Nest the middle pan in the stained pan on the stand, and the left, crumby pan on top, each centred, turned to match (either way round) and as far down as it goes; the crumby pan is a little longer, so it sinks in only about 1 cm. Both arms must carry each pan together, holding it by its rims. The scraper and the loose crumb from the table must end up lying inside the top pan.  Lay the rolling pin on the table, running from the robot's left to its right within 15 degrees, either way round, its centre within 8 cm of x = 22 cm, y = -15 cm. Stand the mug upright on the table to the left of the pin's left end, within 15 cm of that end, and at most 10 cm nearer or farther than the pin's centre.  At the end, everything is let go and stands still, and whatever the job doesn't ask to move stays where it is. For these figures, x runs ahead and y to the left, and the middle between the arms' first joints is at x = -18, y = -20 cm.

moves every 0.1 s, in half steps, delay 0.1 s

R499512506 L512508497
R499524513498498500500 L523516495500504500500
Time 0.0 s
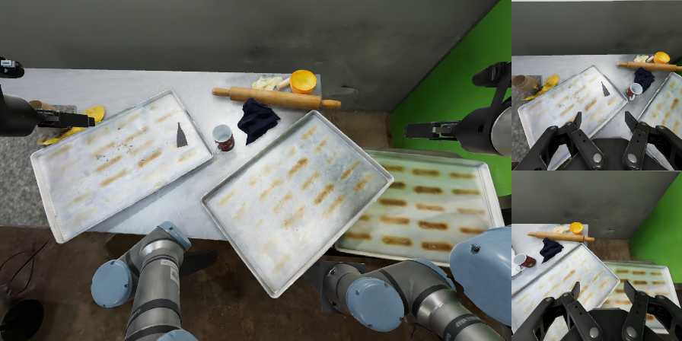C570 R592602309503587549600499494087 L388603321504587548600500493088

R499552531494490499500 L551536488496514501500
R500578545490484500500 L574552483494526501500
R501614566482474500460 L604572472490544502500
R501642582477466499460 L625588465488560503500
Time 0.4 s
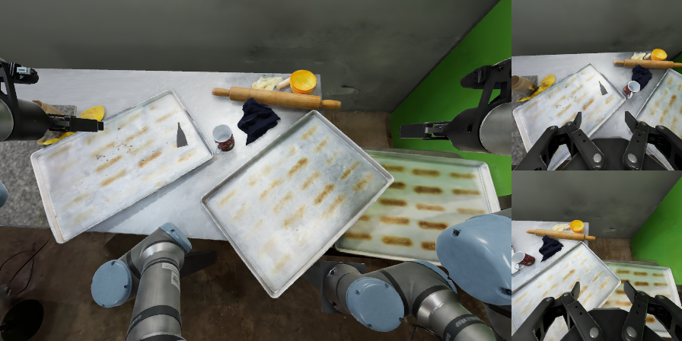C570 R592607312502588547600499498087 L393607320506588547599500488088

R501662594471458499460 L641598455485576506460
R501674602469452497490 L648606447483586506460
R503680608466450496463 L650608440482594510460
R503684612466448494478 L649610433482598510490
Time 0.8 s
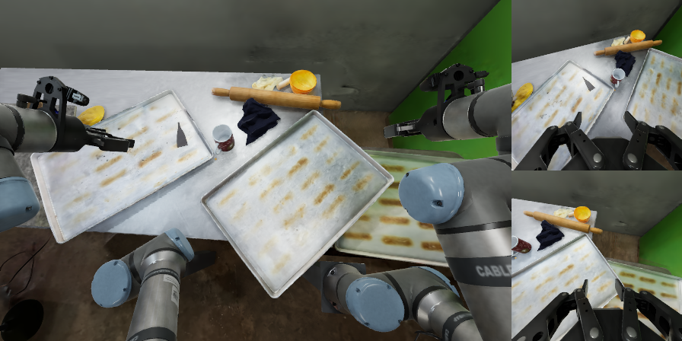C570 R592626323496593537599499514053 L409618315517591539592500460083

R502682616465448492489 L645610427483600514460
R503680618465446490489 L644610421485600514475
R503680620466446487500 L640610414485600516490
R504680622466446485500 L635610409488600517490
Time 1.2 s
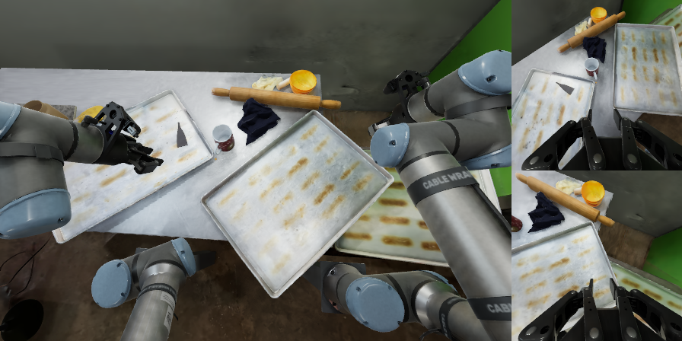C570 R592650338493598519592499538036 L429633305525595521564500423043

R503680618470450484500 L631608402490600519494
R502680616472452484500 L626606397492600520500
R501668602478460487500 L622604390495600522500
R500656590481468490500 L619602384497600521500
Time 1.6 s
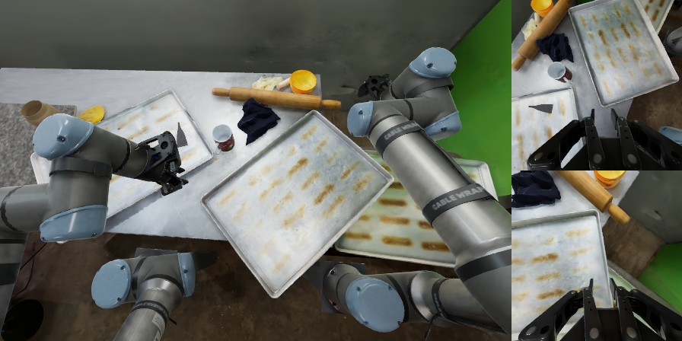C570 R593671352497600505583500556036 L445646294523597507526500404037

R502626569488478493500 L613600377499600521500
R502600551493486496500 L608598372501600522500
R499566533495492497500 L602594365503600522500
R501540520 L599592360505600521500
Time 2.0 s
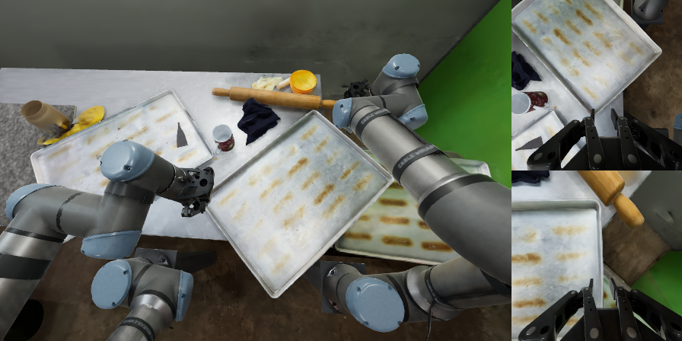C570 R593686360499600500577501563036 L459658279515599498485500401037

R498522511 L592590356507600521500
R499510506 L587590353508600519500
R499504504 L580596350510590516500
R499502504 L574602351509582514500
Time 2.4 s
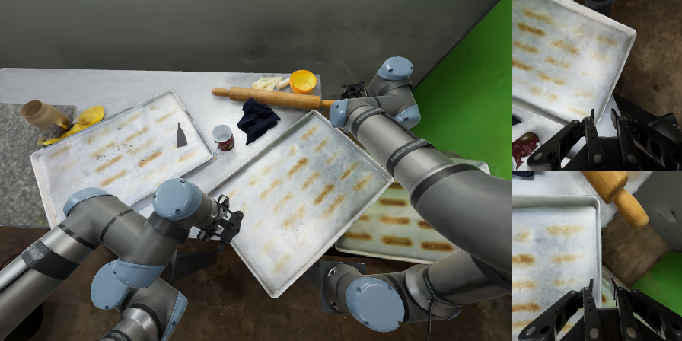C570 R593689361499600499577501564036 L470669262505600497446500416037

L561606365509564510500
L552608377508548508500
L538596405505532505500
L527582430503518503500
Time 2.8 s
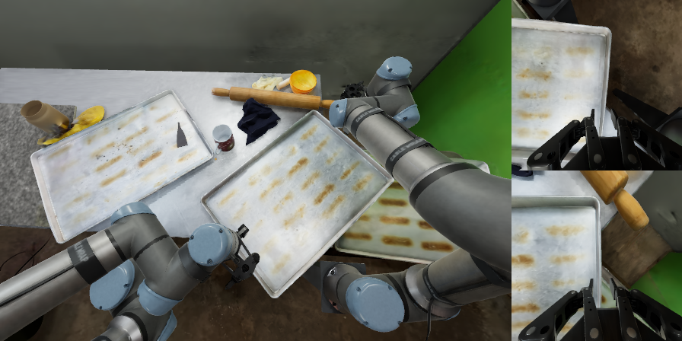C570 R593689361500600499577501564036 L478681246500600499426500433037

L514556456502510501500
L508536473
L503520487
L503510493
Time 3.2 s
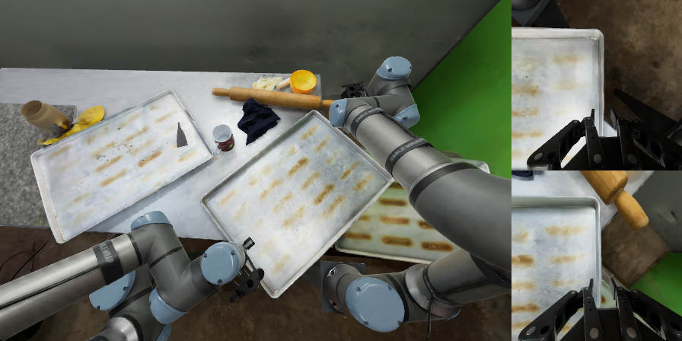C570 R593689361500600500577501564036 L480688241500600500423500436037

L501504498
hold
hold
hold
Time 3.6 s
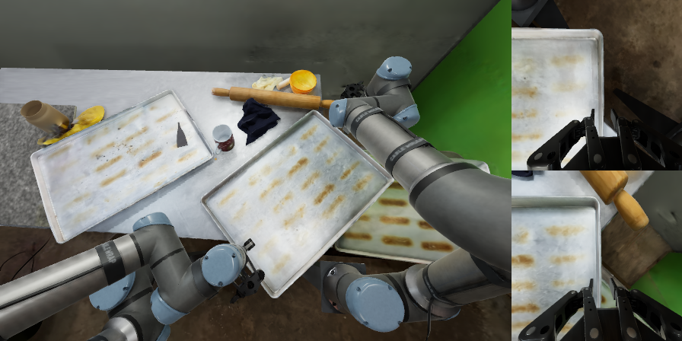C570 R593689361500600499577501564036 L480689240500600500423500436037

R501510498 L500510500
R501518496 L500518502
R501538496 L499538502
R501556494502502500500 L499554502
R501566496 L499562502
R501570496 L499566502
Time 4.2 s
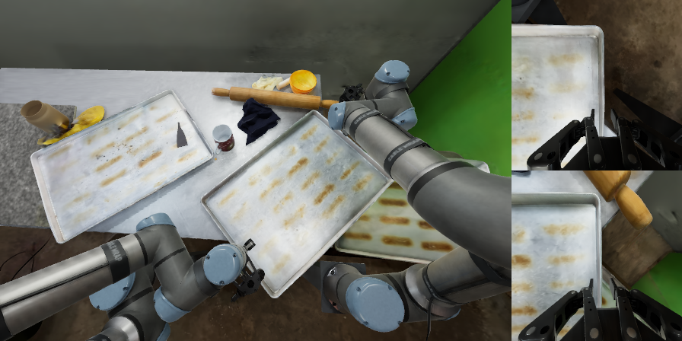C570 R593692361500600500577500564036 L480692241500600500423500436037

R501560498 L500554502
R501548498 L500544502
R500532498500500500495 L500528502498500500495
R500520498500500500495 L500516502498500500495
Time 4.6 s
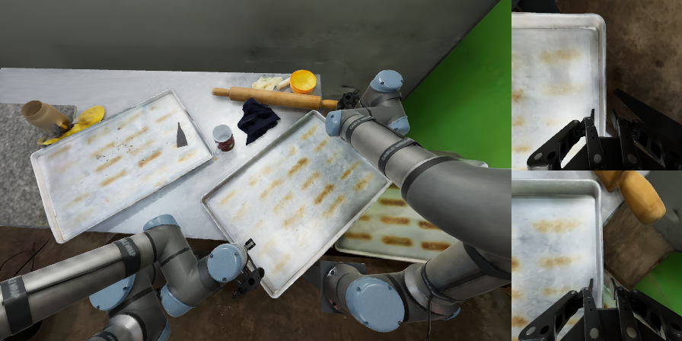C570 R593699361500600501577500564036 L480699241500600500423500436037

R500510498500500500463 L500506502498500500463
R500504500500500500463 L500500500498500500463
R500500500500500500467 L500498500500500500466
R500500500500500500468 L500496500500500500468
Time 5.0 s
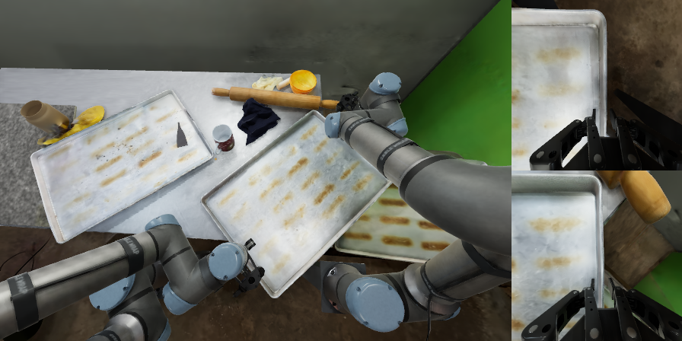C570 R593701361500600501577500564018 L480701241499600500423499436023

R500500500500500500481 L500496500500500500478
R500500498498500500490 L503494503500500498492
R500500498498500500490 L503494503500500498492
R500500498498500500490 L503494503500500498492
L503496503
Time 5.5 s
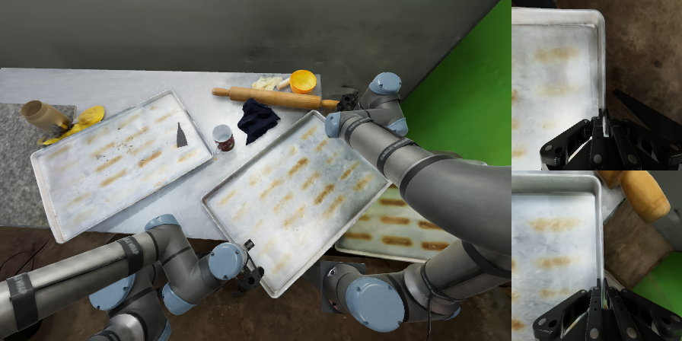C570 R593701361500600501577500564009 L479701240499600499423499436009

L503496503
L503496503
L503496503
R498496500 L503490503
R498490500 L503486503
R501474498 L503470505
R506460499 L504456507
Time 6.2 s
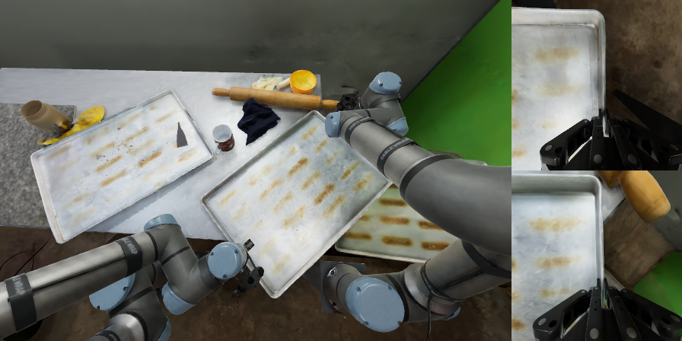C570 R593700360500600500577500564009 L479700240499600499423499436009

R523446495502504500490 L508446519502504500492
R541440491502508500490 L511440530501508498492
R572440483500516500490 L517440547501516498492
R597440475500520500490 L523440562501520498492
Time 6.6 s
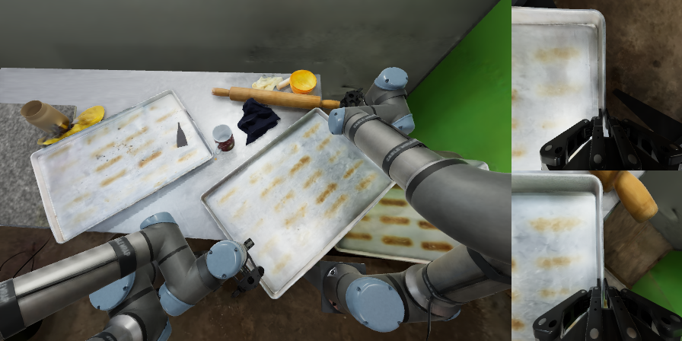C570 R597694360500600500578500562009 L480694242499600499422499438009

R630454466500526500490 L534454583501526498492
R654468456500532500490 L541466599501532498492
R676488445500536500490 L553486613501536498492
R691504437500540500490 L563502623501540498492
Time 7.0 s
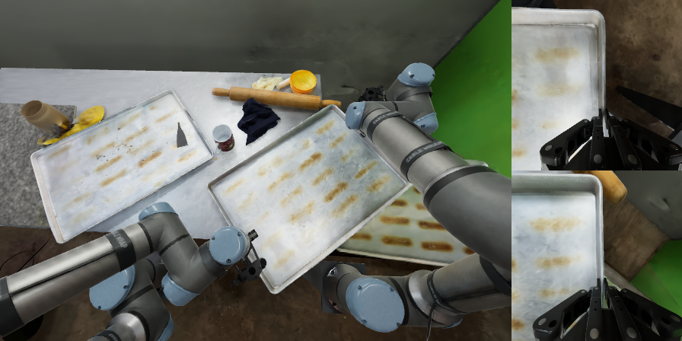C570 R613689355500600500585500553009 L483690252499600499415499447009

R699516429500540500490 L576514626501540498492
R702526422500540500490 L587522628501540498492
R702530416500540502490 L598524623502540500492
R703532412500540502490 L606524619502540500492
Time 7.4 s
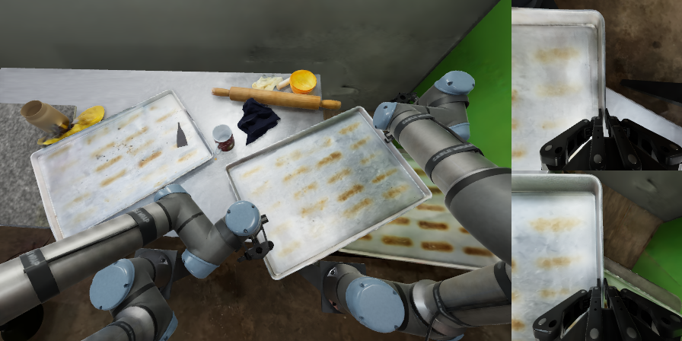C570 R637691347501600501593499538009 L492692266499600499408499462009

R702528408500538502490 L616520613502538500492
R700522404500536502490 L626516608501536498492
R699516401500536500490 L636510600501536498492
R698512397500534500490 L644506592501534498492
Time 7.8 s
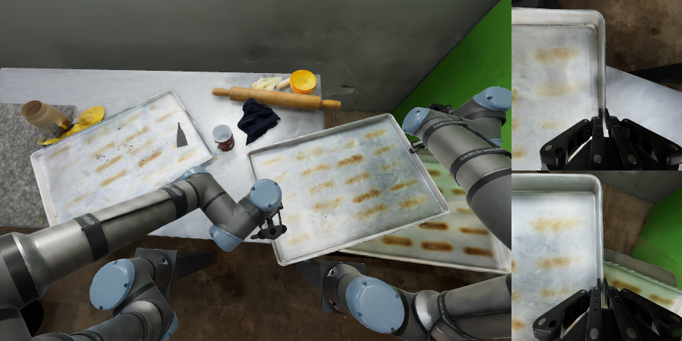C570 R662694336500600501597500522009 L506695280499600499403499477009

R697508393500534500490 L652502582500534498492
R696506391500532502490 L658498572500532498492
R694504387499530502490 L666496560500530498492
R693504385499528502490 L672496550500530498492
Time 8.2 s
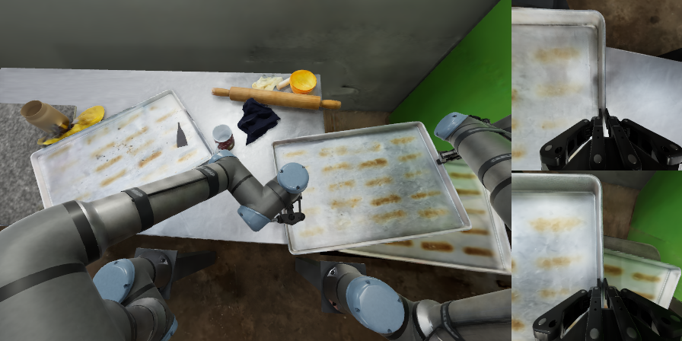C570 R686695323501600501600499509009 L523696289499600499400499491009

R691504384500526502490 L677496539501528498492
R690504382500526502490 L681496530501526498492
R688504380500522502490 L684494515501524498492
R688502380500522502490 L688494504501522498492
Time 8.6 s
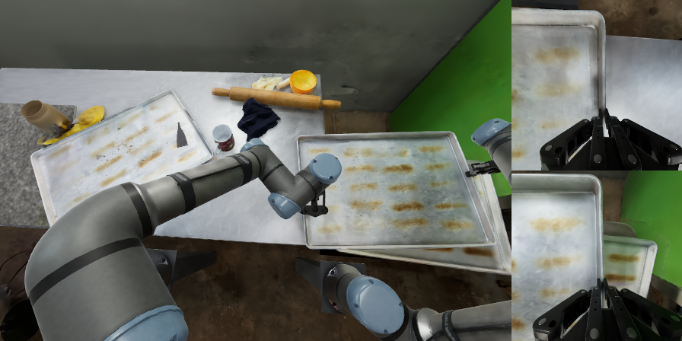C570 R709695310501600501600499497009 L544696294499600499400499502009

R675502386500518502490 L679494491500518498492
R663504390500516502490 L671494483500516498492
R640504404499512502490 L647494478500514498492
R620504417498510500490 L629492474500510498492
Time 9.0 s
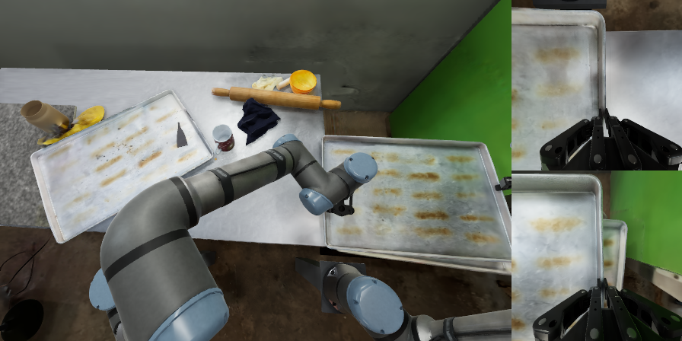C570 R731695296501600501599500490009 L565696293499600499400499509009

R592504436498508500490 L601492477500508498492
R571504451 L579492478
R544504467 L554492483
R526504480 L535492490
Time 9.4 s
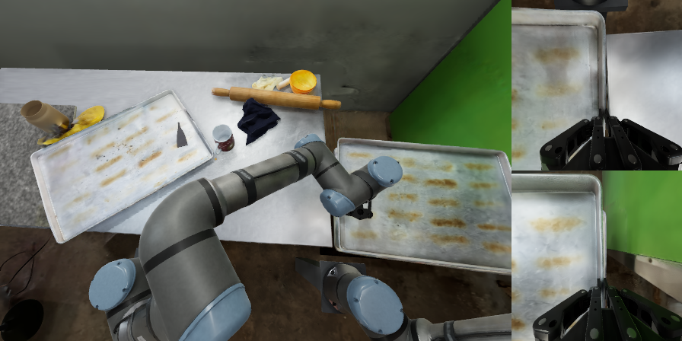C570 R741695289501600500599499487009 L575696291499600499401499512009

R512504489 L521492493
R505502495 L514492497
L510492498
L508492498
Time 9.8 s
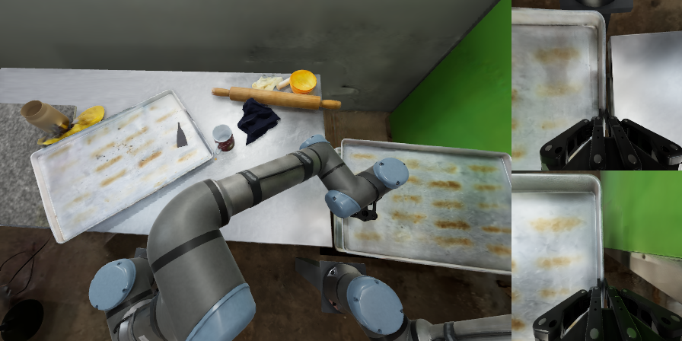C570 R744695287501600500599499486009 L577696290499600499401499513009

L508492498
R498504500 L508492498
R498510500 L508500498
R498518500 L506506499
R496536501 L506524499
R496552501 L508540498
R496570501 L506558499
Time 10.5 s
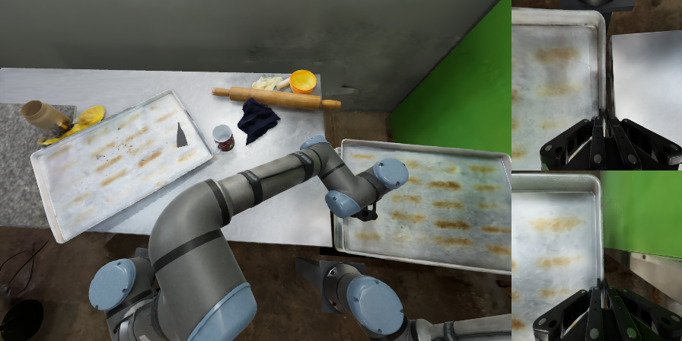C570 R744697287501600500599499486009 L578698290499600499401499513009

R496582501 L505570497
R496582501 L505570497
R496580501 L505568497
R496570501 L505558497
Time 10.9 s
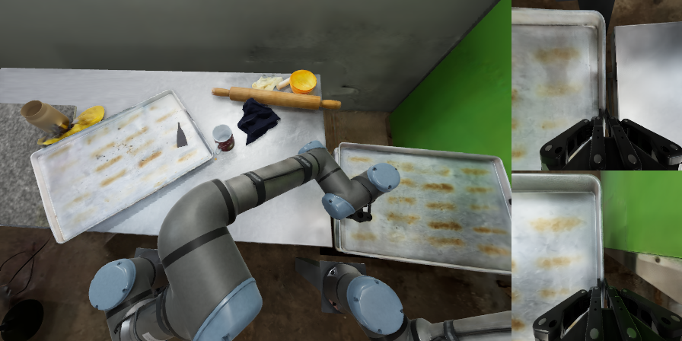C570 R744705287501600500599499486009 L578706290499600499401499513009

R496560501 L506550499
R496550501 L506540499
R496542501 L506532499
R496534501 L506524499
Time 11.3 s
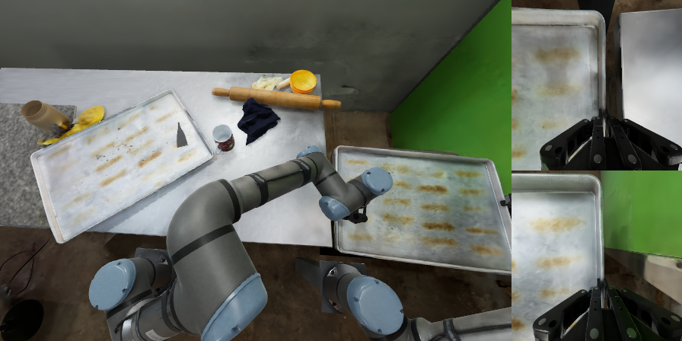C570 R744712287501600500599499486009 L578713290499600499401499513009

R496526501 L506516499
R496520501 L506508499
R496514501 L506504499
R496510501500500502517 L506500499502500500518
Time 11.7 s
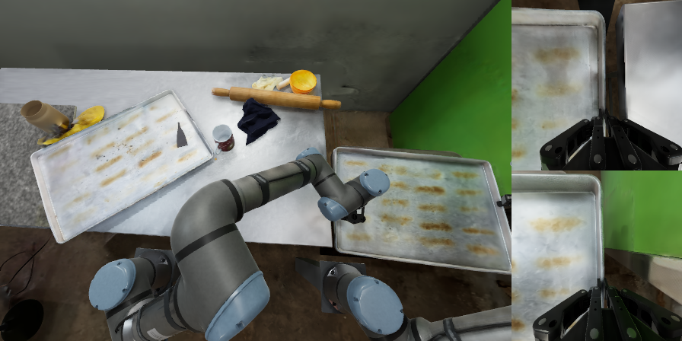C570 R744715287501600500599499486009 L578716290499600499401499513009

R496506501500500502517 L506496499502500500518
R496506501500500502517 L506496499502500500518
R496504501500500502517 L506494499502500500518
R498504499500500502509 L504494499500500500515
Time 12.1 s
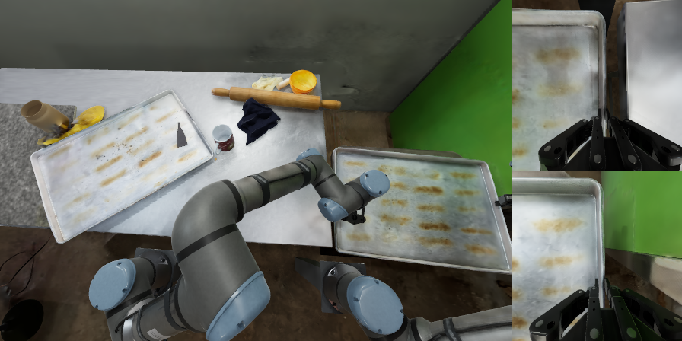C570 R744715288501600500599500486021 L578716290499600500401500513020

R498504499 L502496501
hold
hold
hold
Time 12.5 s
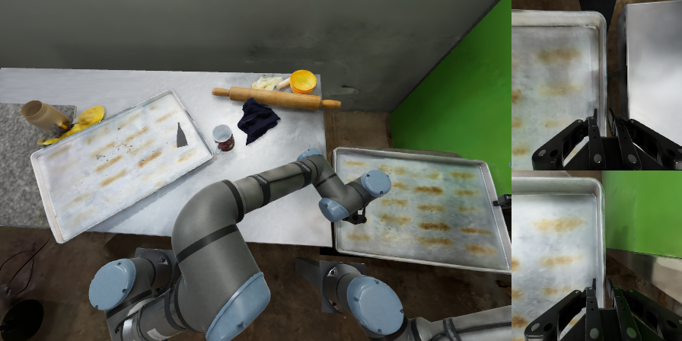C570 R743716287500600501599500486026 L579715290499600500401499513027

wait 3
R502480500 L498484500
R502462500 L498468500
R500414500 L498428500
R500368502 L498386500
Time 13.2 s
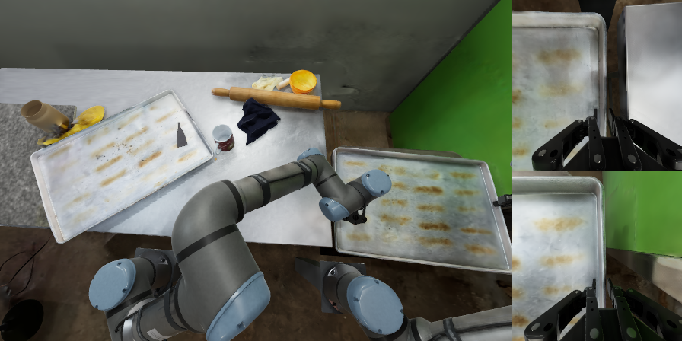C570 R743714287499600500599501486026 L578714290499600499401499513027

R485324506 L482348504
R471294509 L464322506
R428292519500496498500 L421326512502498500500
R390300530500494500500 L380338515502496500500
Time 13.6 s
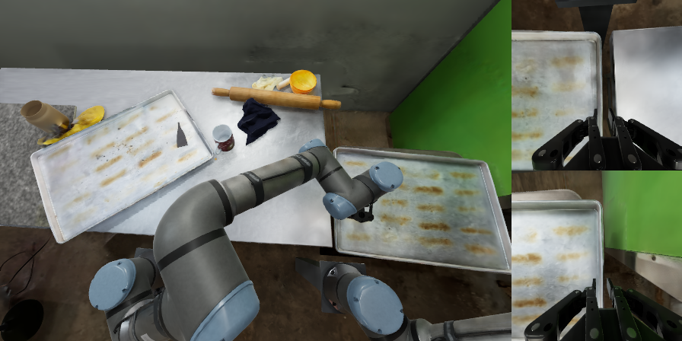C570 R741693288499600500599501486026 L576696290499600499401499513027

R339340541500490500500 L332378520500492500500
R300380550500486500500 L298412524500488500500
R269424558500484500500 L272446526500484500500
R250454562500482500500 L258468527500482500500
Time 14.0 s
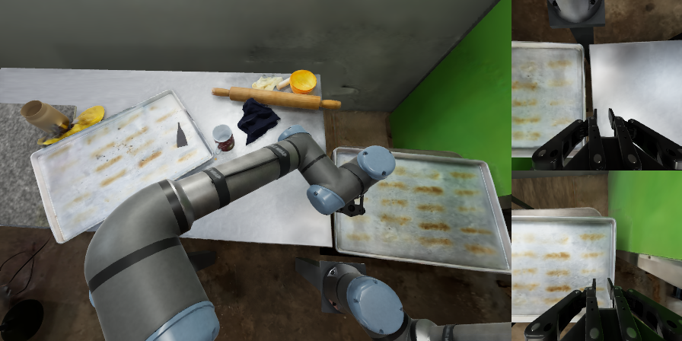C570 R722675293499600500600501491026 L556682293499600499400499509027

R240476564500480500500 L249484525500482500500
R234488566500480500500 L245492524500482500500
R232494566500480500506 L244496522500480500506
R230498567500480500506 L244500522500480502506
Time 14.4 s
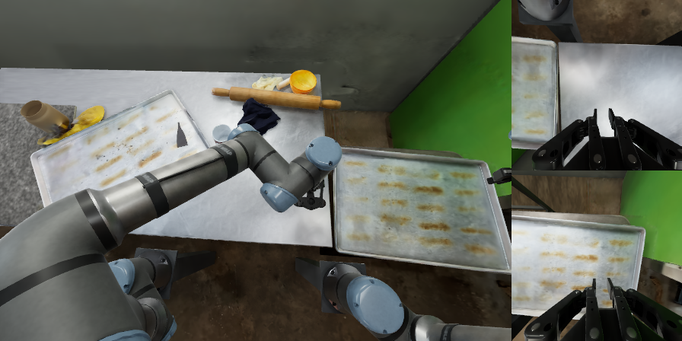C570 R694672301499600500600501498026 L529680296499600499400499502027

R230498567502480501511 L244500520500480502510
R230498565502480501511 L244502520500480502510
R230498565500482502506 L242502521502480501507
R230500565500482500505 L244502518502482501500
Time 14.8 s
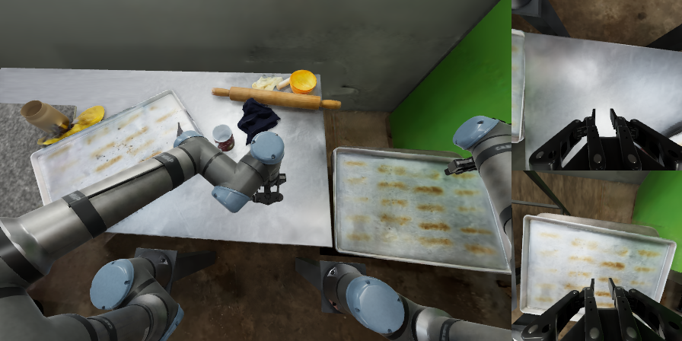C570 R662672309498600500600502506034 L498679300498600499400498494034

R230500565500482500500 L244502518502482501500
R230500565500480500500 L243500516500482500500
R232500564500480500500 L243500516500480500500
R232498564500480502500 L243502515500480500500
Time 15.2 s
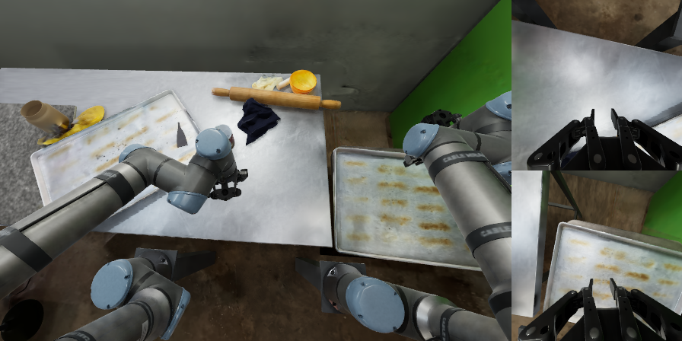C570 R625672319498600499599502515037 L463679303498600499401498485037

R230498565500480502500 L244502512500480502500
R230498565500480502500 L244502512500480502500
R230498565500480502500 L244502510500480502500
R230500565500480500500 L244502510499480502500
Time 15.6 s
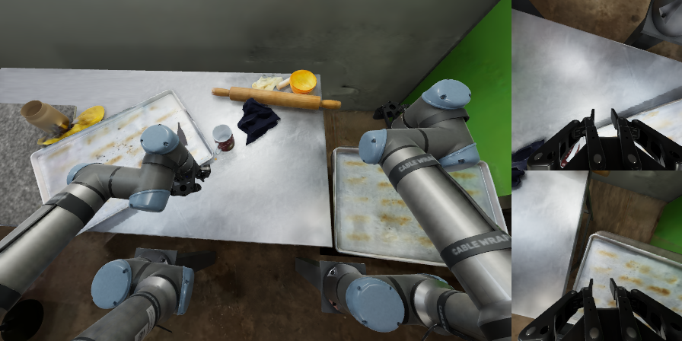C570 R593672327498600499597503523037 L432679306498600499403498477037

R228500567500480500500 L243502508499480502500
R228500567500480500500 L245502508499480502500
R226500566500482502500 L245502508500482502500
R226500566500482502500 L243502506500482500500
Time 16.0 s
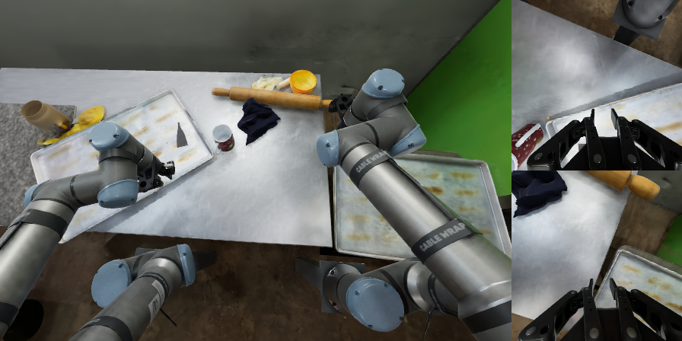C570 R561672335498600499595503531037 L402680307497600498405497469037

R226500566500482502500 L243502506500482500500
R228500565500480502500 L241500507500480502500
R228500565500480500500 L241498507500480502500
R228500565500480500500 L241500507500480502500
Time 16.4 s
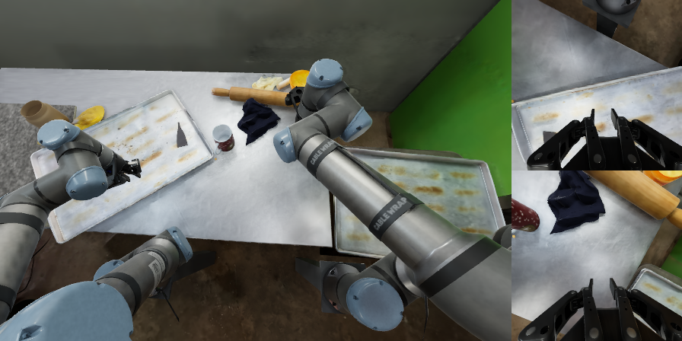C570 R528672344497600499592503539037 L371680309498600498408497461037

R228500565500480500500 L240500505499480502500
R228502565500480500500 L240500505499480502500
R228502565498480500500 L240500503499480502500
R227502563499480502500 L240500503500480502500
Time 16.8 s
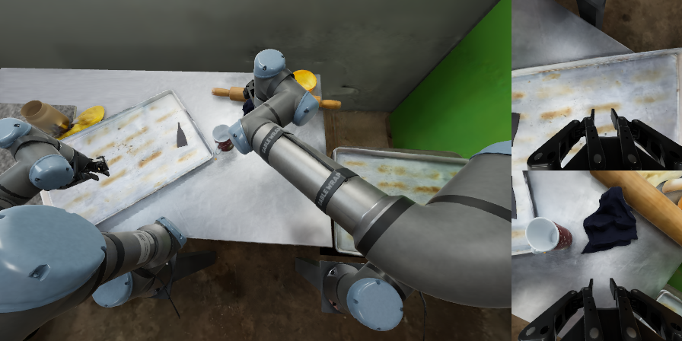C570 R496672352497600498589503546037 L340680310497600498411496454037

R229504563499482502500 L240500503500482502500
R229504563500484502500 L239502501500484502500
R235522561500486500500 L239504501500488500500
R243540562500490500500 L239506501500490500500
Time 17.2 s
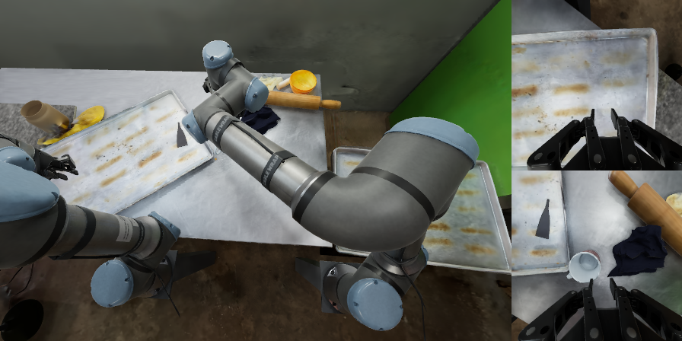C570 R463672361496600498585504553037 L309680311497600498415496447037

R274576552500492500500 L257512499500494500500
R305604545 L274520499
R357610531 L317524499
R400606521 L358526498
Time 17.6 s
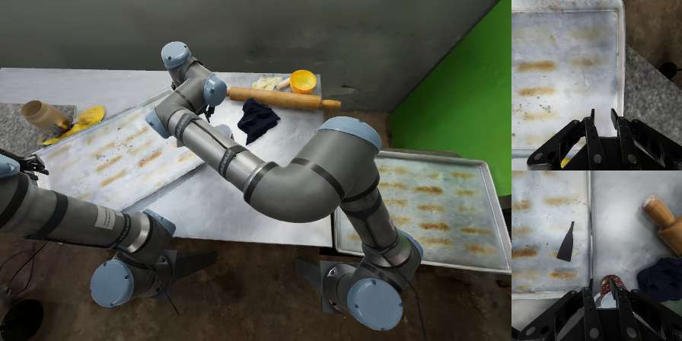C570 R437681368497600498583504555037 L280681311497600497416496445037

R439578512 L407520499
R464550506 L444512499
R480528503 L471506499
R490514500 L485502499
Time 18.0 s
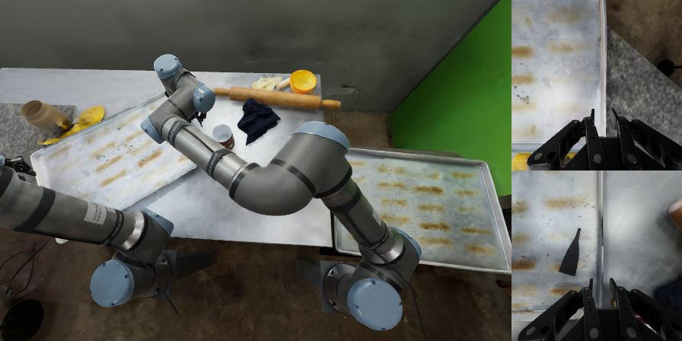C570 R430690369497600497583504556037 L269684311497600497416496445037

R494506499 L494500499
R496502501
hold
hold
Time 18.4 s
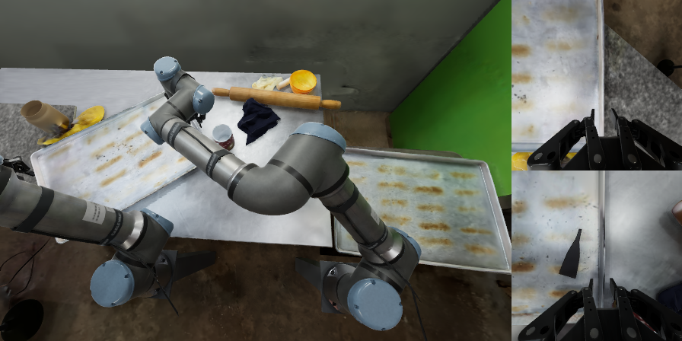C570 R429691369497600498583504556037 L268684311497600497416496445037

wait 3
R502508500 L502510500
R504516499 L501520498
R504532501 L501538496
R505548503 L503556493498498500500
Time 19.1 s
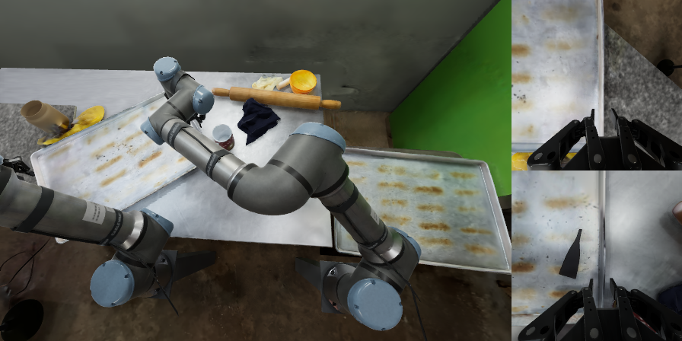C570 R429692369496600498583504556037 L268685311497600498416496445037

R505556503 L503564493
R505562503 L503568493
R505552503 L503558495
R502544501 L501546496
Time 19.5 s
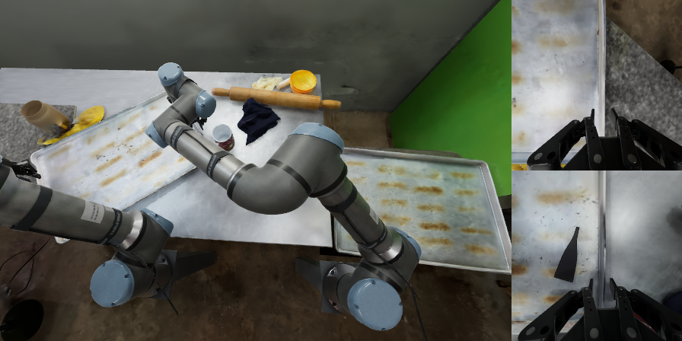C570 R429697369496600498583504556037 L268691310496600497417495445037

R502530501498500500494 L501530498500500500495
R502518501498500500494 L501518498500500500495
R502510501498500500463 L502510500500500500463
R502504500500500500463 L502504500500500500463
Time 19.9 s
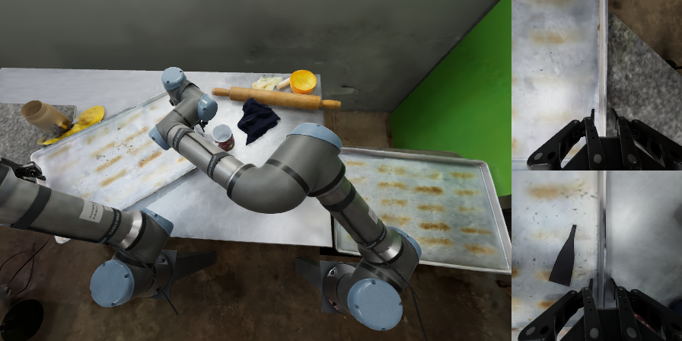C570 R430701369496600497583505556032 L268695310496600497417495445035

R502500500500500500468 L500502500500500500466
R500498500500500500469 L500500500500500500468
R500498500500500500482 L500500500500500500478
R498498499500500500491 L502500501500500498491
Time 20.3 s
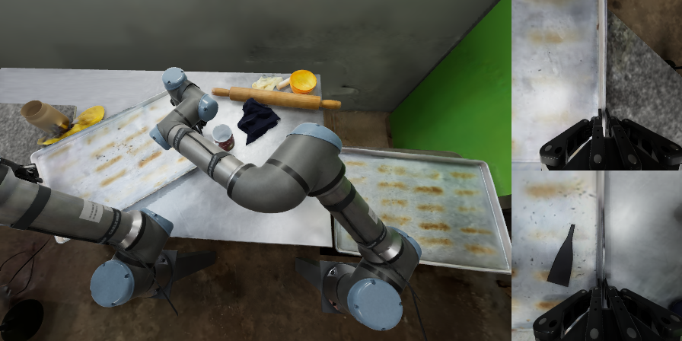C570 R430702370497600497583504556009 L268695309496600497417495444010

R498498499500500500491 L502500501500500498491
R498498499500500500491 L502500501500500498491
hold
hold
hold
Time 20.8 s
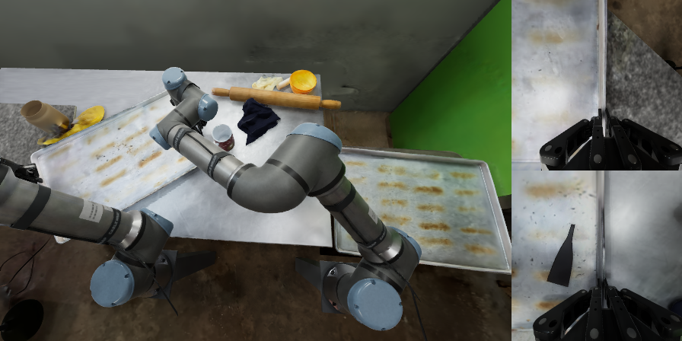C570 R430702370497600497583504555009 L268696309497600496417495444010

hold
R496498499 L502496501
R496494499 L500494502
R489490498 L497490503
R485486499 L490486502
R477478499 L482476504
R471470500 L476470503
R471452499 L476458503
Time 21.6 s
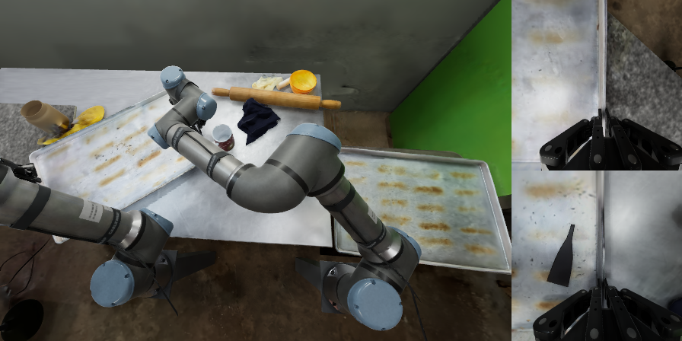C570 R429700370497600497583504555009 L267694309497600496417495444010

R471434499 L476446503504500499491
R475410500501500498491 L480428503
R481390498503500497491 L484412504505500497491
R485384497 L491408504505500497491
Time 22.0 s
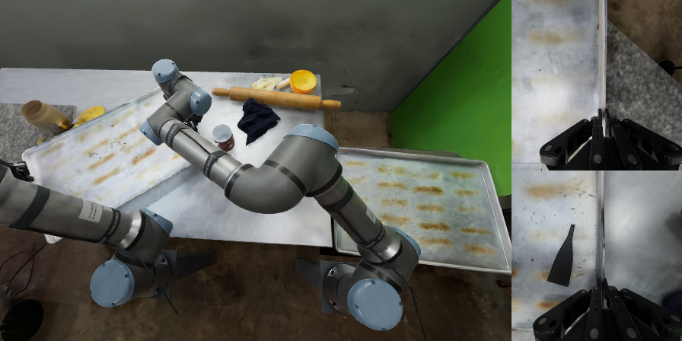C570 R426691370498600498583503555009 L264688309497600497417496444010

R489384498505498497491 L495408503505500495491
R493398497 L499424502
R493412497 L500436502
R495440497 L500456502
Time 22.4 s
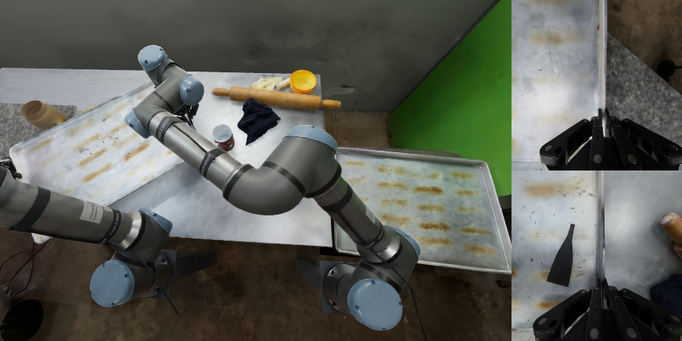C570 R425680370500600499583501556009 L263678309499600499417499444010

R495460497 L501470504
R495474497 L501480504
R496482499 L501486504
R496486499 L501490504
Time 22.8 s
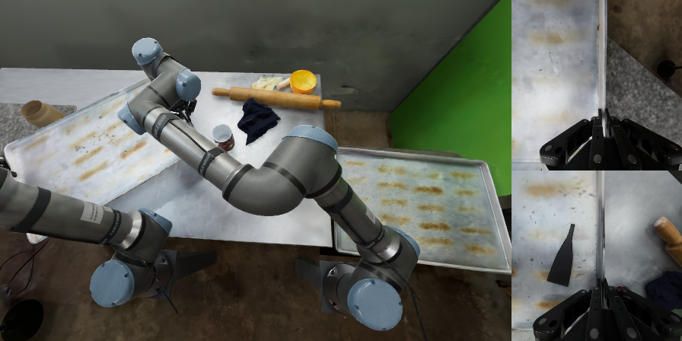C570 R425676370500600500583500556009 L263676309500600499417499444010

R494488499 L501492504
R494490499 L501492504
R494490499 L501492504
R495492497 L501492504
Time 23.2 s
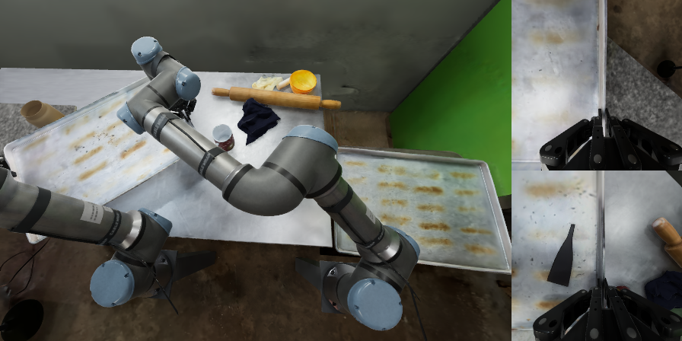C570 R425675370500600500583500556009 L263676310500600499417499444010

R495494497 L501492504
R495496497 L501492504
R495496497 L501494504
R495494497 L501494504
R496492499 L501494504
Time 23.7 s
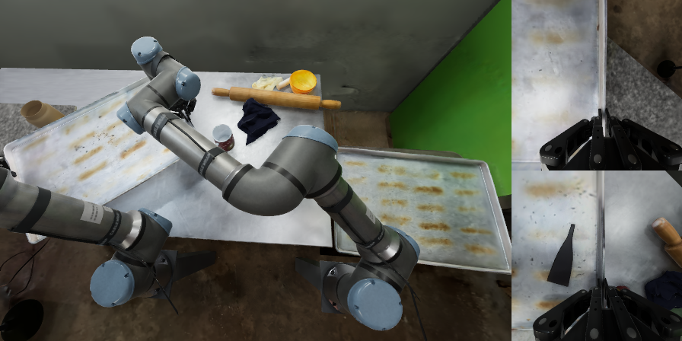C570 R425675370500600500583500556009 L263675310500600499417499444010

R496492499 L501494504
R496492499 L501494504
R507488494500502502491 L512490507502502500491
R521486491 L521486512502504500491
R554480483500506502491 L548482522502508500491
R585478476500510502491 L573478532500510500491
R628474466500514502491 L609476547500514500491
R662474456500518502491 L639476558500518500491
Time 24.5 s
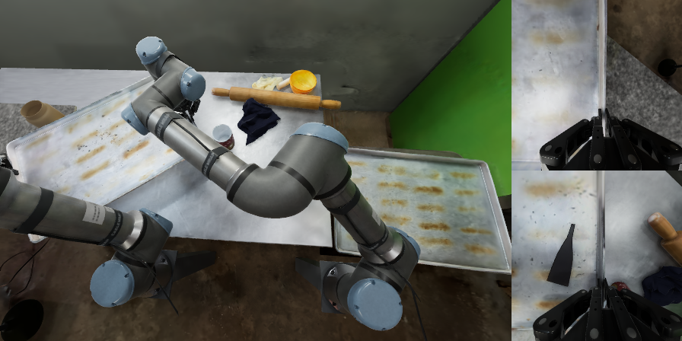C570 R433674368500600500585500553009 L269674312500600499415499447010

R697476446500520502491 L670478569500520500491
R722480438500522502491 L692482577500524500491
R737484433500524502491 L709486579500524500491
R746488427500526502491 L719490578500526500491
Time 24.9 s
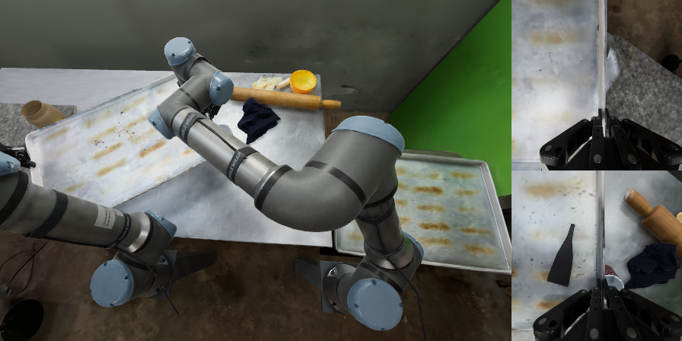C570 R457672362500600499589500546009 L289672320500600499411499454010

R749492424500526502491 L727494577500526500491
R749494422500526502491 L733496573502526500491
R748496420500524502491 L738496568502526500491
R748496420502524501491 L741496563502524500491
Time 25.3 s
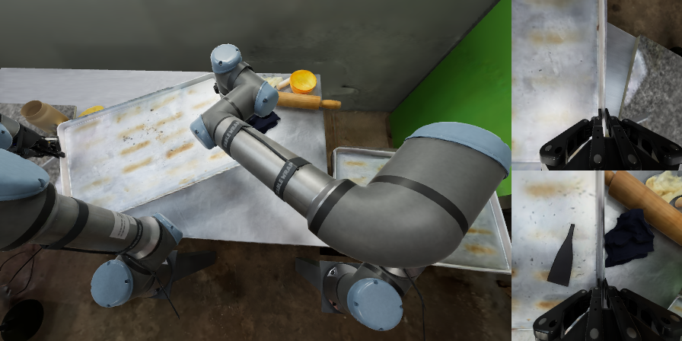C570 R488671353500600499593500536009 L316671330500600499407499464010

R750498417502522501491 L744496558502524500491
R750498417502522501491 L748496553500522500491
R749498415502522501491 L751498545500522500491
R749498414500520502491 L754498540500522500491
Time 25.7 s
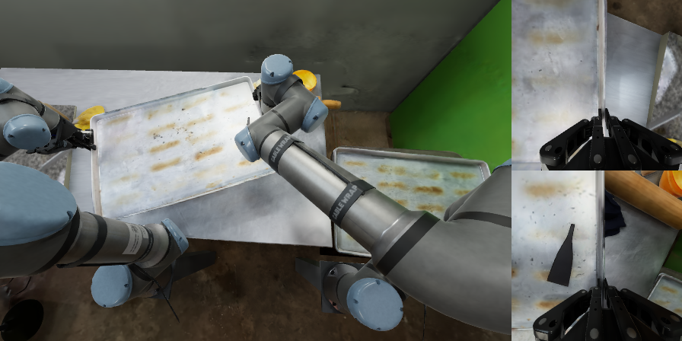C570 R518671343500600500596500527009 L345671337500600499404499473010

R747498412500520502491 L754498532500520500491
R747498412500518502491 L756496525500520500491
R746498410500518502491 L757496518500518500491
R746498408500518502491 L757496512502518500491
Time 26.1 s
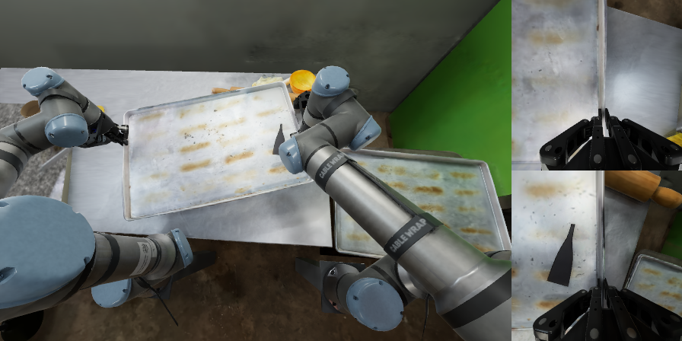C570 R545671334500600500598500520009 L372671341499600499402499480010

R745498406500516502491 L759496503502516500491
R745498404502516500491 L761496499502516500491
R745498404502516500491 L762496495502516500491
R744500402500514500491 L763496490500516500491
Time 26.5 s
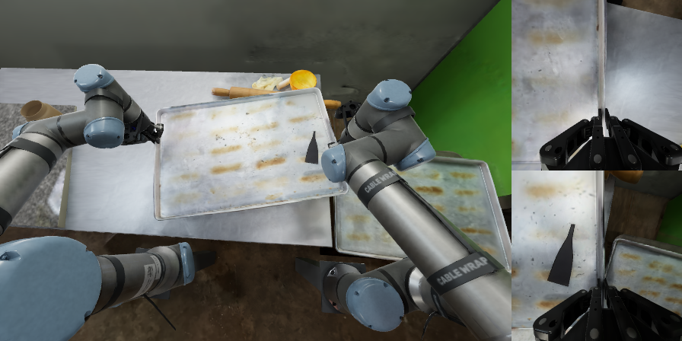C570 R575671324499600500599501513009 L403671342499600499401499487010

R744500402500514500491 L764496486500514500491
R744500402500514500491 L765496484500514500491
R744502400500512502491 L764500478500514500491
R744504400500512502491 L765502475500514500491
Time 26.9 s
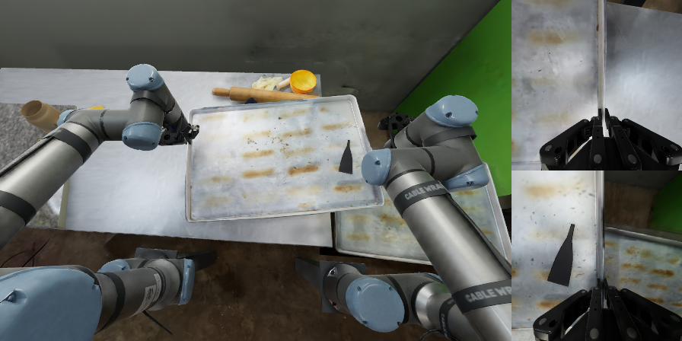C570 R608671311500600500600500506009 L438671341499600499400499494010

R742512401500512502491 L764510472500512500491
R742520401502512501491 L764518470500512500491
R740532403502512500491 L764530468500512500491
R738542404502510500491 L761540466502512500491
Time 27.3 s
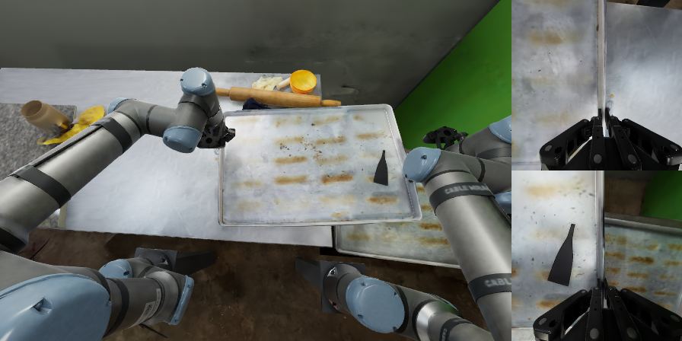C570 R638672299499600500600501501008 L469673338499600499400499499010

R739554406502510500492 L761550464502510500491
R737562406500510500492 L760560462501510498491
R736568404500510500491 L760566462501510498491
R736572404500510500491 L760568460500510498491
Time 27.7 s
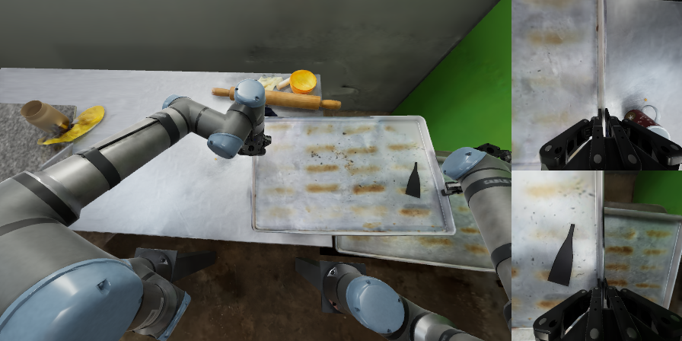C570 R663678290499600500600501497008 L496679334498600500400498503010

R736574404500510500492 L759570458500510498491
R734576405500510500492 L761570456500510498491
R736572402500508500492 L760566454500510500491
R736566402502508500492 L759560450500510500491
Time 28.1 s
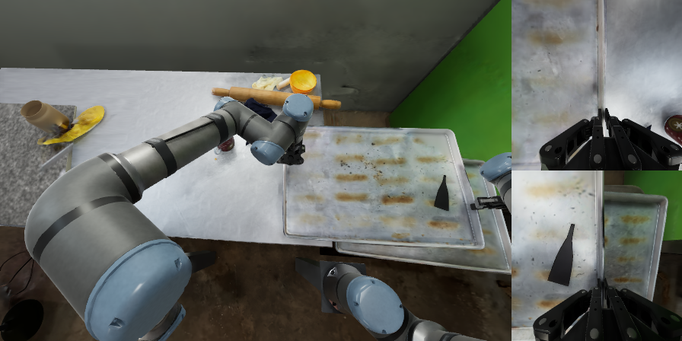C570 R695688277499600500600501492008 L530689330499600500400499507010

R730556404502508501492 L753550450500510500491
R723546407502508501492 L745540449502508500491
R696534417500506502492 L719528451501508498491
R674524427 L693518455501506498491
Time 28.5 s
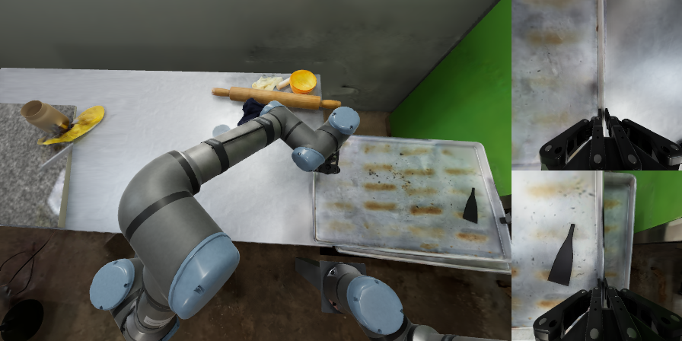C570 R723694266499600500599501489008 L560695324498600500401498511010

R636514442500504500492 L652508463
R605510455 L618502469
R567506470 L579498478
R541504480 L550496484
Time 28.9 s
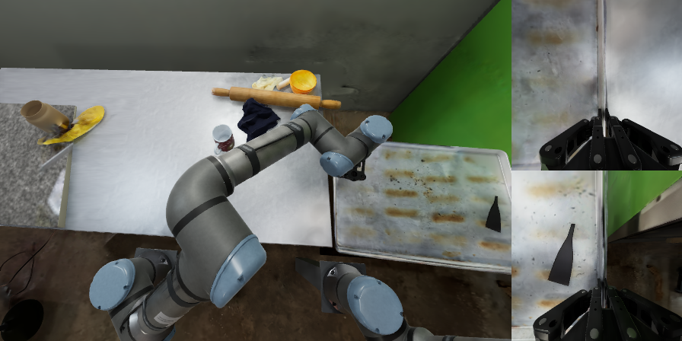C570 R739695259500600500599501488008 L577697321499600500401499512010

R520502489 L529494491
R509502494 L517494494
R503502497 L511494495
L509494496
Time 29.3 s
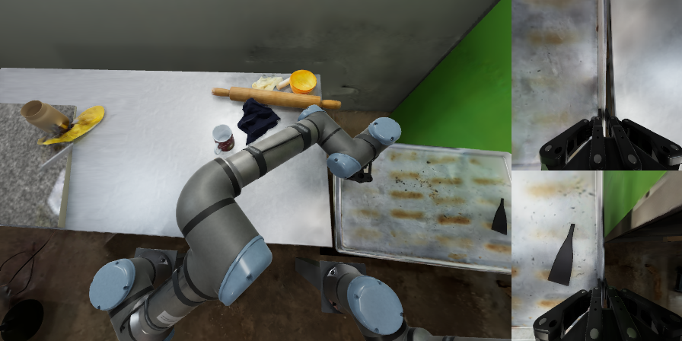C570 R741696258500600500599500487008 L579697320499600500401499513010

L507494496
L507494496
L507494496
R498510499 L505502497
R498518499 L505510495
R498538499 L505530495
R498556499 L504550493
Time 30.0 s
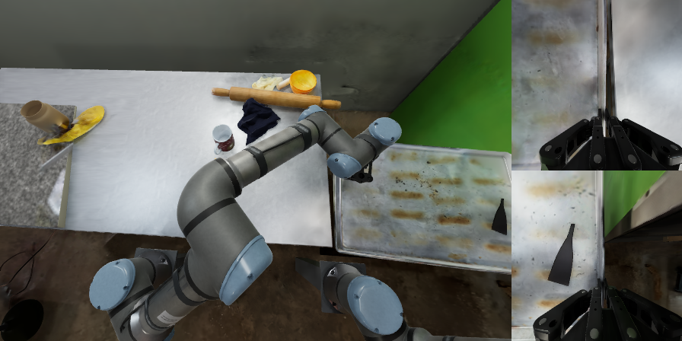C570 R741697258500600500599500487008 L580698320499600500401499513010

R498570499 L504564493
R500576498 L504570493
R500570498 L504564493
R500562498 L504554493
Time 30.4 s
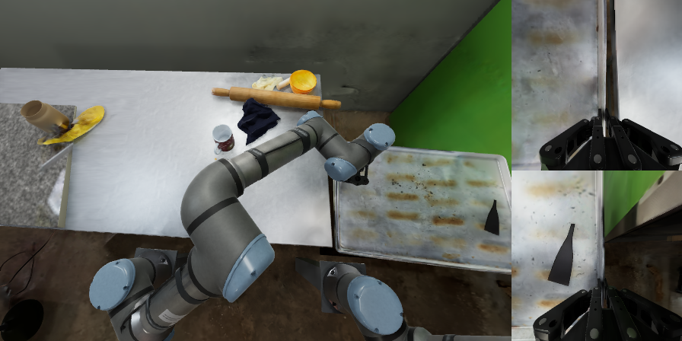C570 R741705258500600500599500487008 L580706320499600500401499513010

R498546499 L505540495
R498534499 L505528495
R498522499 L505516495
R498514499 L505508495
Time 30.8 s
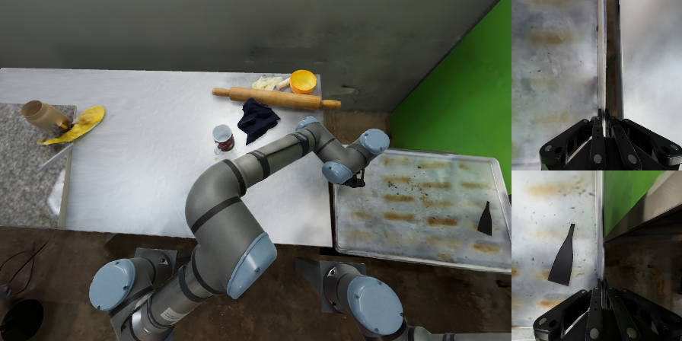C570 R742710258500600500599500487008 L580711319499600500401499513010

R498508499500500502518 L505504495500500500517
R498506499500500502518 L505500495500500500517
R498504499500500502518 L505498497500500500517
R498504500500500502518 L505498497500500500517
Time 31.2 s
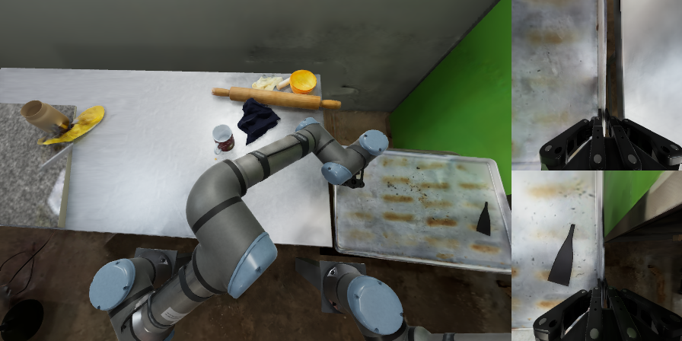C570 R741710258499600501599501487012 L580711319499600500401499512012

R500502498500500500510 L503498497500500500514
hold
hold
hold
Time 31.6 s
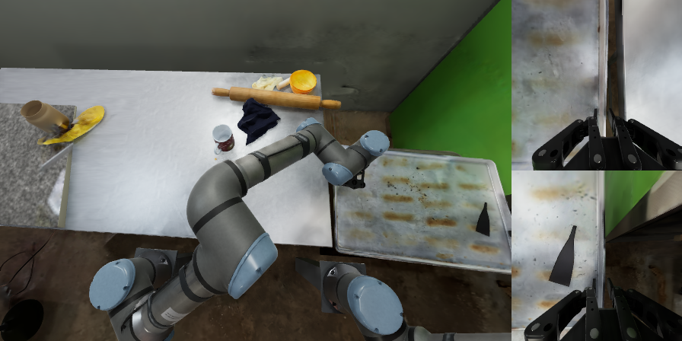C570 R741711258499600501599501487026 L580711319499600500401499512027

R500488500 L500486500
R500474500 L500472500
R500438500 L498436500
R499404502 L499402502
R490366511 L489360505
R477338518 L478330509
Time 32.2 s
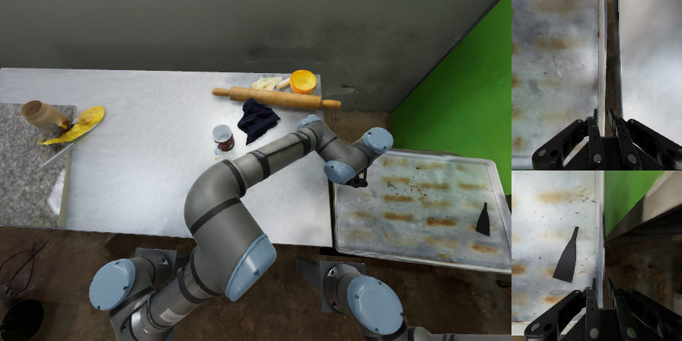C570 R741704258499600501599501487026 L580704318499600500401499512027

R449332538500494500500 L447320518
R424334554500488500500 L418320527
R389362579500480500500 L378346539500498498511
R362388596500472500500 L344376546500498500511
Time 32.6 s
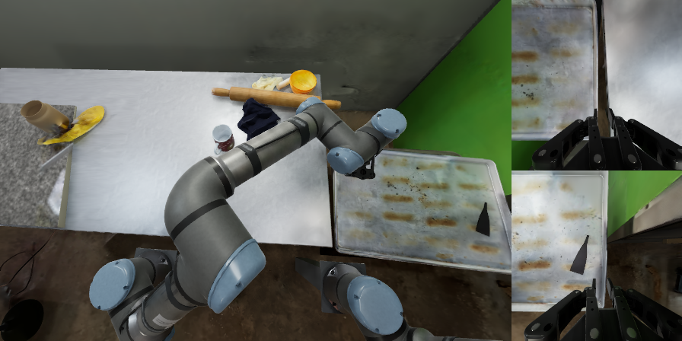C570 R735684263499600500600501490026 L574683321499600500401499512027

R339426611500466500500 L316414555500496500511
R323452621500462500500 L296444560500496500511
R314472625500460500500 L285468564500496498505
R311484630500458498500 L277484566
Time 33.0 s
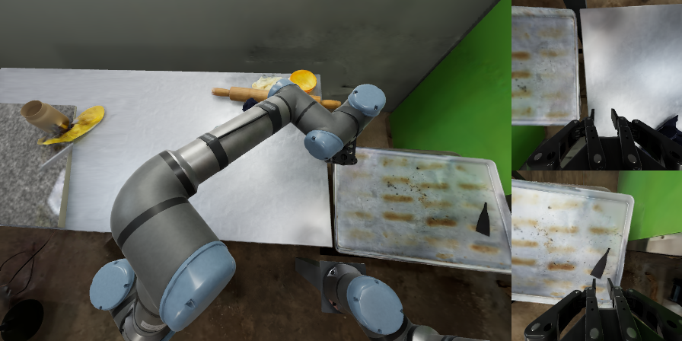C570 R718676274498600500600502502026 L555673327499600500401499511038

R309490631501458498540 L273492565
R307494631501458498539 L271496565500496498500
R307494631501458498540 L271498565
R307496631500458500540 L271498565
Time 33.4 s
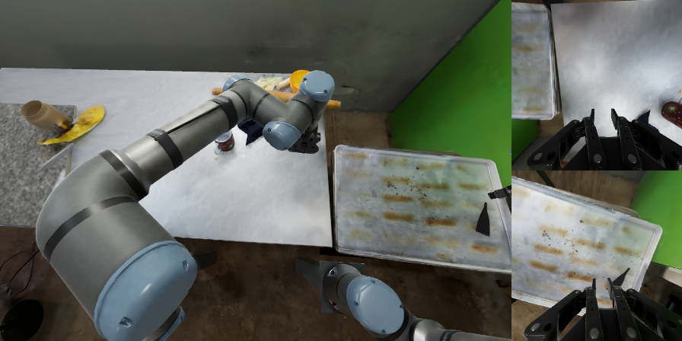C570 R692675292499600500598501522039 L524672336499600500400499510038

R307496631500458500540 L271500565
R307496631500458500525 L271500565500496500500
R305496632500458500514 L271500565
R305496632500458500514 L271500565
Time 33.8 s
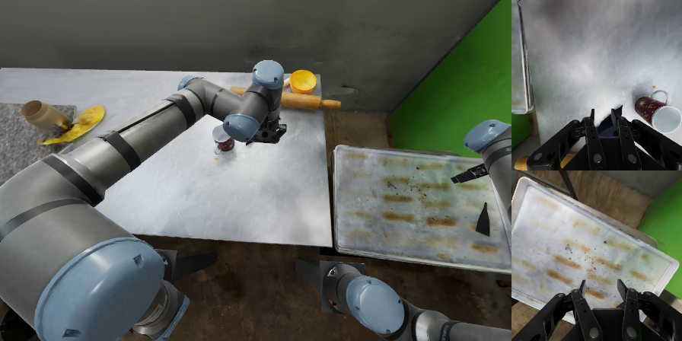C570 R669675308499600500592501539076 L497672345500600499400500508038

R305496632502458500500 L271502565502496500500
R305496632502458500500 L271506565
R305496632502458500500 L288512559
R305496633502458500500 L305518555
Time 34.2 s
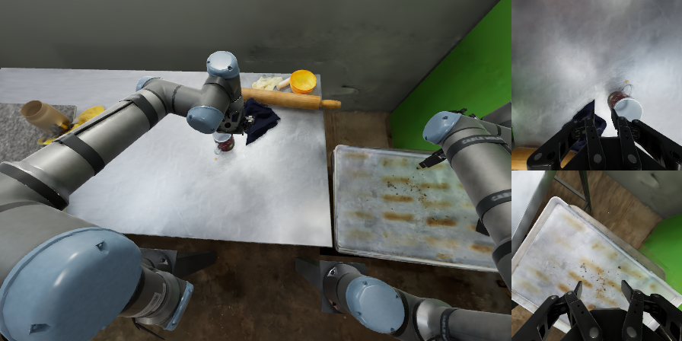C570 R649675322499600500585501552080 L473672352500600500400500507038

R305496633500458500500 L345520542
R305496633500458500500 L380520532
R303498634500458500500 L421516520
R303498632500458498500 L451510511
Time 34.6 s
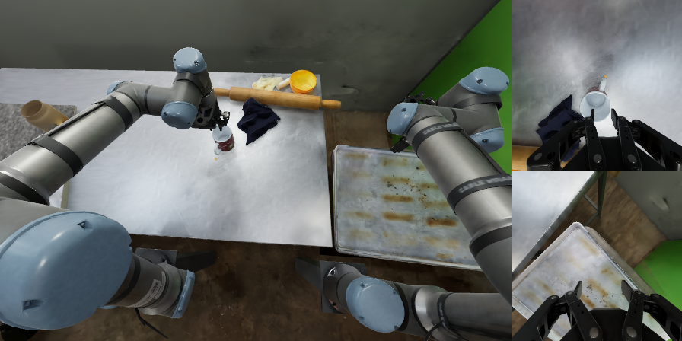C570 R623675340499600500573501568080 L452675358500600500400500507038

R303498632500458498500 L473506506
R303498632500458498500 L486502503
R305498632500458500500 L492500502
R305498632500458500500
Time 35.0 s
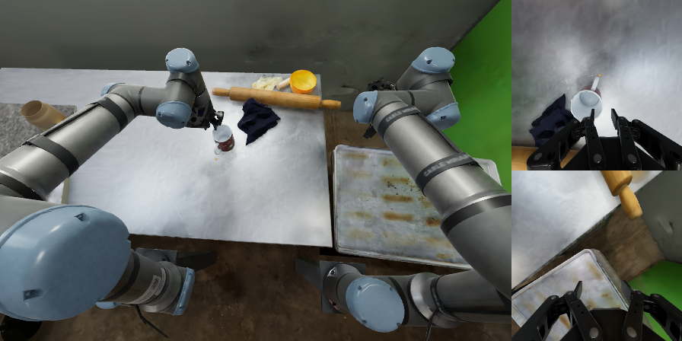C570 R600675356500600500560500580080 L449675359500600500400500507038

R305498632500458500500
R303498632500458500500
R303498632500458500500
R303498632500458500500
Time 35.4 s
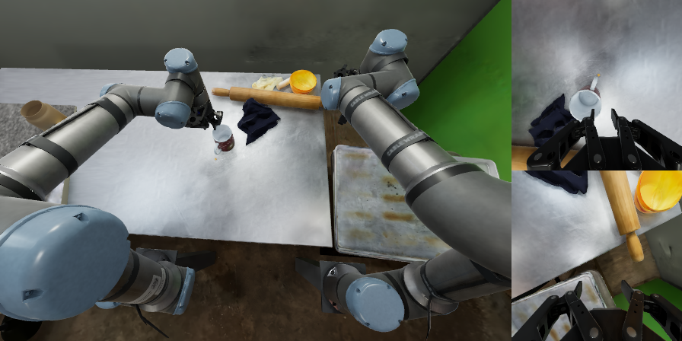C570 R580675371500600500547500588080 L448675359500600500400500507038

R303500632500458500500
R303500632500458500500
R303502632500460500500
R303502632500464500500
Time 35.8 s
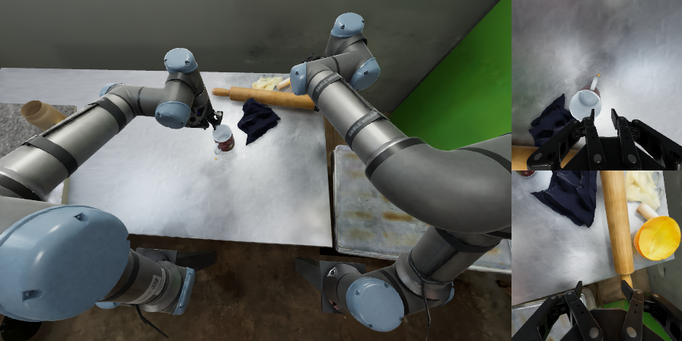C570 R553675389500600500529500596080 L449675359500600500400500507038

R308514629500470500500
R311528624500478500500
R333544611500486500500
R352558596500492500500
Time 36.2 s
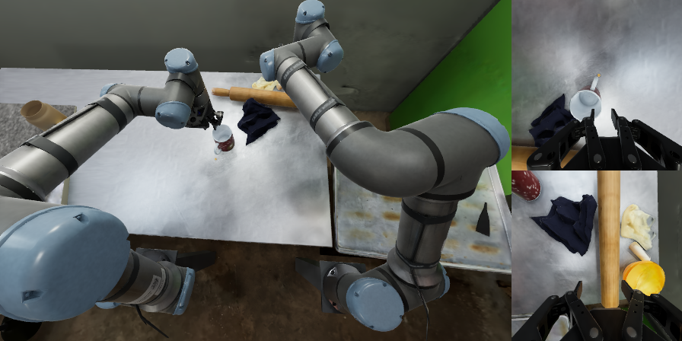C570 R534676403500600500518500598080 L449675359500600500400500507038

R387562571
R418560552
R448544531
R469528517
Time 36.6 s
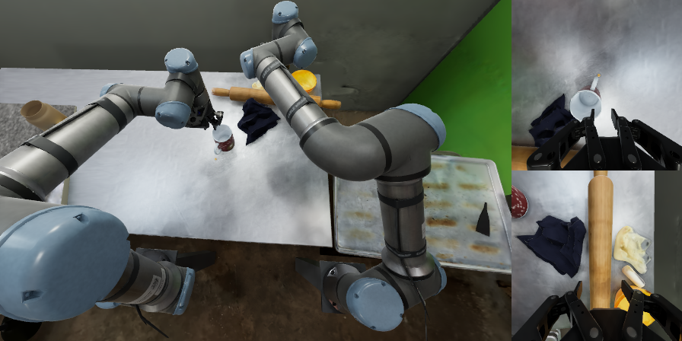C570 R518684413500600500516500599080 L449675359500600500400500507038

R481516508
R491508504
R494504501
R496500499
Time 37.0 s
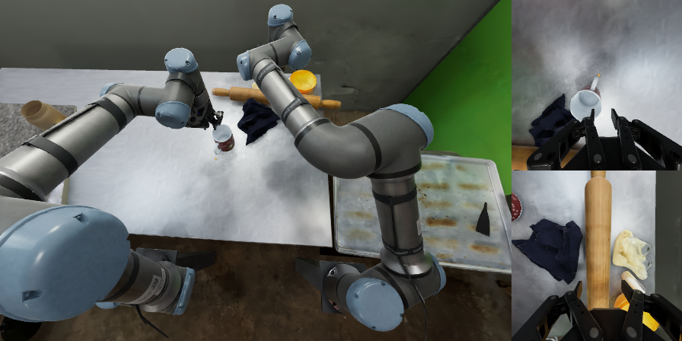C570 R516686414500600500516500599080 L449675359500600500400500507038

hold
hold
hold
hold
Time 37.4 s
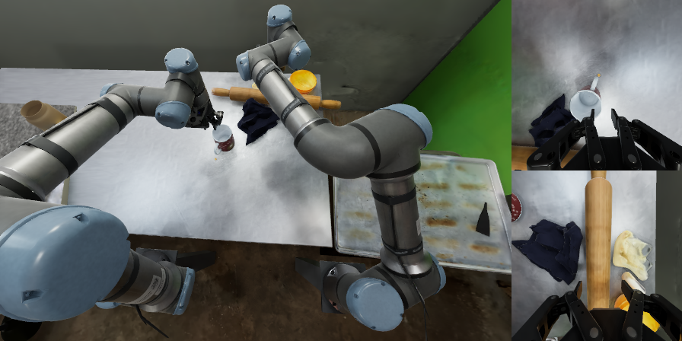C570 R516686414500600500516500599080 L449675359500600500400500507038

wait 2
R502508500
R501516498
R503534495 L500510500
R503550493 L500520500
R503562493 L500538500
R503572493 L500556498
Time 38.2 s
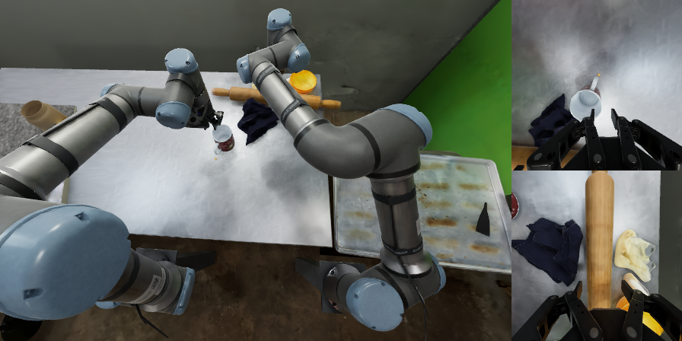C570 R516690413500600500516500599080 L449676359500600500400500507038

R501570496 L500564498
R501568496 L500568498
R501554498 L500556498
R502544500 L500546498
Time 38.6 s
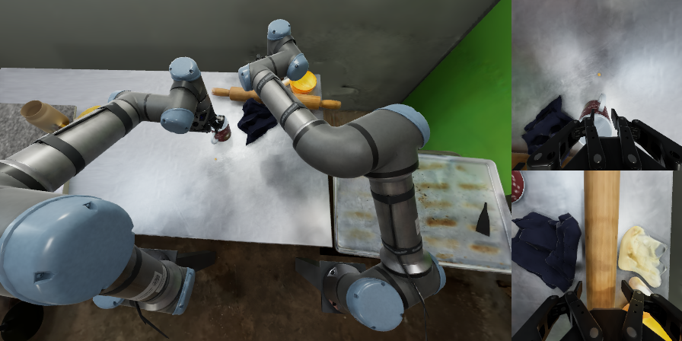C570 R516697413500600500516500599080 L449682359500600501400500507038

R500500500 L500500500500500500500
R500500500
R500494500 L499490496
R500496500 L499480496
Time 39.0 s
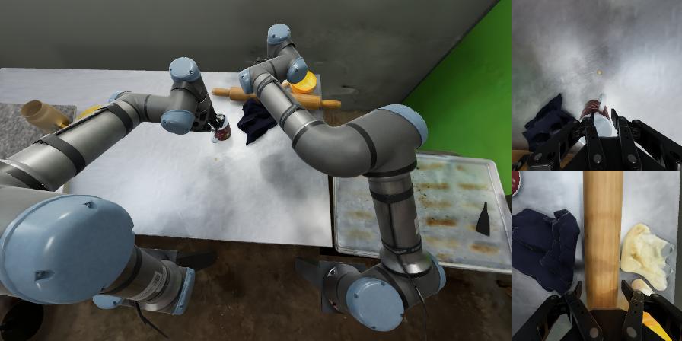C570 R516699413500600500516500599080 L449682360500600502400500507038

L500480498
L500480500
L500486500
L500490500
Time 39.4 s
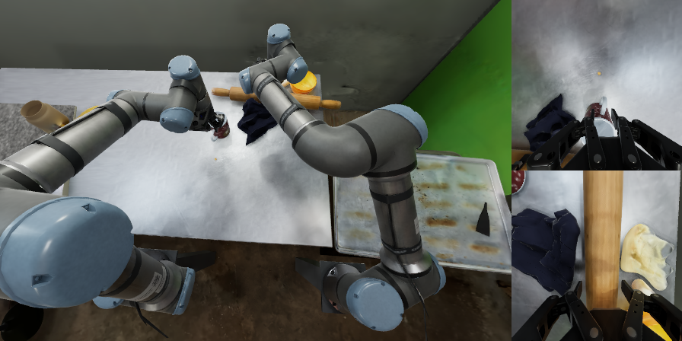C570 R516699413500600500516500599080 L449680360500600501400500507038

L500494500
L500496500
hold
hold
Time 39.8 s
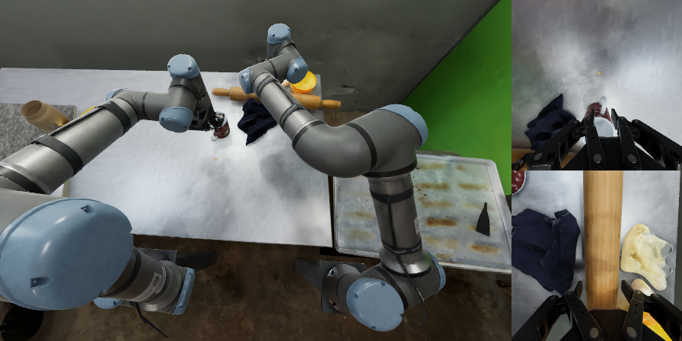C570 R516699413500600500516500599080 L449680360500600501400500507038

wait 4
L499494504
L498486509
L490476527
L482468545
L472468566498500500500
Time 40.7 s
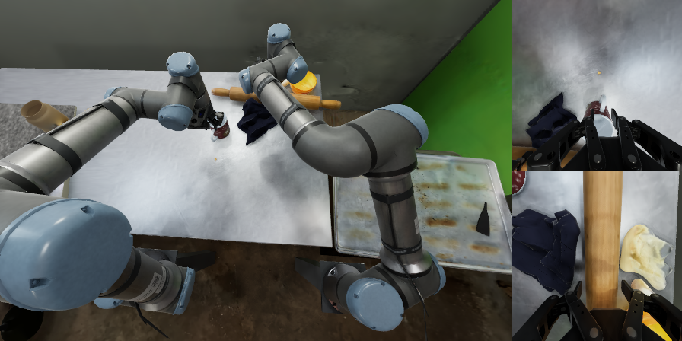C570 R516699413500600500516500599080 L448678361500600502400500507038

L466474582
L467480578
L471488568
L480494548
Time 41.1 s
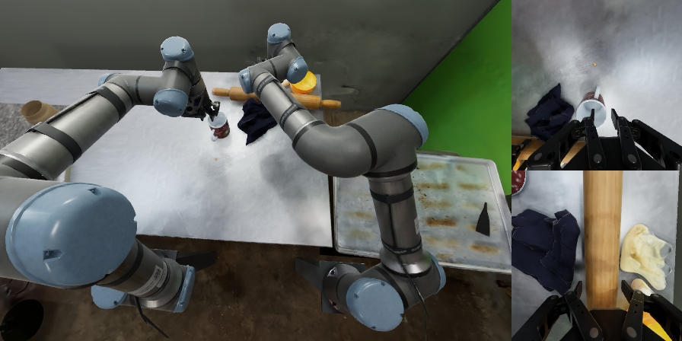C570 R516699413500600500516500599080 L444674371500600501400500507038

L486498530
L493500516
L496502507
L499504502
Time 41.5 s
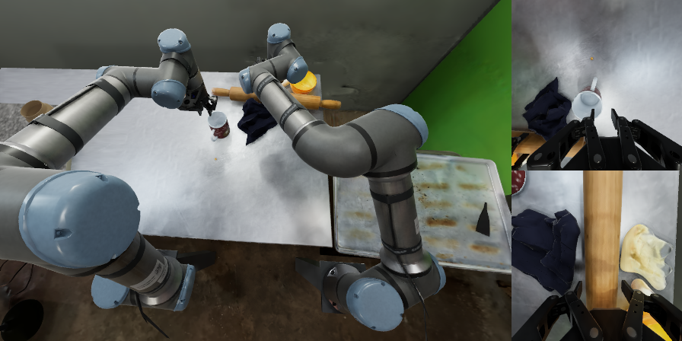C570 R516699413500600500516500599080 L443673374500600501400500507038

L499504502
hold
hold
hold
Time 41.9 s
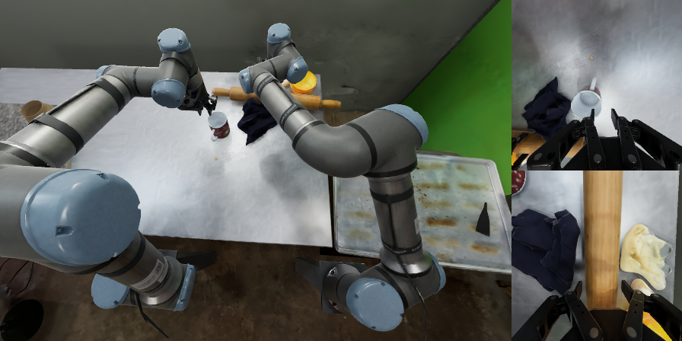C570 R516699413500600500516500599080 L443673375500600501400500507038

hold
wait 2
R500500500500500500464 L500506500498498500500
R500500500500500500464 L500514500
R500500500500500500464 L500530502
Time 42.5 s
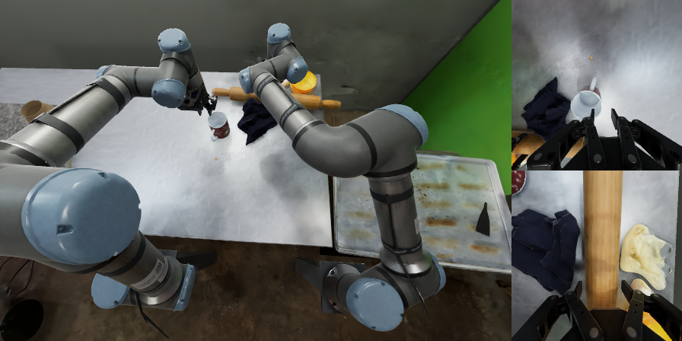C570 R516699413500600500516500599080 L443674375500600500400500506038

L500544502
R500504500500500500514 L501558504
R500506500500500500517 L500570502498500500500
R500510500500500500517 L500566502
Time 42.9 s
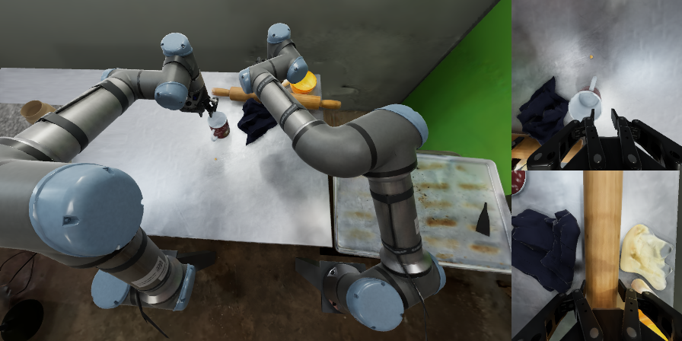C570 R516699413500600500516500599063 L443679375500600500400500506038

R500514502500502500517 L500560500
R500518502500502500513 L500546500
R500520502 L500536498
R500516500 L500524498498500500492
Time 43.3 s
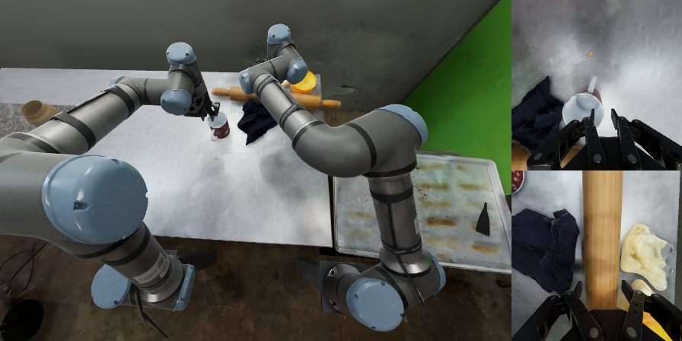C570 R516700413500600500516500599080 L443686375500600499400500506038

R500510500 L500514498500500500492
R500506500500500500463 L500508498500500500463
R500504500500500500463 L500504498500500500463
R500504500500500500463 L500502498500500500467
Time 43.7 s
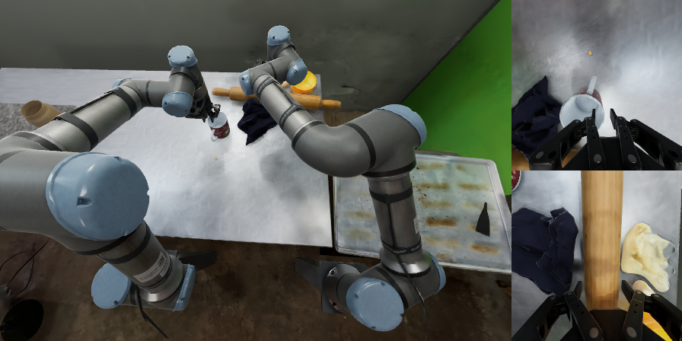C570 R516701413500600500517500599080 L443687375500600499400500506030

L500500500500500500471
R500492500500500500477 L500492500500500500480
R502480500500500500479 L500484500500500500495
R502454500500500500479 L500472500500500500495
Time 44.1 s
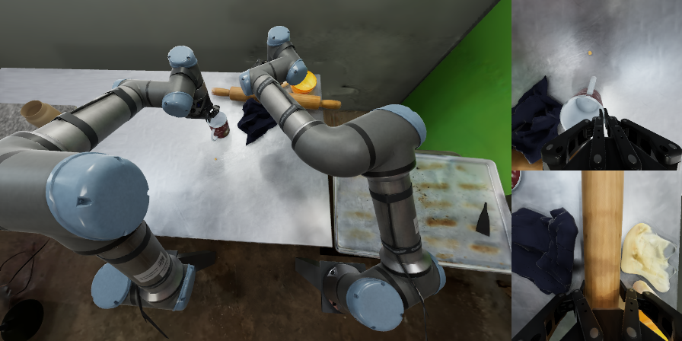C570 R516701413500600500517500599064 L443687375500600499400500506006

R502428500500500500479 L500460500500500500495
R500394502 L500452502
R499366504 L500452502
R499362504 L500464502
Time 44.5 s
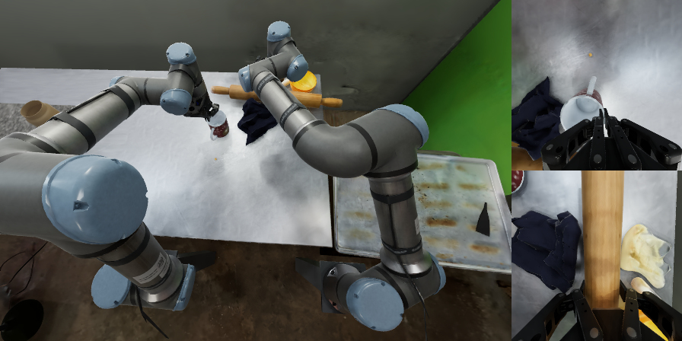C570 R516694413500600499517501599064 L442684375500600499400500506006

R499362504 L501474504
R499382502 L501482504
R500402502 L501488504
R500430502 L500490502
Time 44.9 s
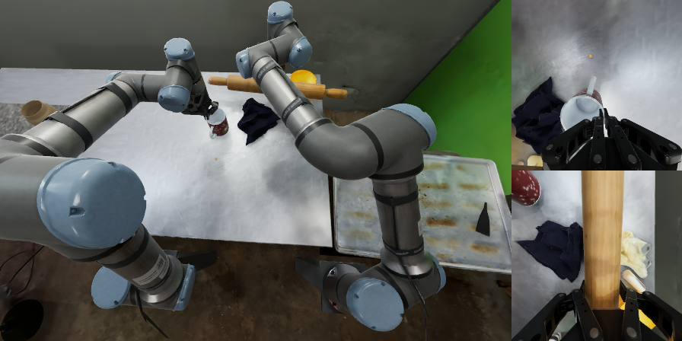C570 R516680413500600499517501599064 L442681375499600499400500506006

R500450502 L500492502
R500466502 L500492502
R500476502 L500494502
R500480502
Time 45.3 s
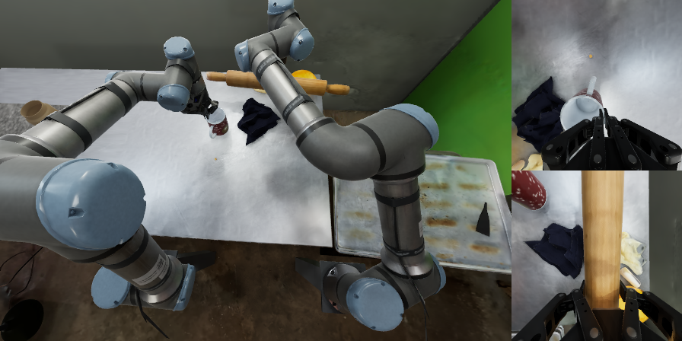C570 R516676413500600499517501599064 L443680375500600499400500506006

R500482502
R500484502
R500488502
R500494502
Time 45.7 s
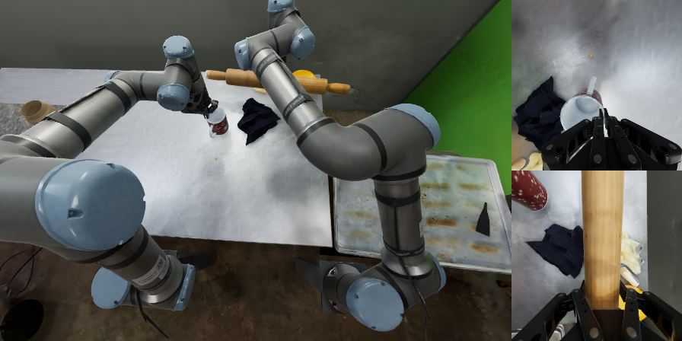C570 R516674413500600500517500599064 L443680375500600499400500506006

hold
hold
hold
hold
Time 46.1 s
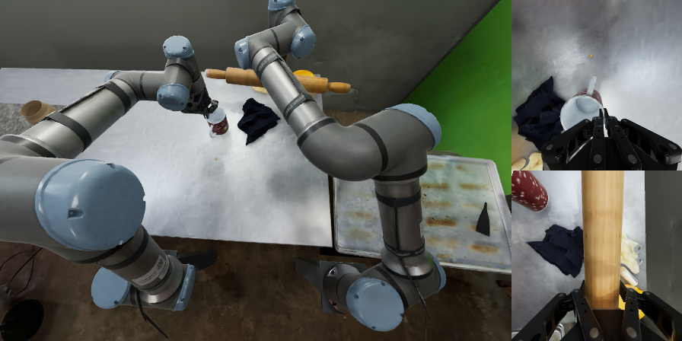C570 R516674413500600500517500599064 L443680375500600499400500506006

R495502487 L489502490
R490502476 L479500482
R480502449 L450500462
R468498425 L426496445
R456498391500498500490 L393496420
R446498363500496500490 L366496402
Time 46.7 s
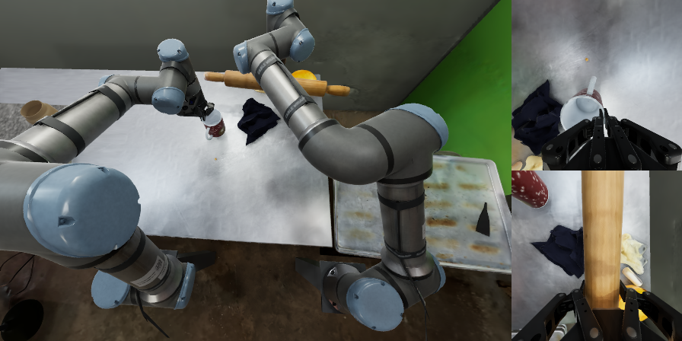C570 R514674407500600500517500599064 L436680370500600499400500506006

R438498338 L346498386
R432500321500494500490 L336500376
R429500311500494500490 L328500369
R429502307500494500490 L325500366
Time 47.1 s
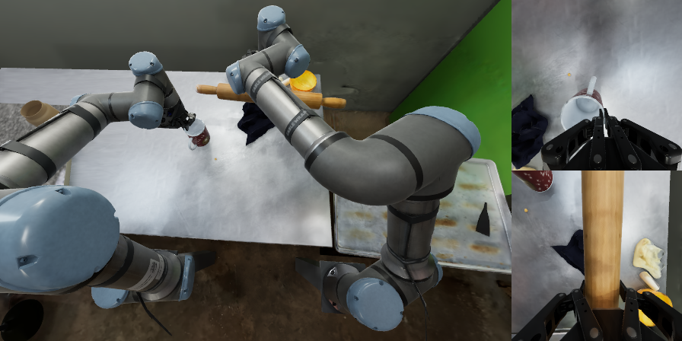C570 R506673387500600500515500599064 L417679357500600499400500506006

R428502305500494500490 L323500365
R428502305500494500490 L323502365
R428504305500494500490 L325506364
R428504303500494500490 L325512366
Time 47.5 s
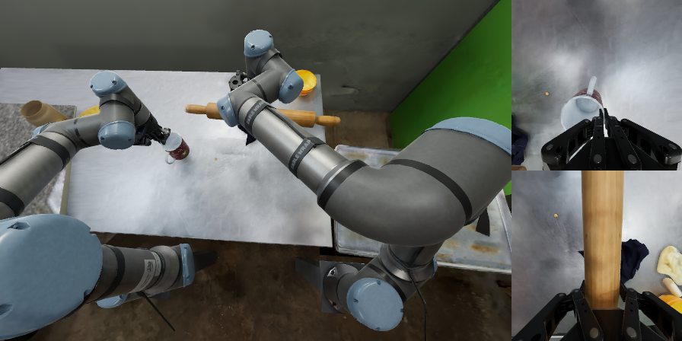C570 R499673367500600500513500599064 L398679343500600499400500506006

R428510305500494500490 L340522377
R429514307500494500490 L354532386
R430532315500494500490 L384538408
R434548320500494500490 L409542427
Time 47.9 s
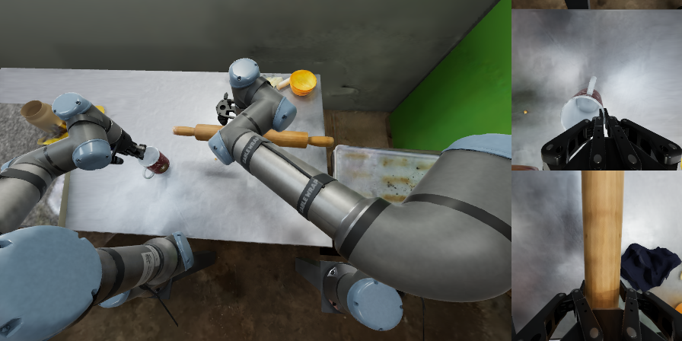C570 R489674341500600500510500600064 L377682327500600499400500506006

R440578339500494500490 L439536450
R448604356 L462530470
R459620386 L479520482
R469628409500496500490 L489512490
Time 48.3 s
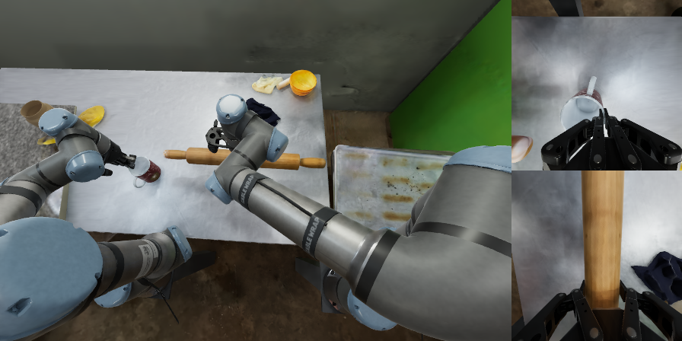C570 R481684322500600500508500600064 L370686321500600499400500506006

R479618437 L495508495
R488606456 L497506497
R494580473 L500504498
R496556484
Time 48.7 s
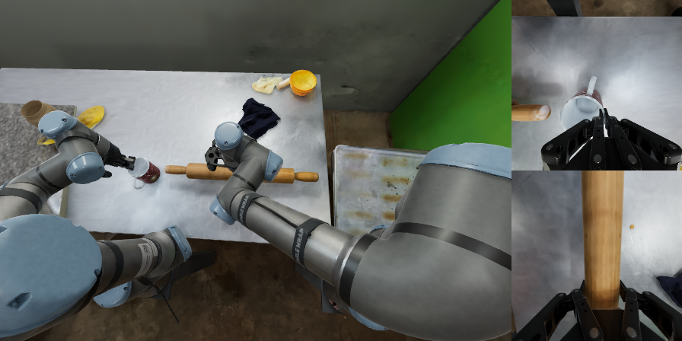C570 R479697315499600500506500600064 L369687321500600499400500506006

R498536492
R499522494
R501514496
R501510498
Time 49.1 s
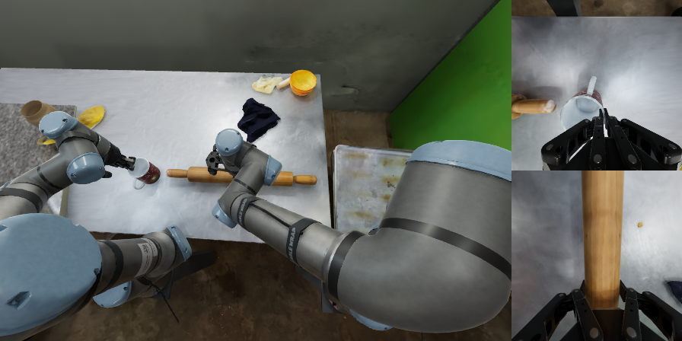C570 R478700314499600500506500600064 L369687320500600499400500506006

R501508498
R501506498
R501504498
hold
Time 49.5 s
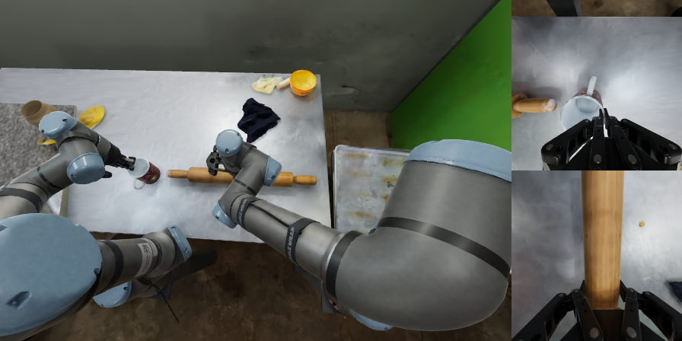C570 R479701314500600500506500600064 L369687320500600499400500506006

hold
hold
hold
R500500500500500498519 L500498500500500498525
R500500500500500498519 L500498500500500500525
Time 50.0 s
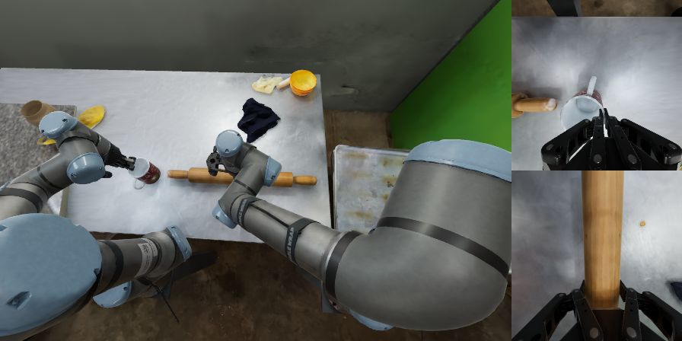C570 R479701314500600500506500600064 L369687320500600499400500506006

R500498500500500498519 L498498500500500500525
R500498500500500500519 L498498500500500500525
R500490500500500500515 L498490500500500500518
R500482500 L498482500
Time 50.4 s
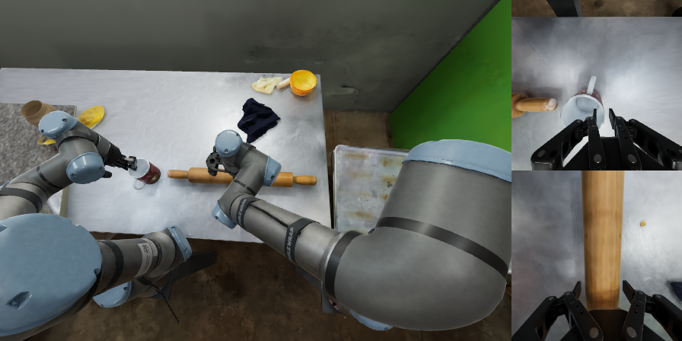C570 R478701314500600500506500600083 L369687320500600499400500506031

R500458502 L500458500
R499434504 L500436500
R491414516500506500500 L500402500
R485400526500510500500 L500376500
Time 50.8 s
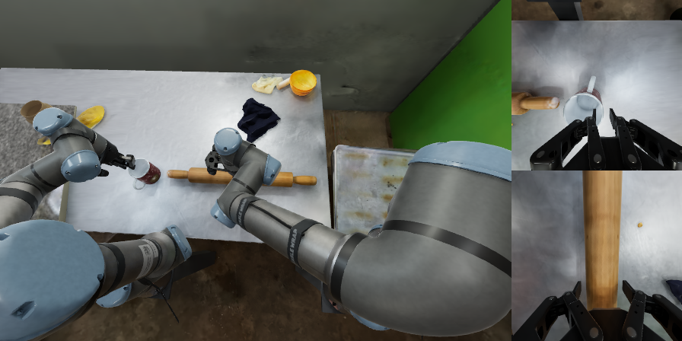C570 R478697314500600500506500600083 L369683321500600499400500506031

R474406547500526500460 L500364500
R462414564500538500460 L502360500
R444436579500558500460 L502382500
R432458590500572500490 L502404500
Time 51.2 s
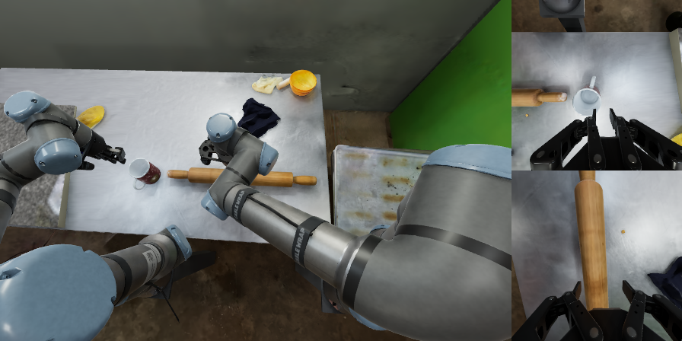C570 R475685320500600500518500598070 L369665321500600499400500506031

R418482589500584500460 L502436500
R409498587500590500474 L502462500
R405520576500594500485 L502480500
R404538565500596500485 L502490500
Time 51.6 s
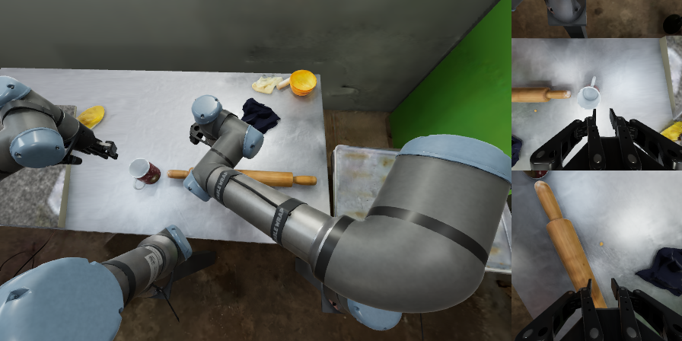C570 R464683330500600500550500586033 L369658321500600499400500506031

R411564551500588500495
R421586539500580500500
R434596526500562500500
R449602518500546502500 L500504500
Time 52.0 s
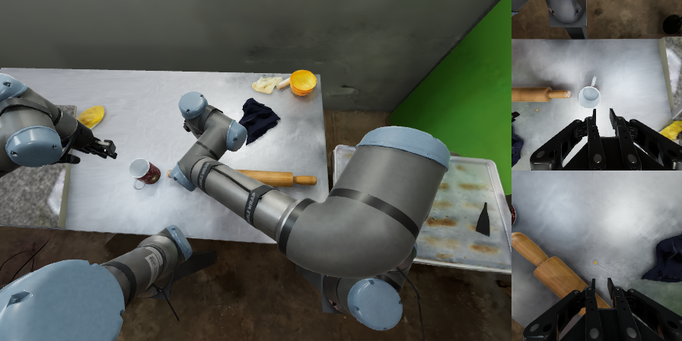C570 R454691337501600500578500563028 L369657321500600499400500506031

R463588511500530502500 L498504500
R477574507500518500500 L498504500
R486550503500510500500 L500504500
R492532502 L500504500
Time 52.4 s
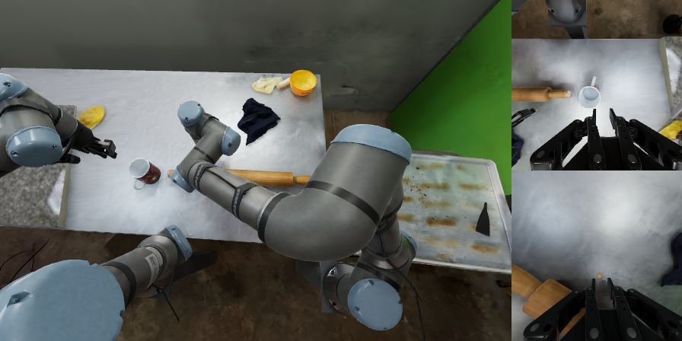C570 R450700338500600500585500553028 L369657321500600499400500506031

R496516501
R498508500
R498504500
hold
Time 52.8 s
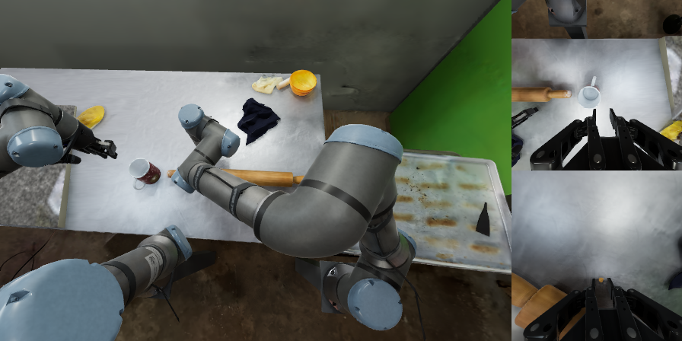C570 R450703338500600500585500552028 L369657321500600499400500506031

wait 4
R500500500
R500502500
R500504500
R502504500
R501506498
R501508498
R501510498
R501510498
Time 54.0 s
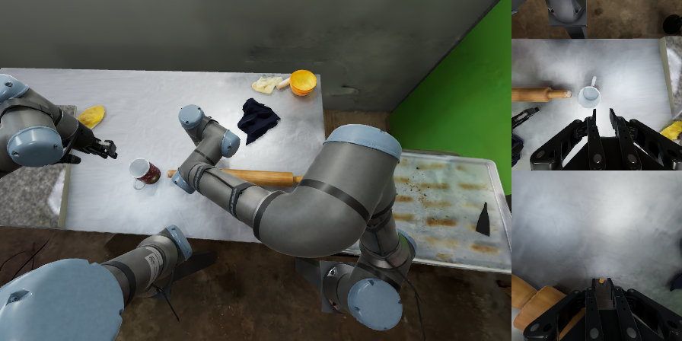C570 R449704338500600500585500552028 L369657321500600499400500506031

R501510498
R501510498
R501508498
R501508498
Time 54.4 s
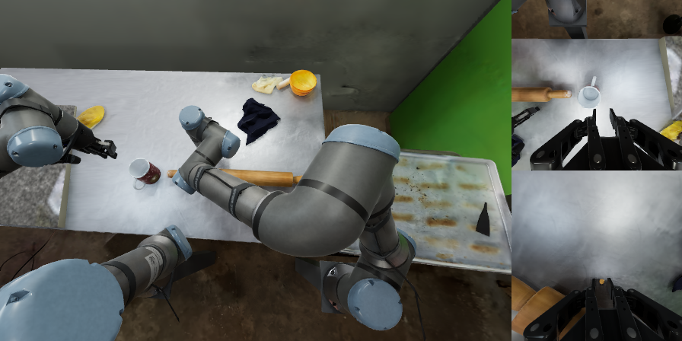C570 R449705338500600500585500552028 L369657321500600499400500506031

R501510498
R501510498
R502510500
R502510500
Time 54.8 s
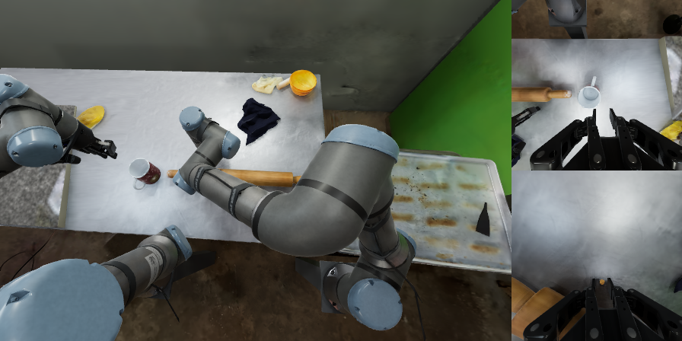C570 R449706338500600500585500552028 L369657321500600499400500506031

R502508500
R502510500
R500500500
hold
R502498500
R502496500
R502496500
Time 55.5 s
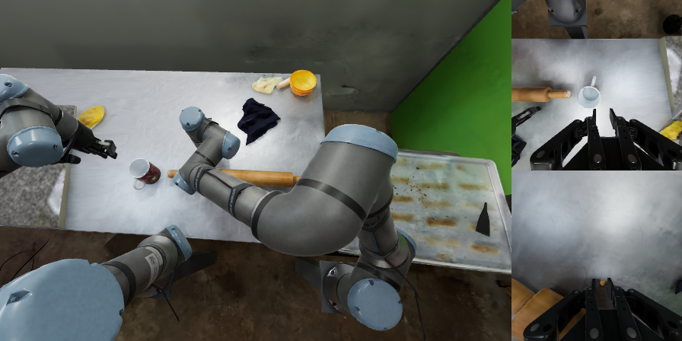C570 R449706338500600500585500552028 L369657321500600499400500506031

R502496500500500500472
R502496500500500500472
R500496500500500500472
R500496500
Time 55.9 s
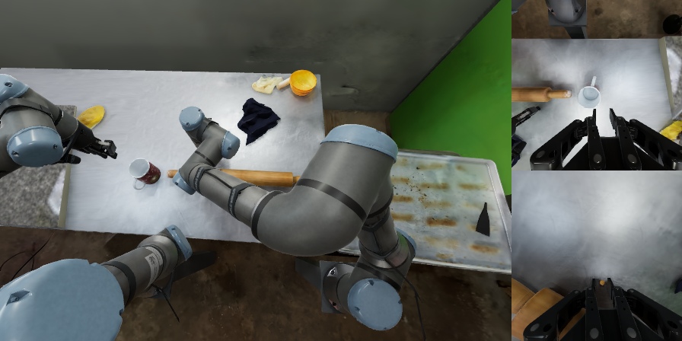C570 R449706338500600500585500552014 L369657321500600499400500506031

R502472500500500500485
R500448500500500500491
R500426500500500502491
R500412500500500502491
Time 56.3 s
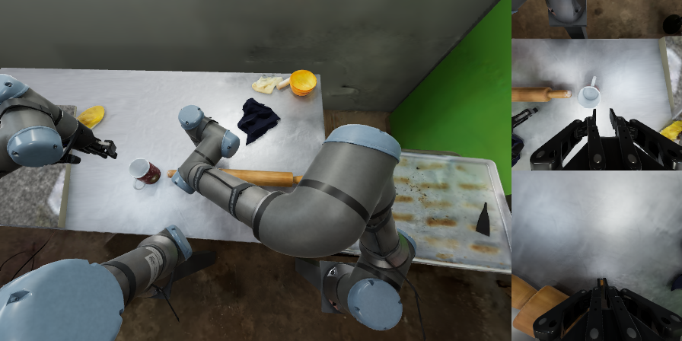C570 R449702338500600500585500552009 L369657321500600499400500506031

R500428500
R500450500
R500470500
R500486500
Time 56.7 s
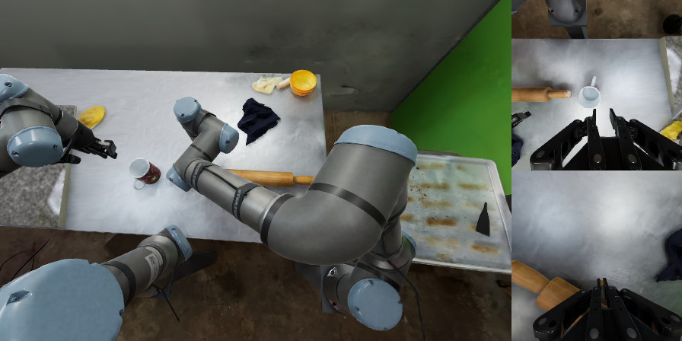C570 R449694337500600500585500552009 L369657321500600499400500506031

R498492500
R498496500
hold
hold
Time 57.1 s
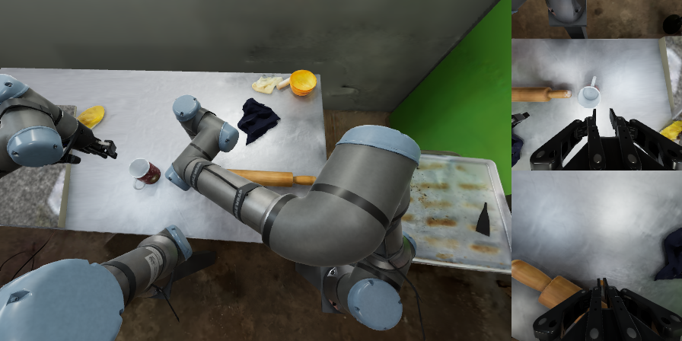C570 R449693337500600500585500552009 L369657321500600499400500506031

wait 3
R514502499
R528500498
R561500496
R591498493500502500491
R631498490500504500491
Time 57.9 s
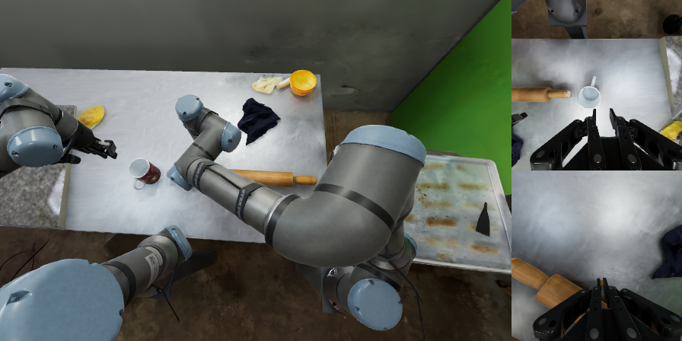C570 R454693337500600500586500552009 L369657321500600499400500506031

R663498487500506500491
R691498482500508500491
R707500481500510500491
R717500480500510500491
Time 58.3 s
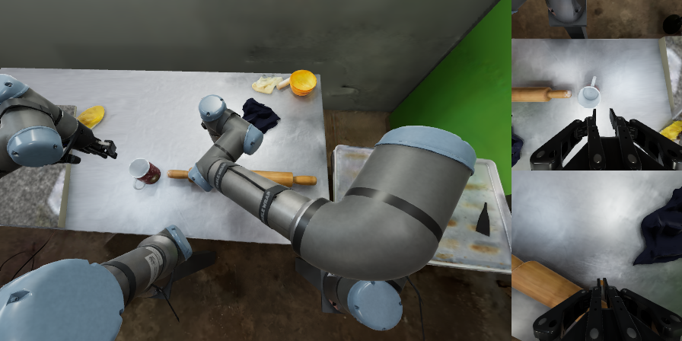C570 R474692336500600500587500549009 L369657321500600499400500506031

R721500480500510498491
R723500479500510498491
R725500479500510498491
R725502479500512500491
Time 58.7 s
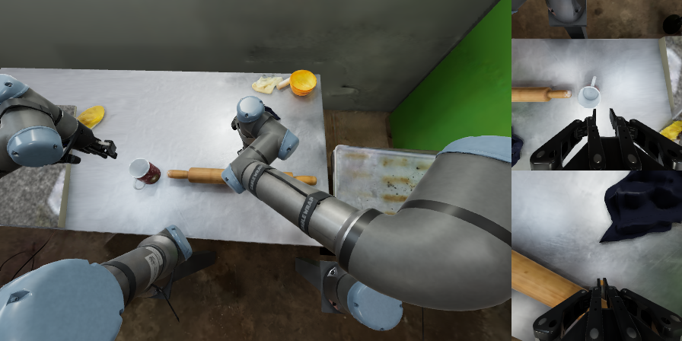C570 R500692334500600500589500546009 L369657321500600499400500506031

R725502479500512500491
R725502479500512500491
R725502477500510500491
R725502477500510500491
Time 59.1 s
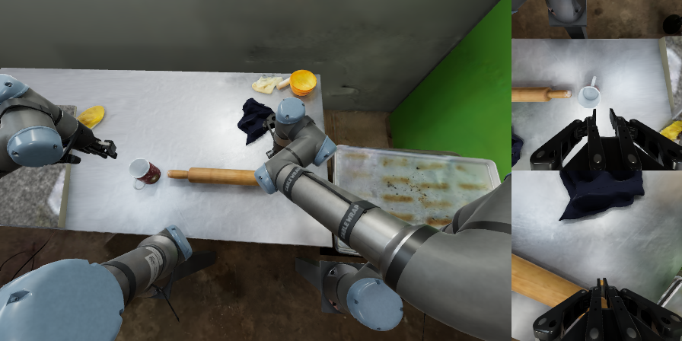C570 R527692332500600500591500541009 L369657321500600499400500506031

R723500477500510500491
R723500477500510500491
R723500477500512500491
R723500477500512500491
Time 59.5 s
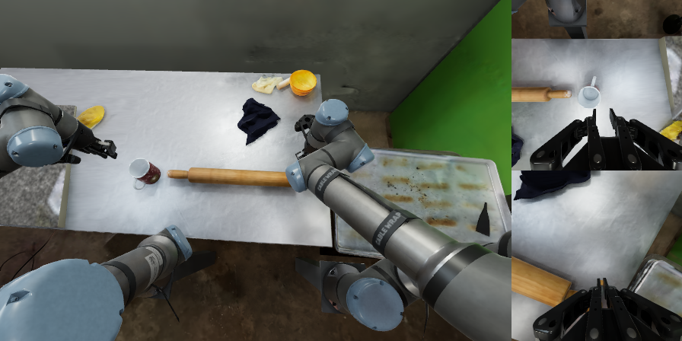C570 R551692330500600500593500538009 L369657321500600499400500506031

R725502477500512500491
R723506477500512500491
R723508477500510500491
R715526479500510500491
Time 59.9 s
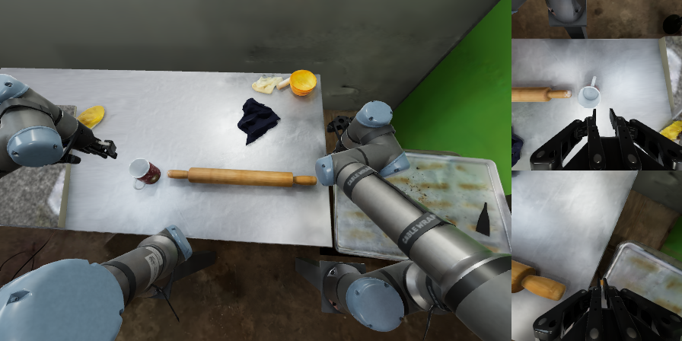C570 R581692327500600500595500532009 L369657321500600499400500506031

R705544479500508500491
R678572481500506498491
R655592485
R618600487
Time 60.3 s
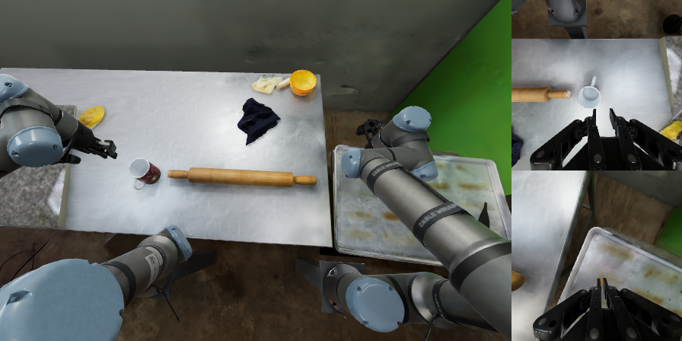C570 R602696326500600500596500529009 L369657321500600499400500506031

R588602488
R555584491
R533566492
R517544494
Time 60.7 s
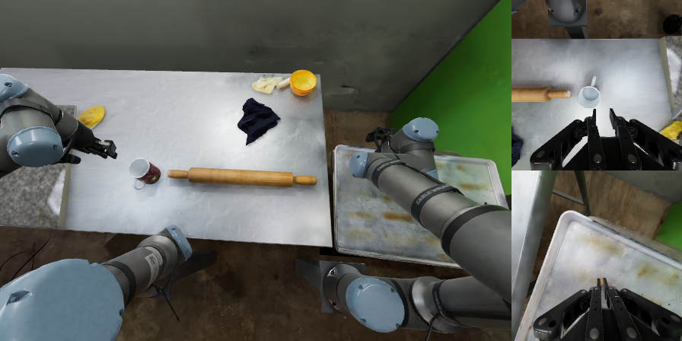C570 R615708324500600500596500529009 L369657321500600499400500506031

R507526496
R503516497
R501510498
R501506498
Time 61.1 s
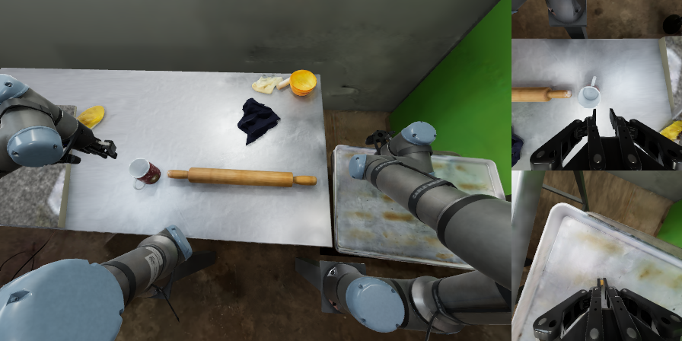C570 R616711324500600500596500529009 L369657321500600499400500506031

R501504498
R501504498
hold
hold
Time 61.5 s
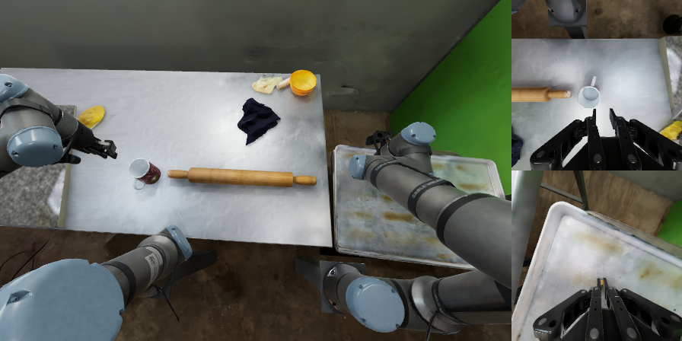C570 R616712324501600500596500529009 L369657321500600499400500506031

hold
hold
hold
R500498500500502502516
R500498500500502502516
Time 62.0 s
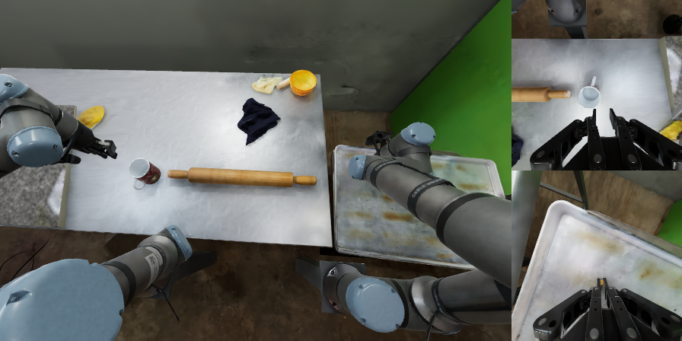C570 R616712324501600500596499529009 L369657321500600499400500506031

R498498500500502502516
R498498500500502500516
R499490502500500500511
R500482502
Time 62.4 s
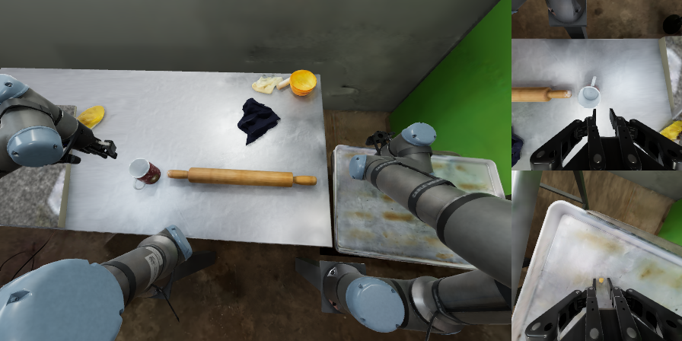C570 R616712324500600500596500528025 L369657321500600499400500506031

R500454502500500500506
R500430502500500500506
R500394500500500500508
R500364500500500500508
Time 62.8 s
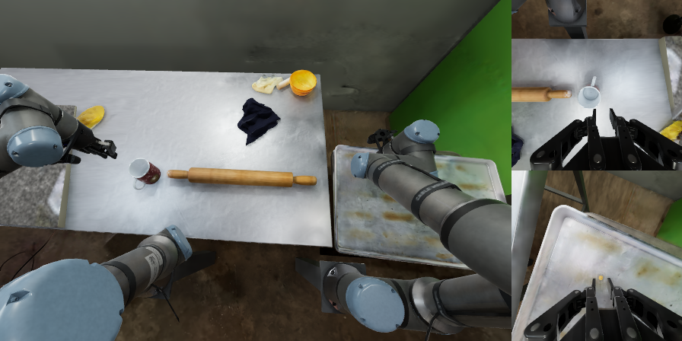C570 R616707324500600500596500528028 L369657321500600499400500506031

R500350500502500500505
R500344500502500500505
R500366500
R500390498
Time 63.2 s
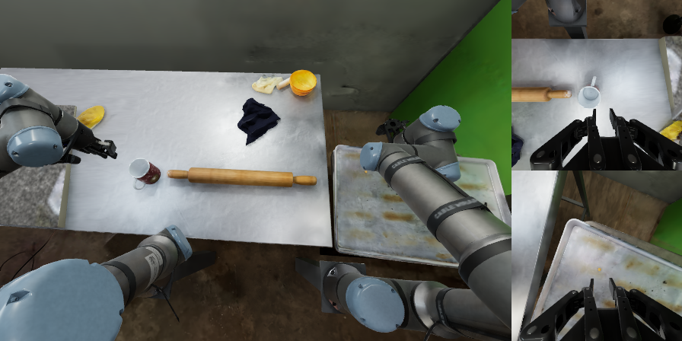C570 R616688324500600500596500528034 L369657321500600499400500506031

R500426498
R500456500
R500476500
R500488500
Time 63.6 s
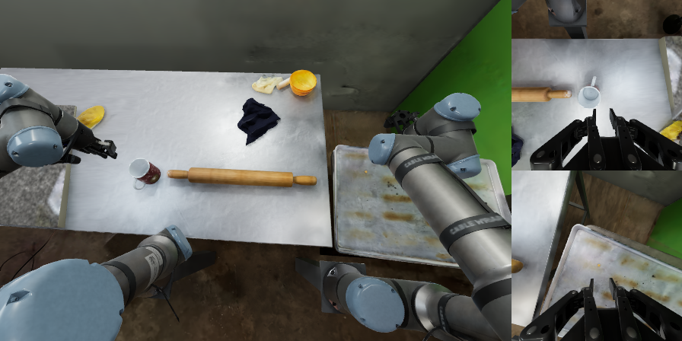C570 R616680324500600500596500528035 L369657321500600499400500506031

R500494500
hold
hold
hold
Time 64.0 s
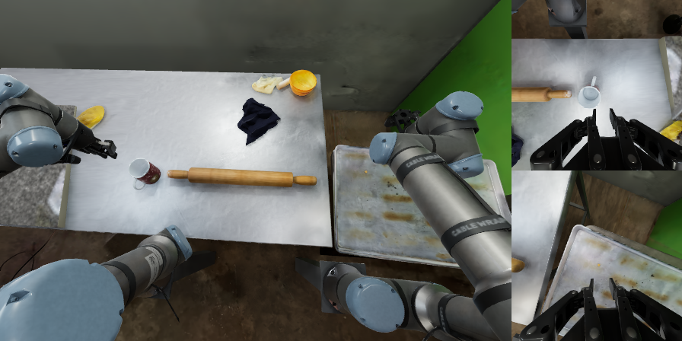C570 R616679324500600500596500528035 L369657321500600499400500506031

hold
hold
hold
hold
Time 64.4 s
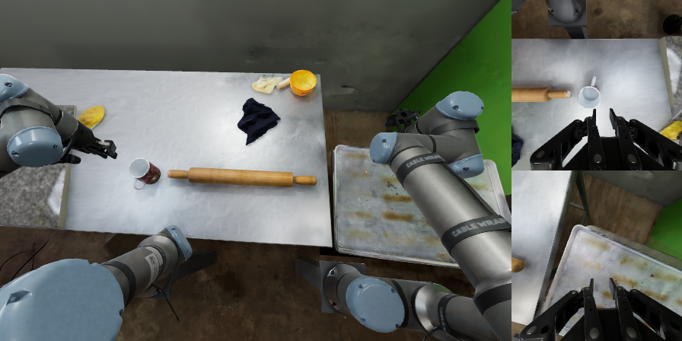C570 R616679324500600500596500528035 L369657321500600499400500506031

hold
hold
hold
hold
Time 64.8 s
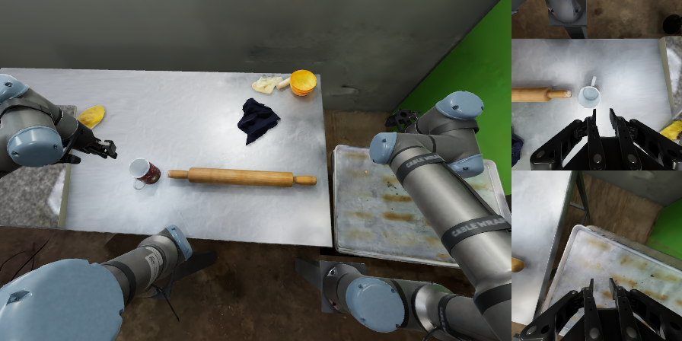C570 R616679324500600501596500528035 L369657321500600499400500506031

hold
hold
hold
hold
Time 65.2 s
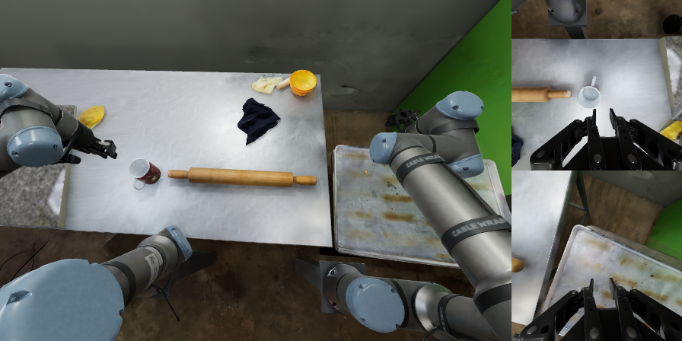C570 R616679324500600501596500528035 L369657321500600499400500506031

done
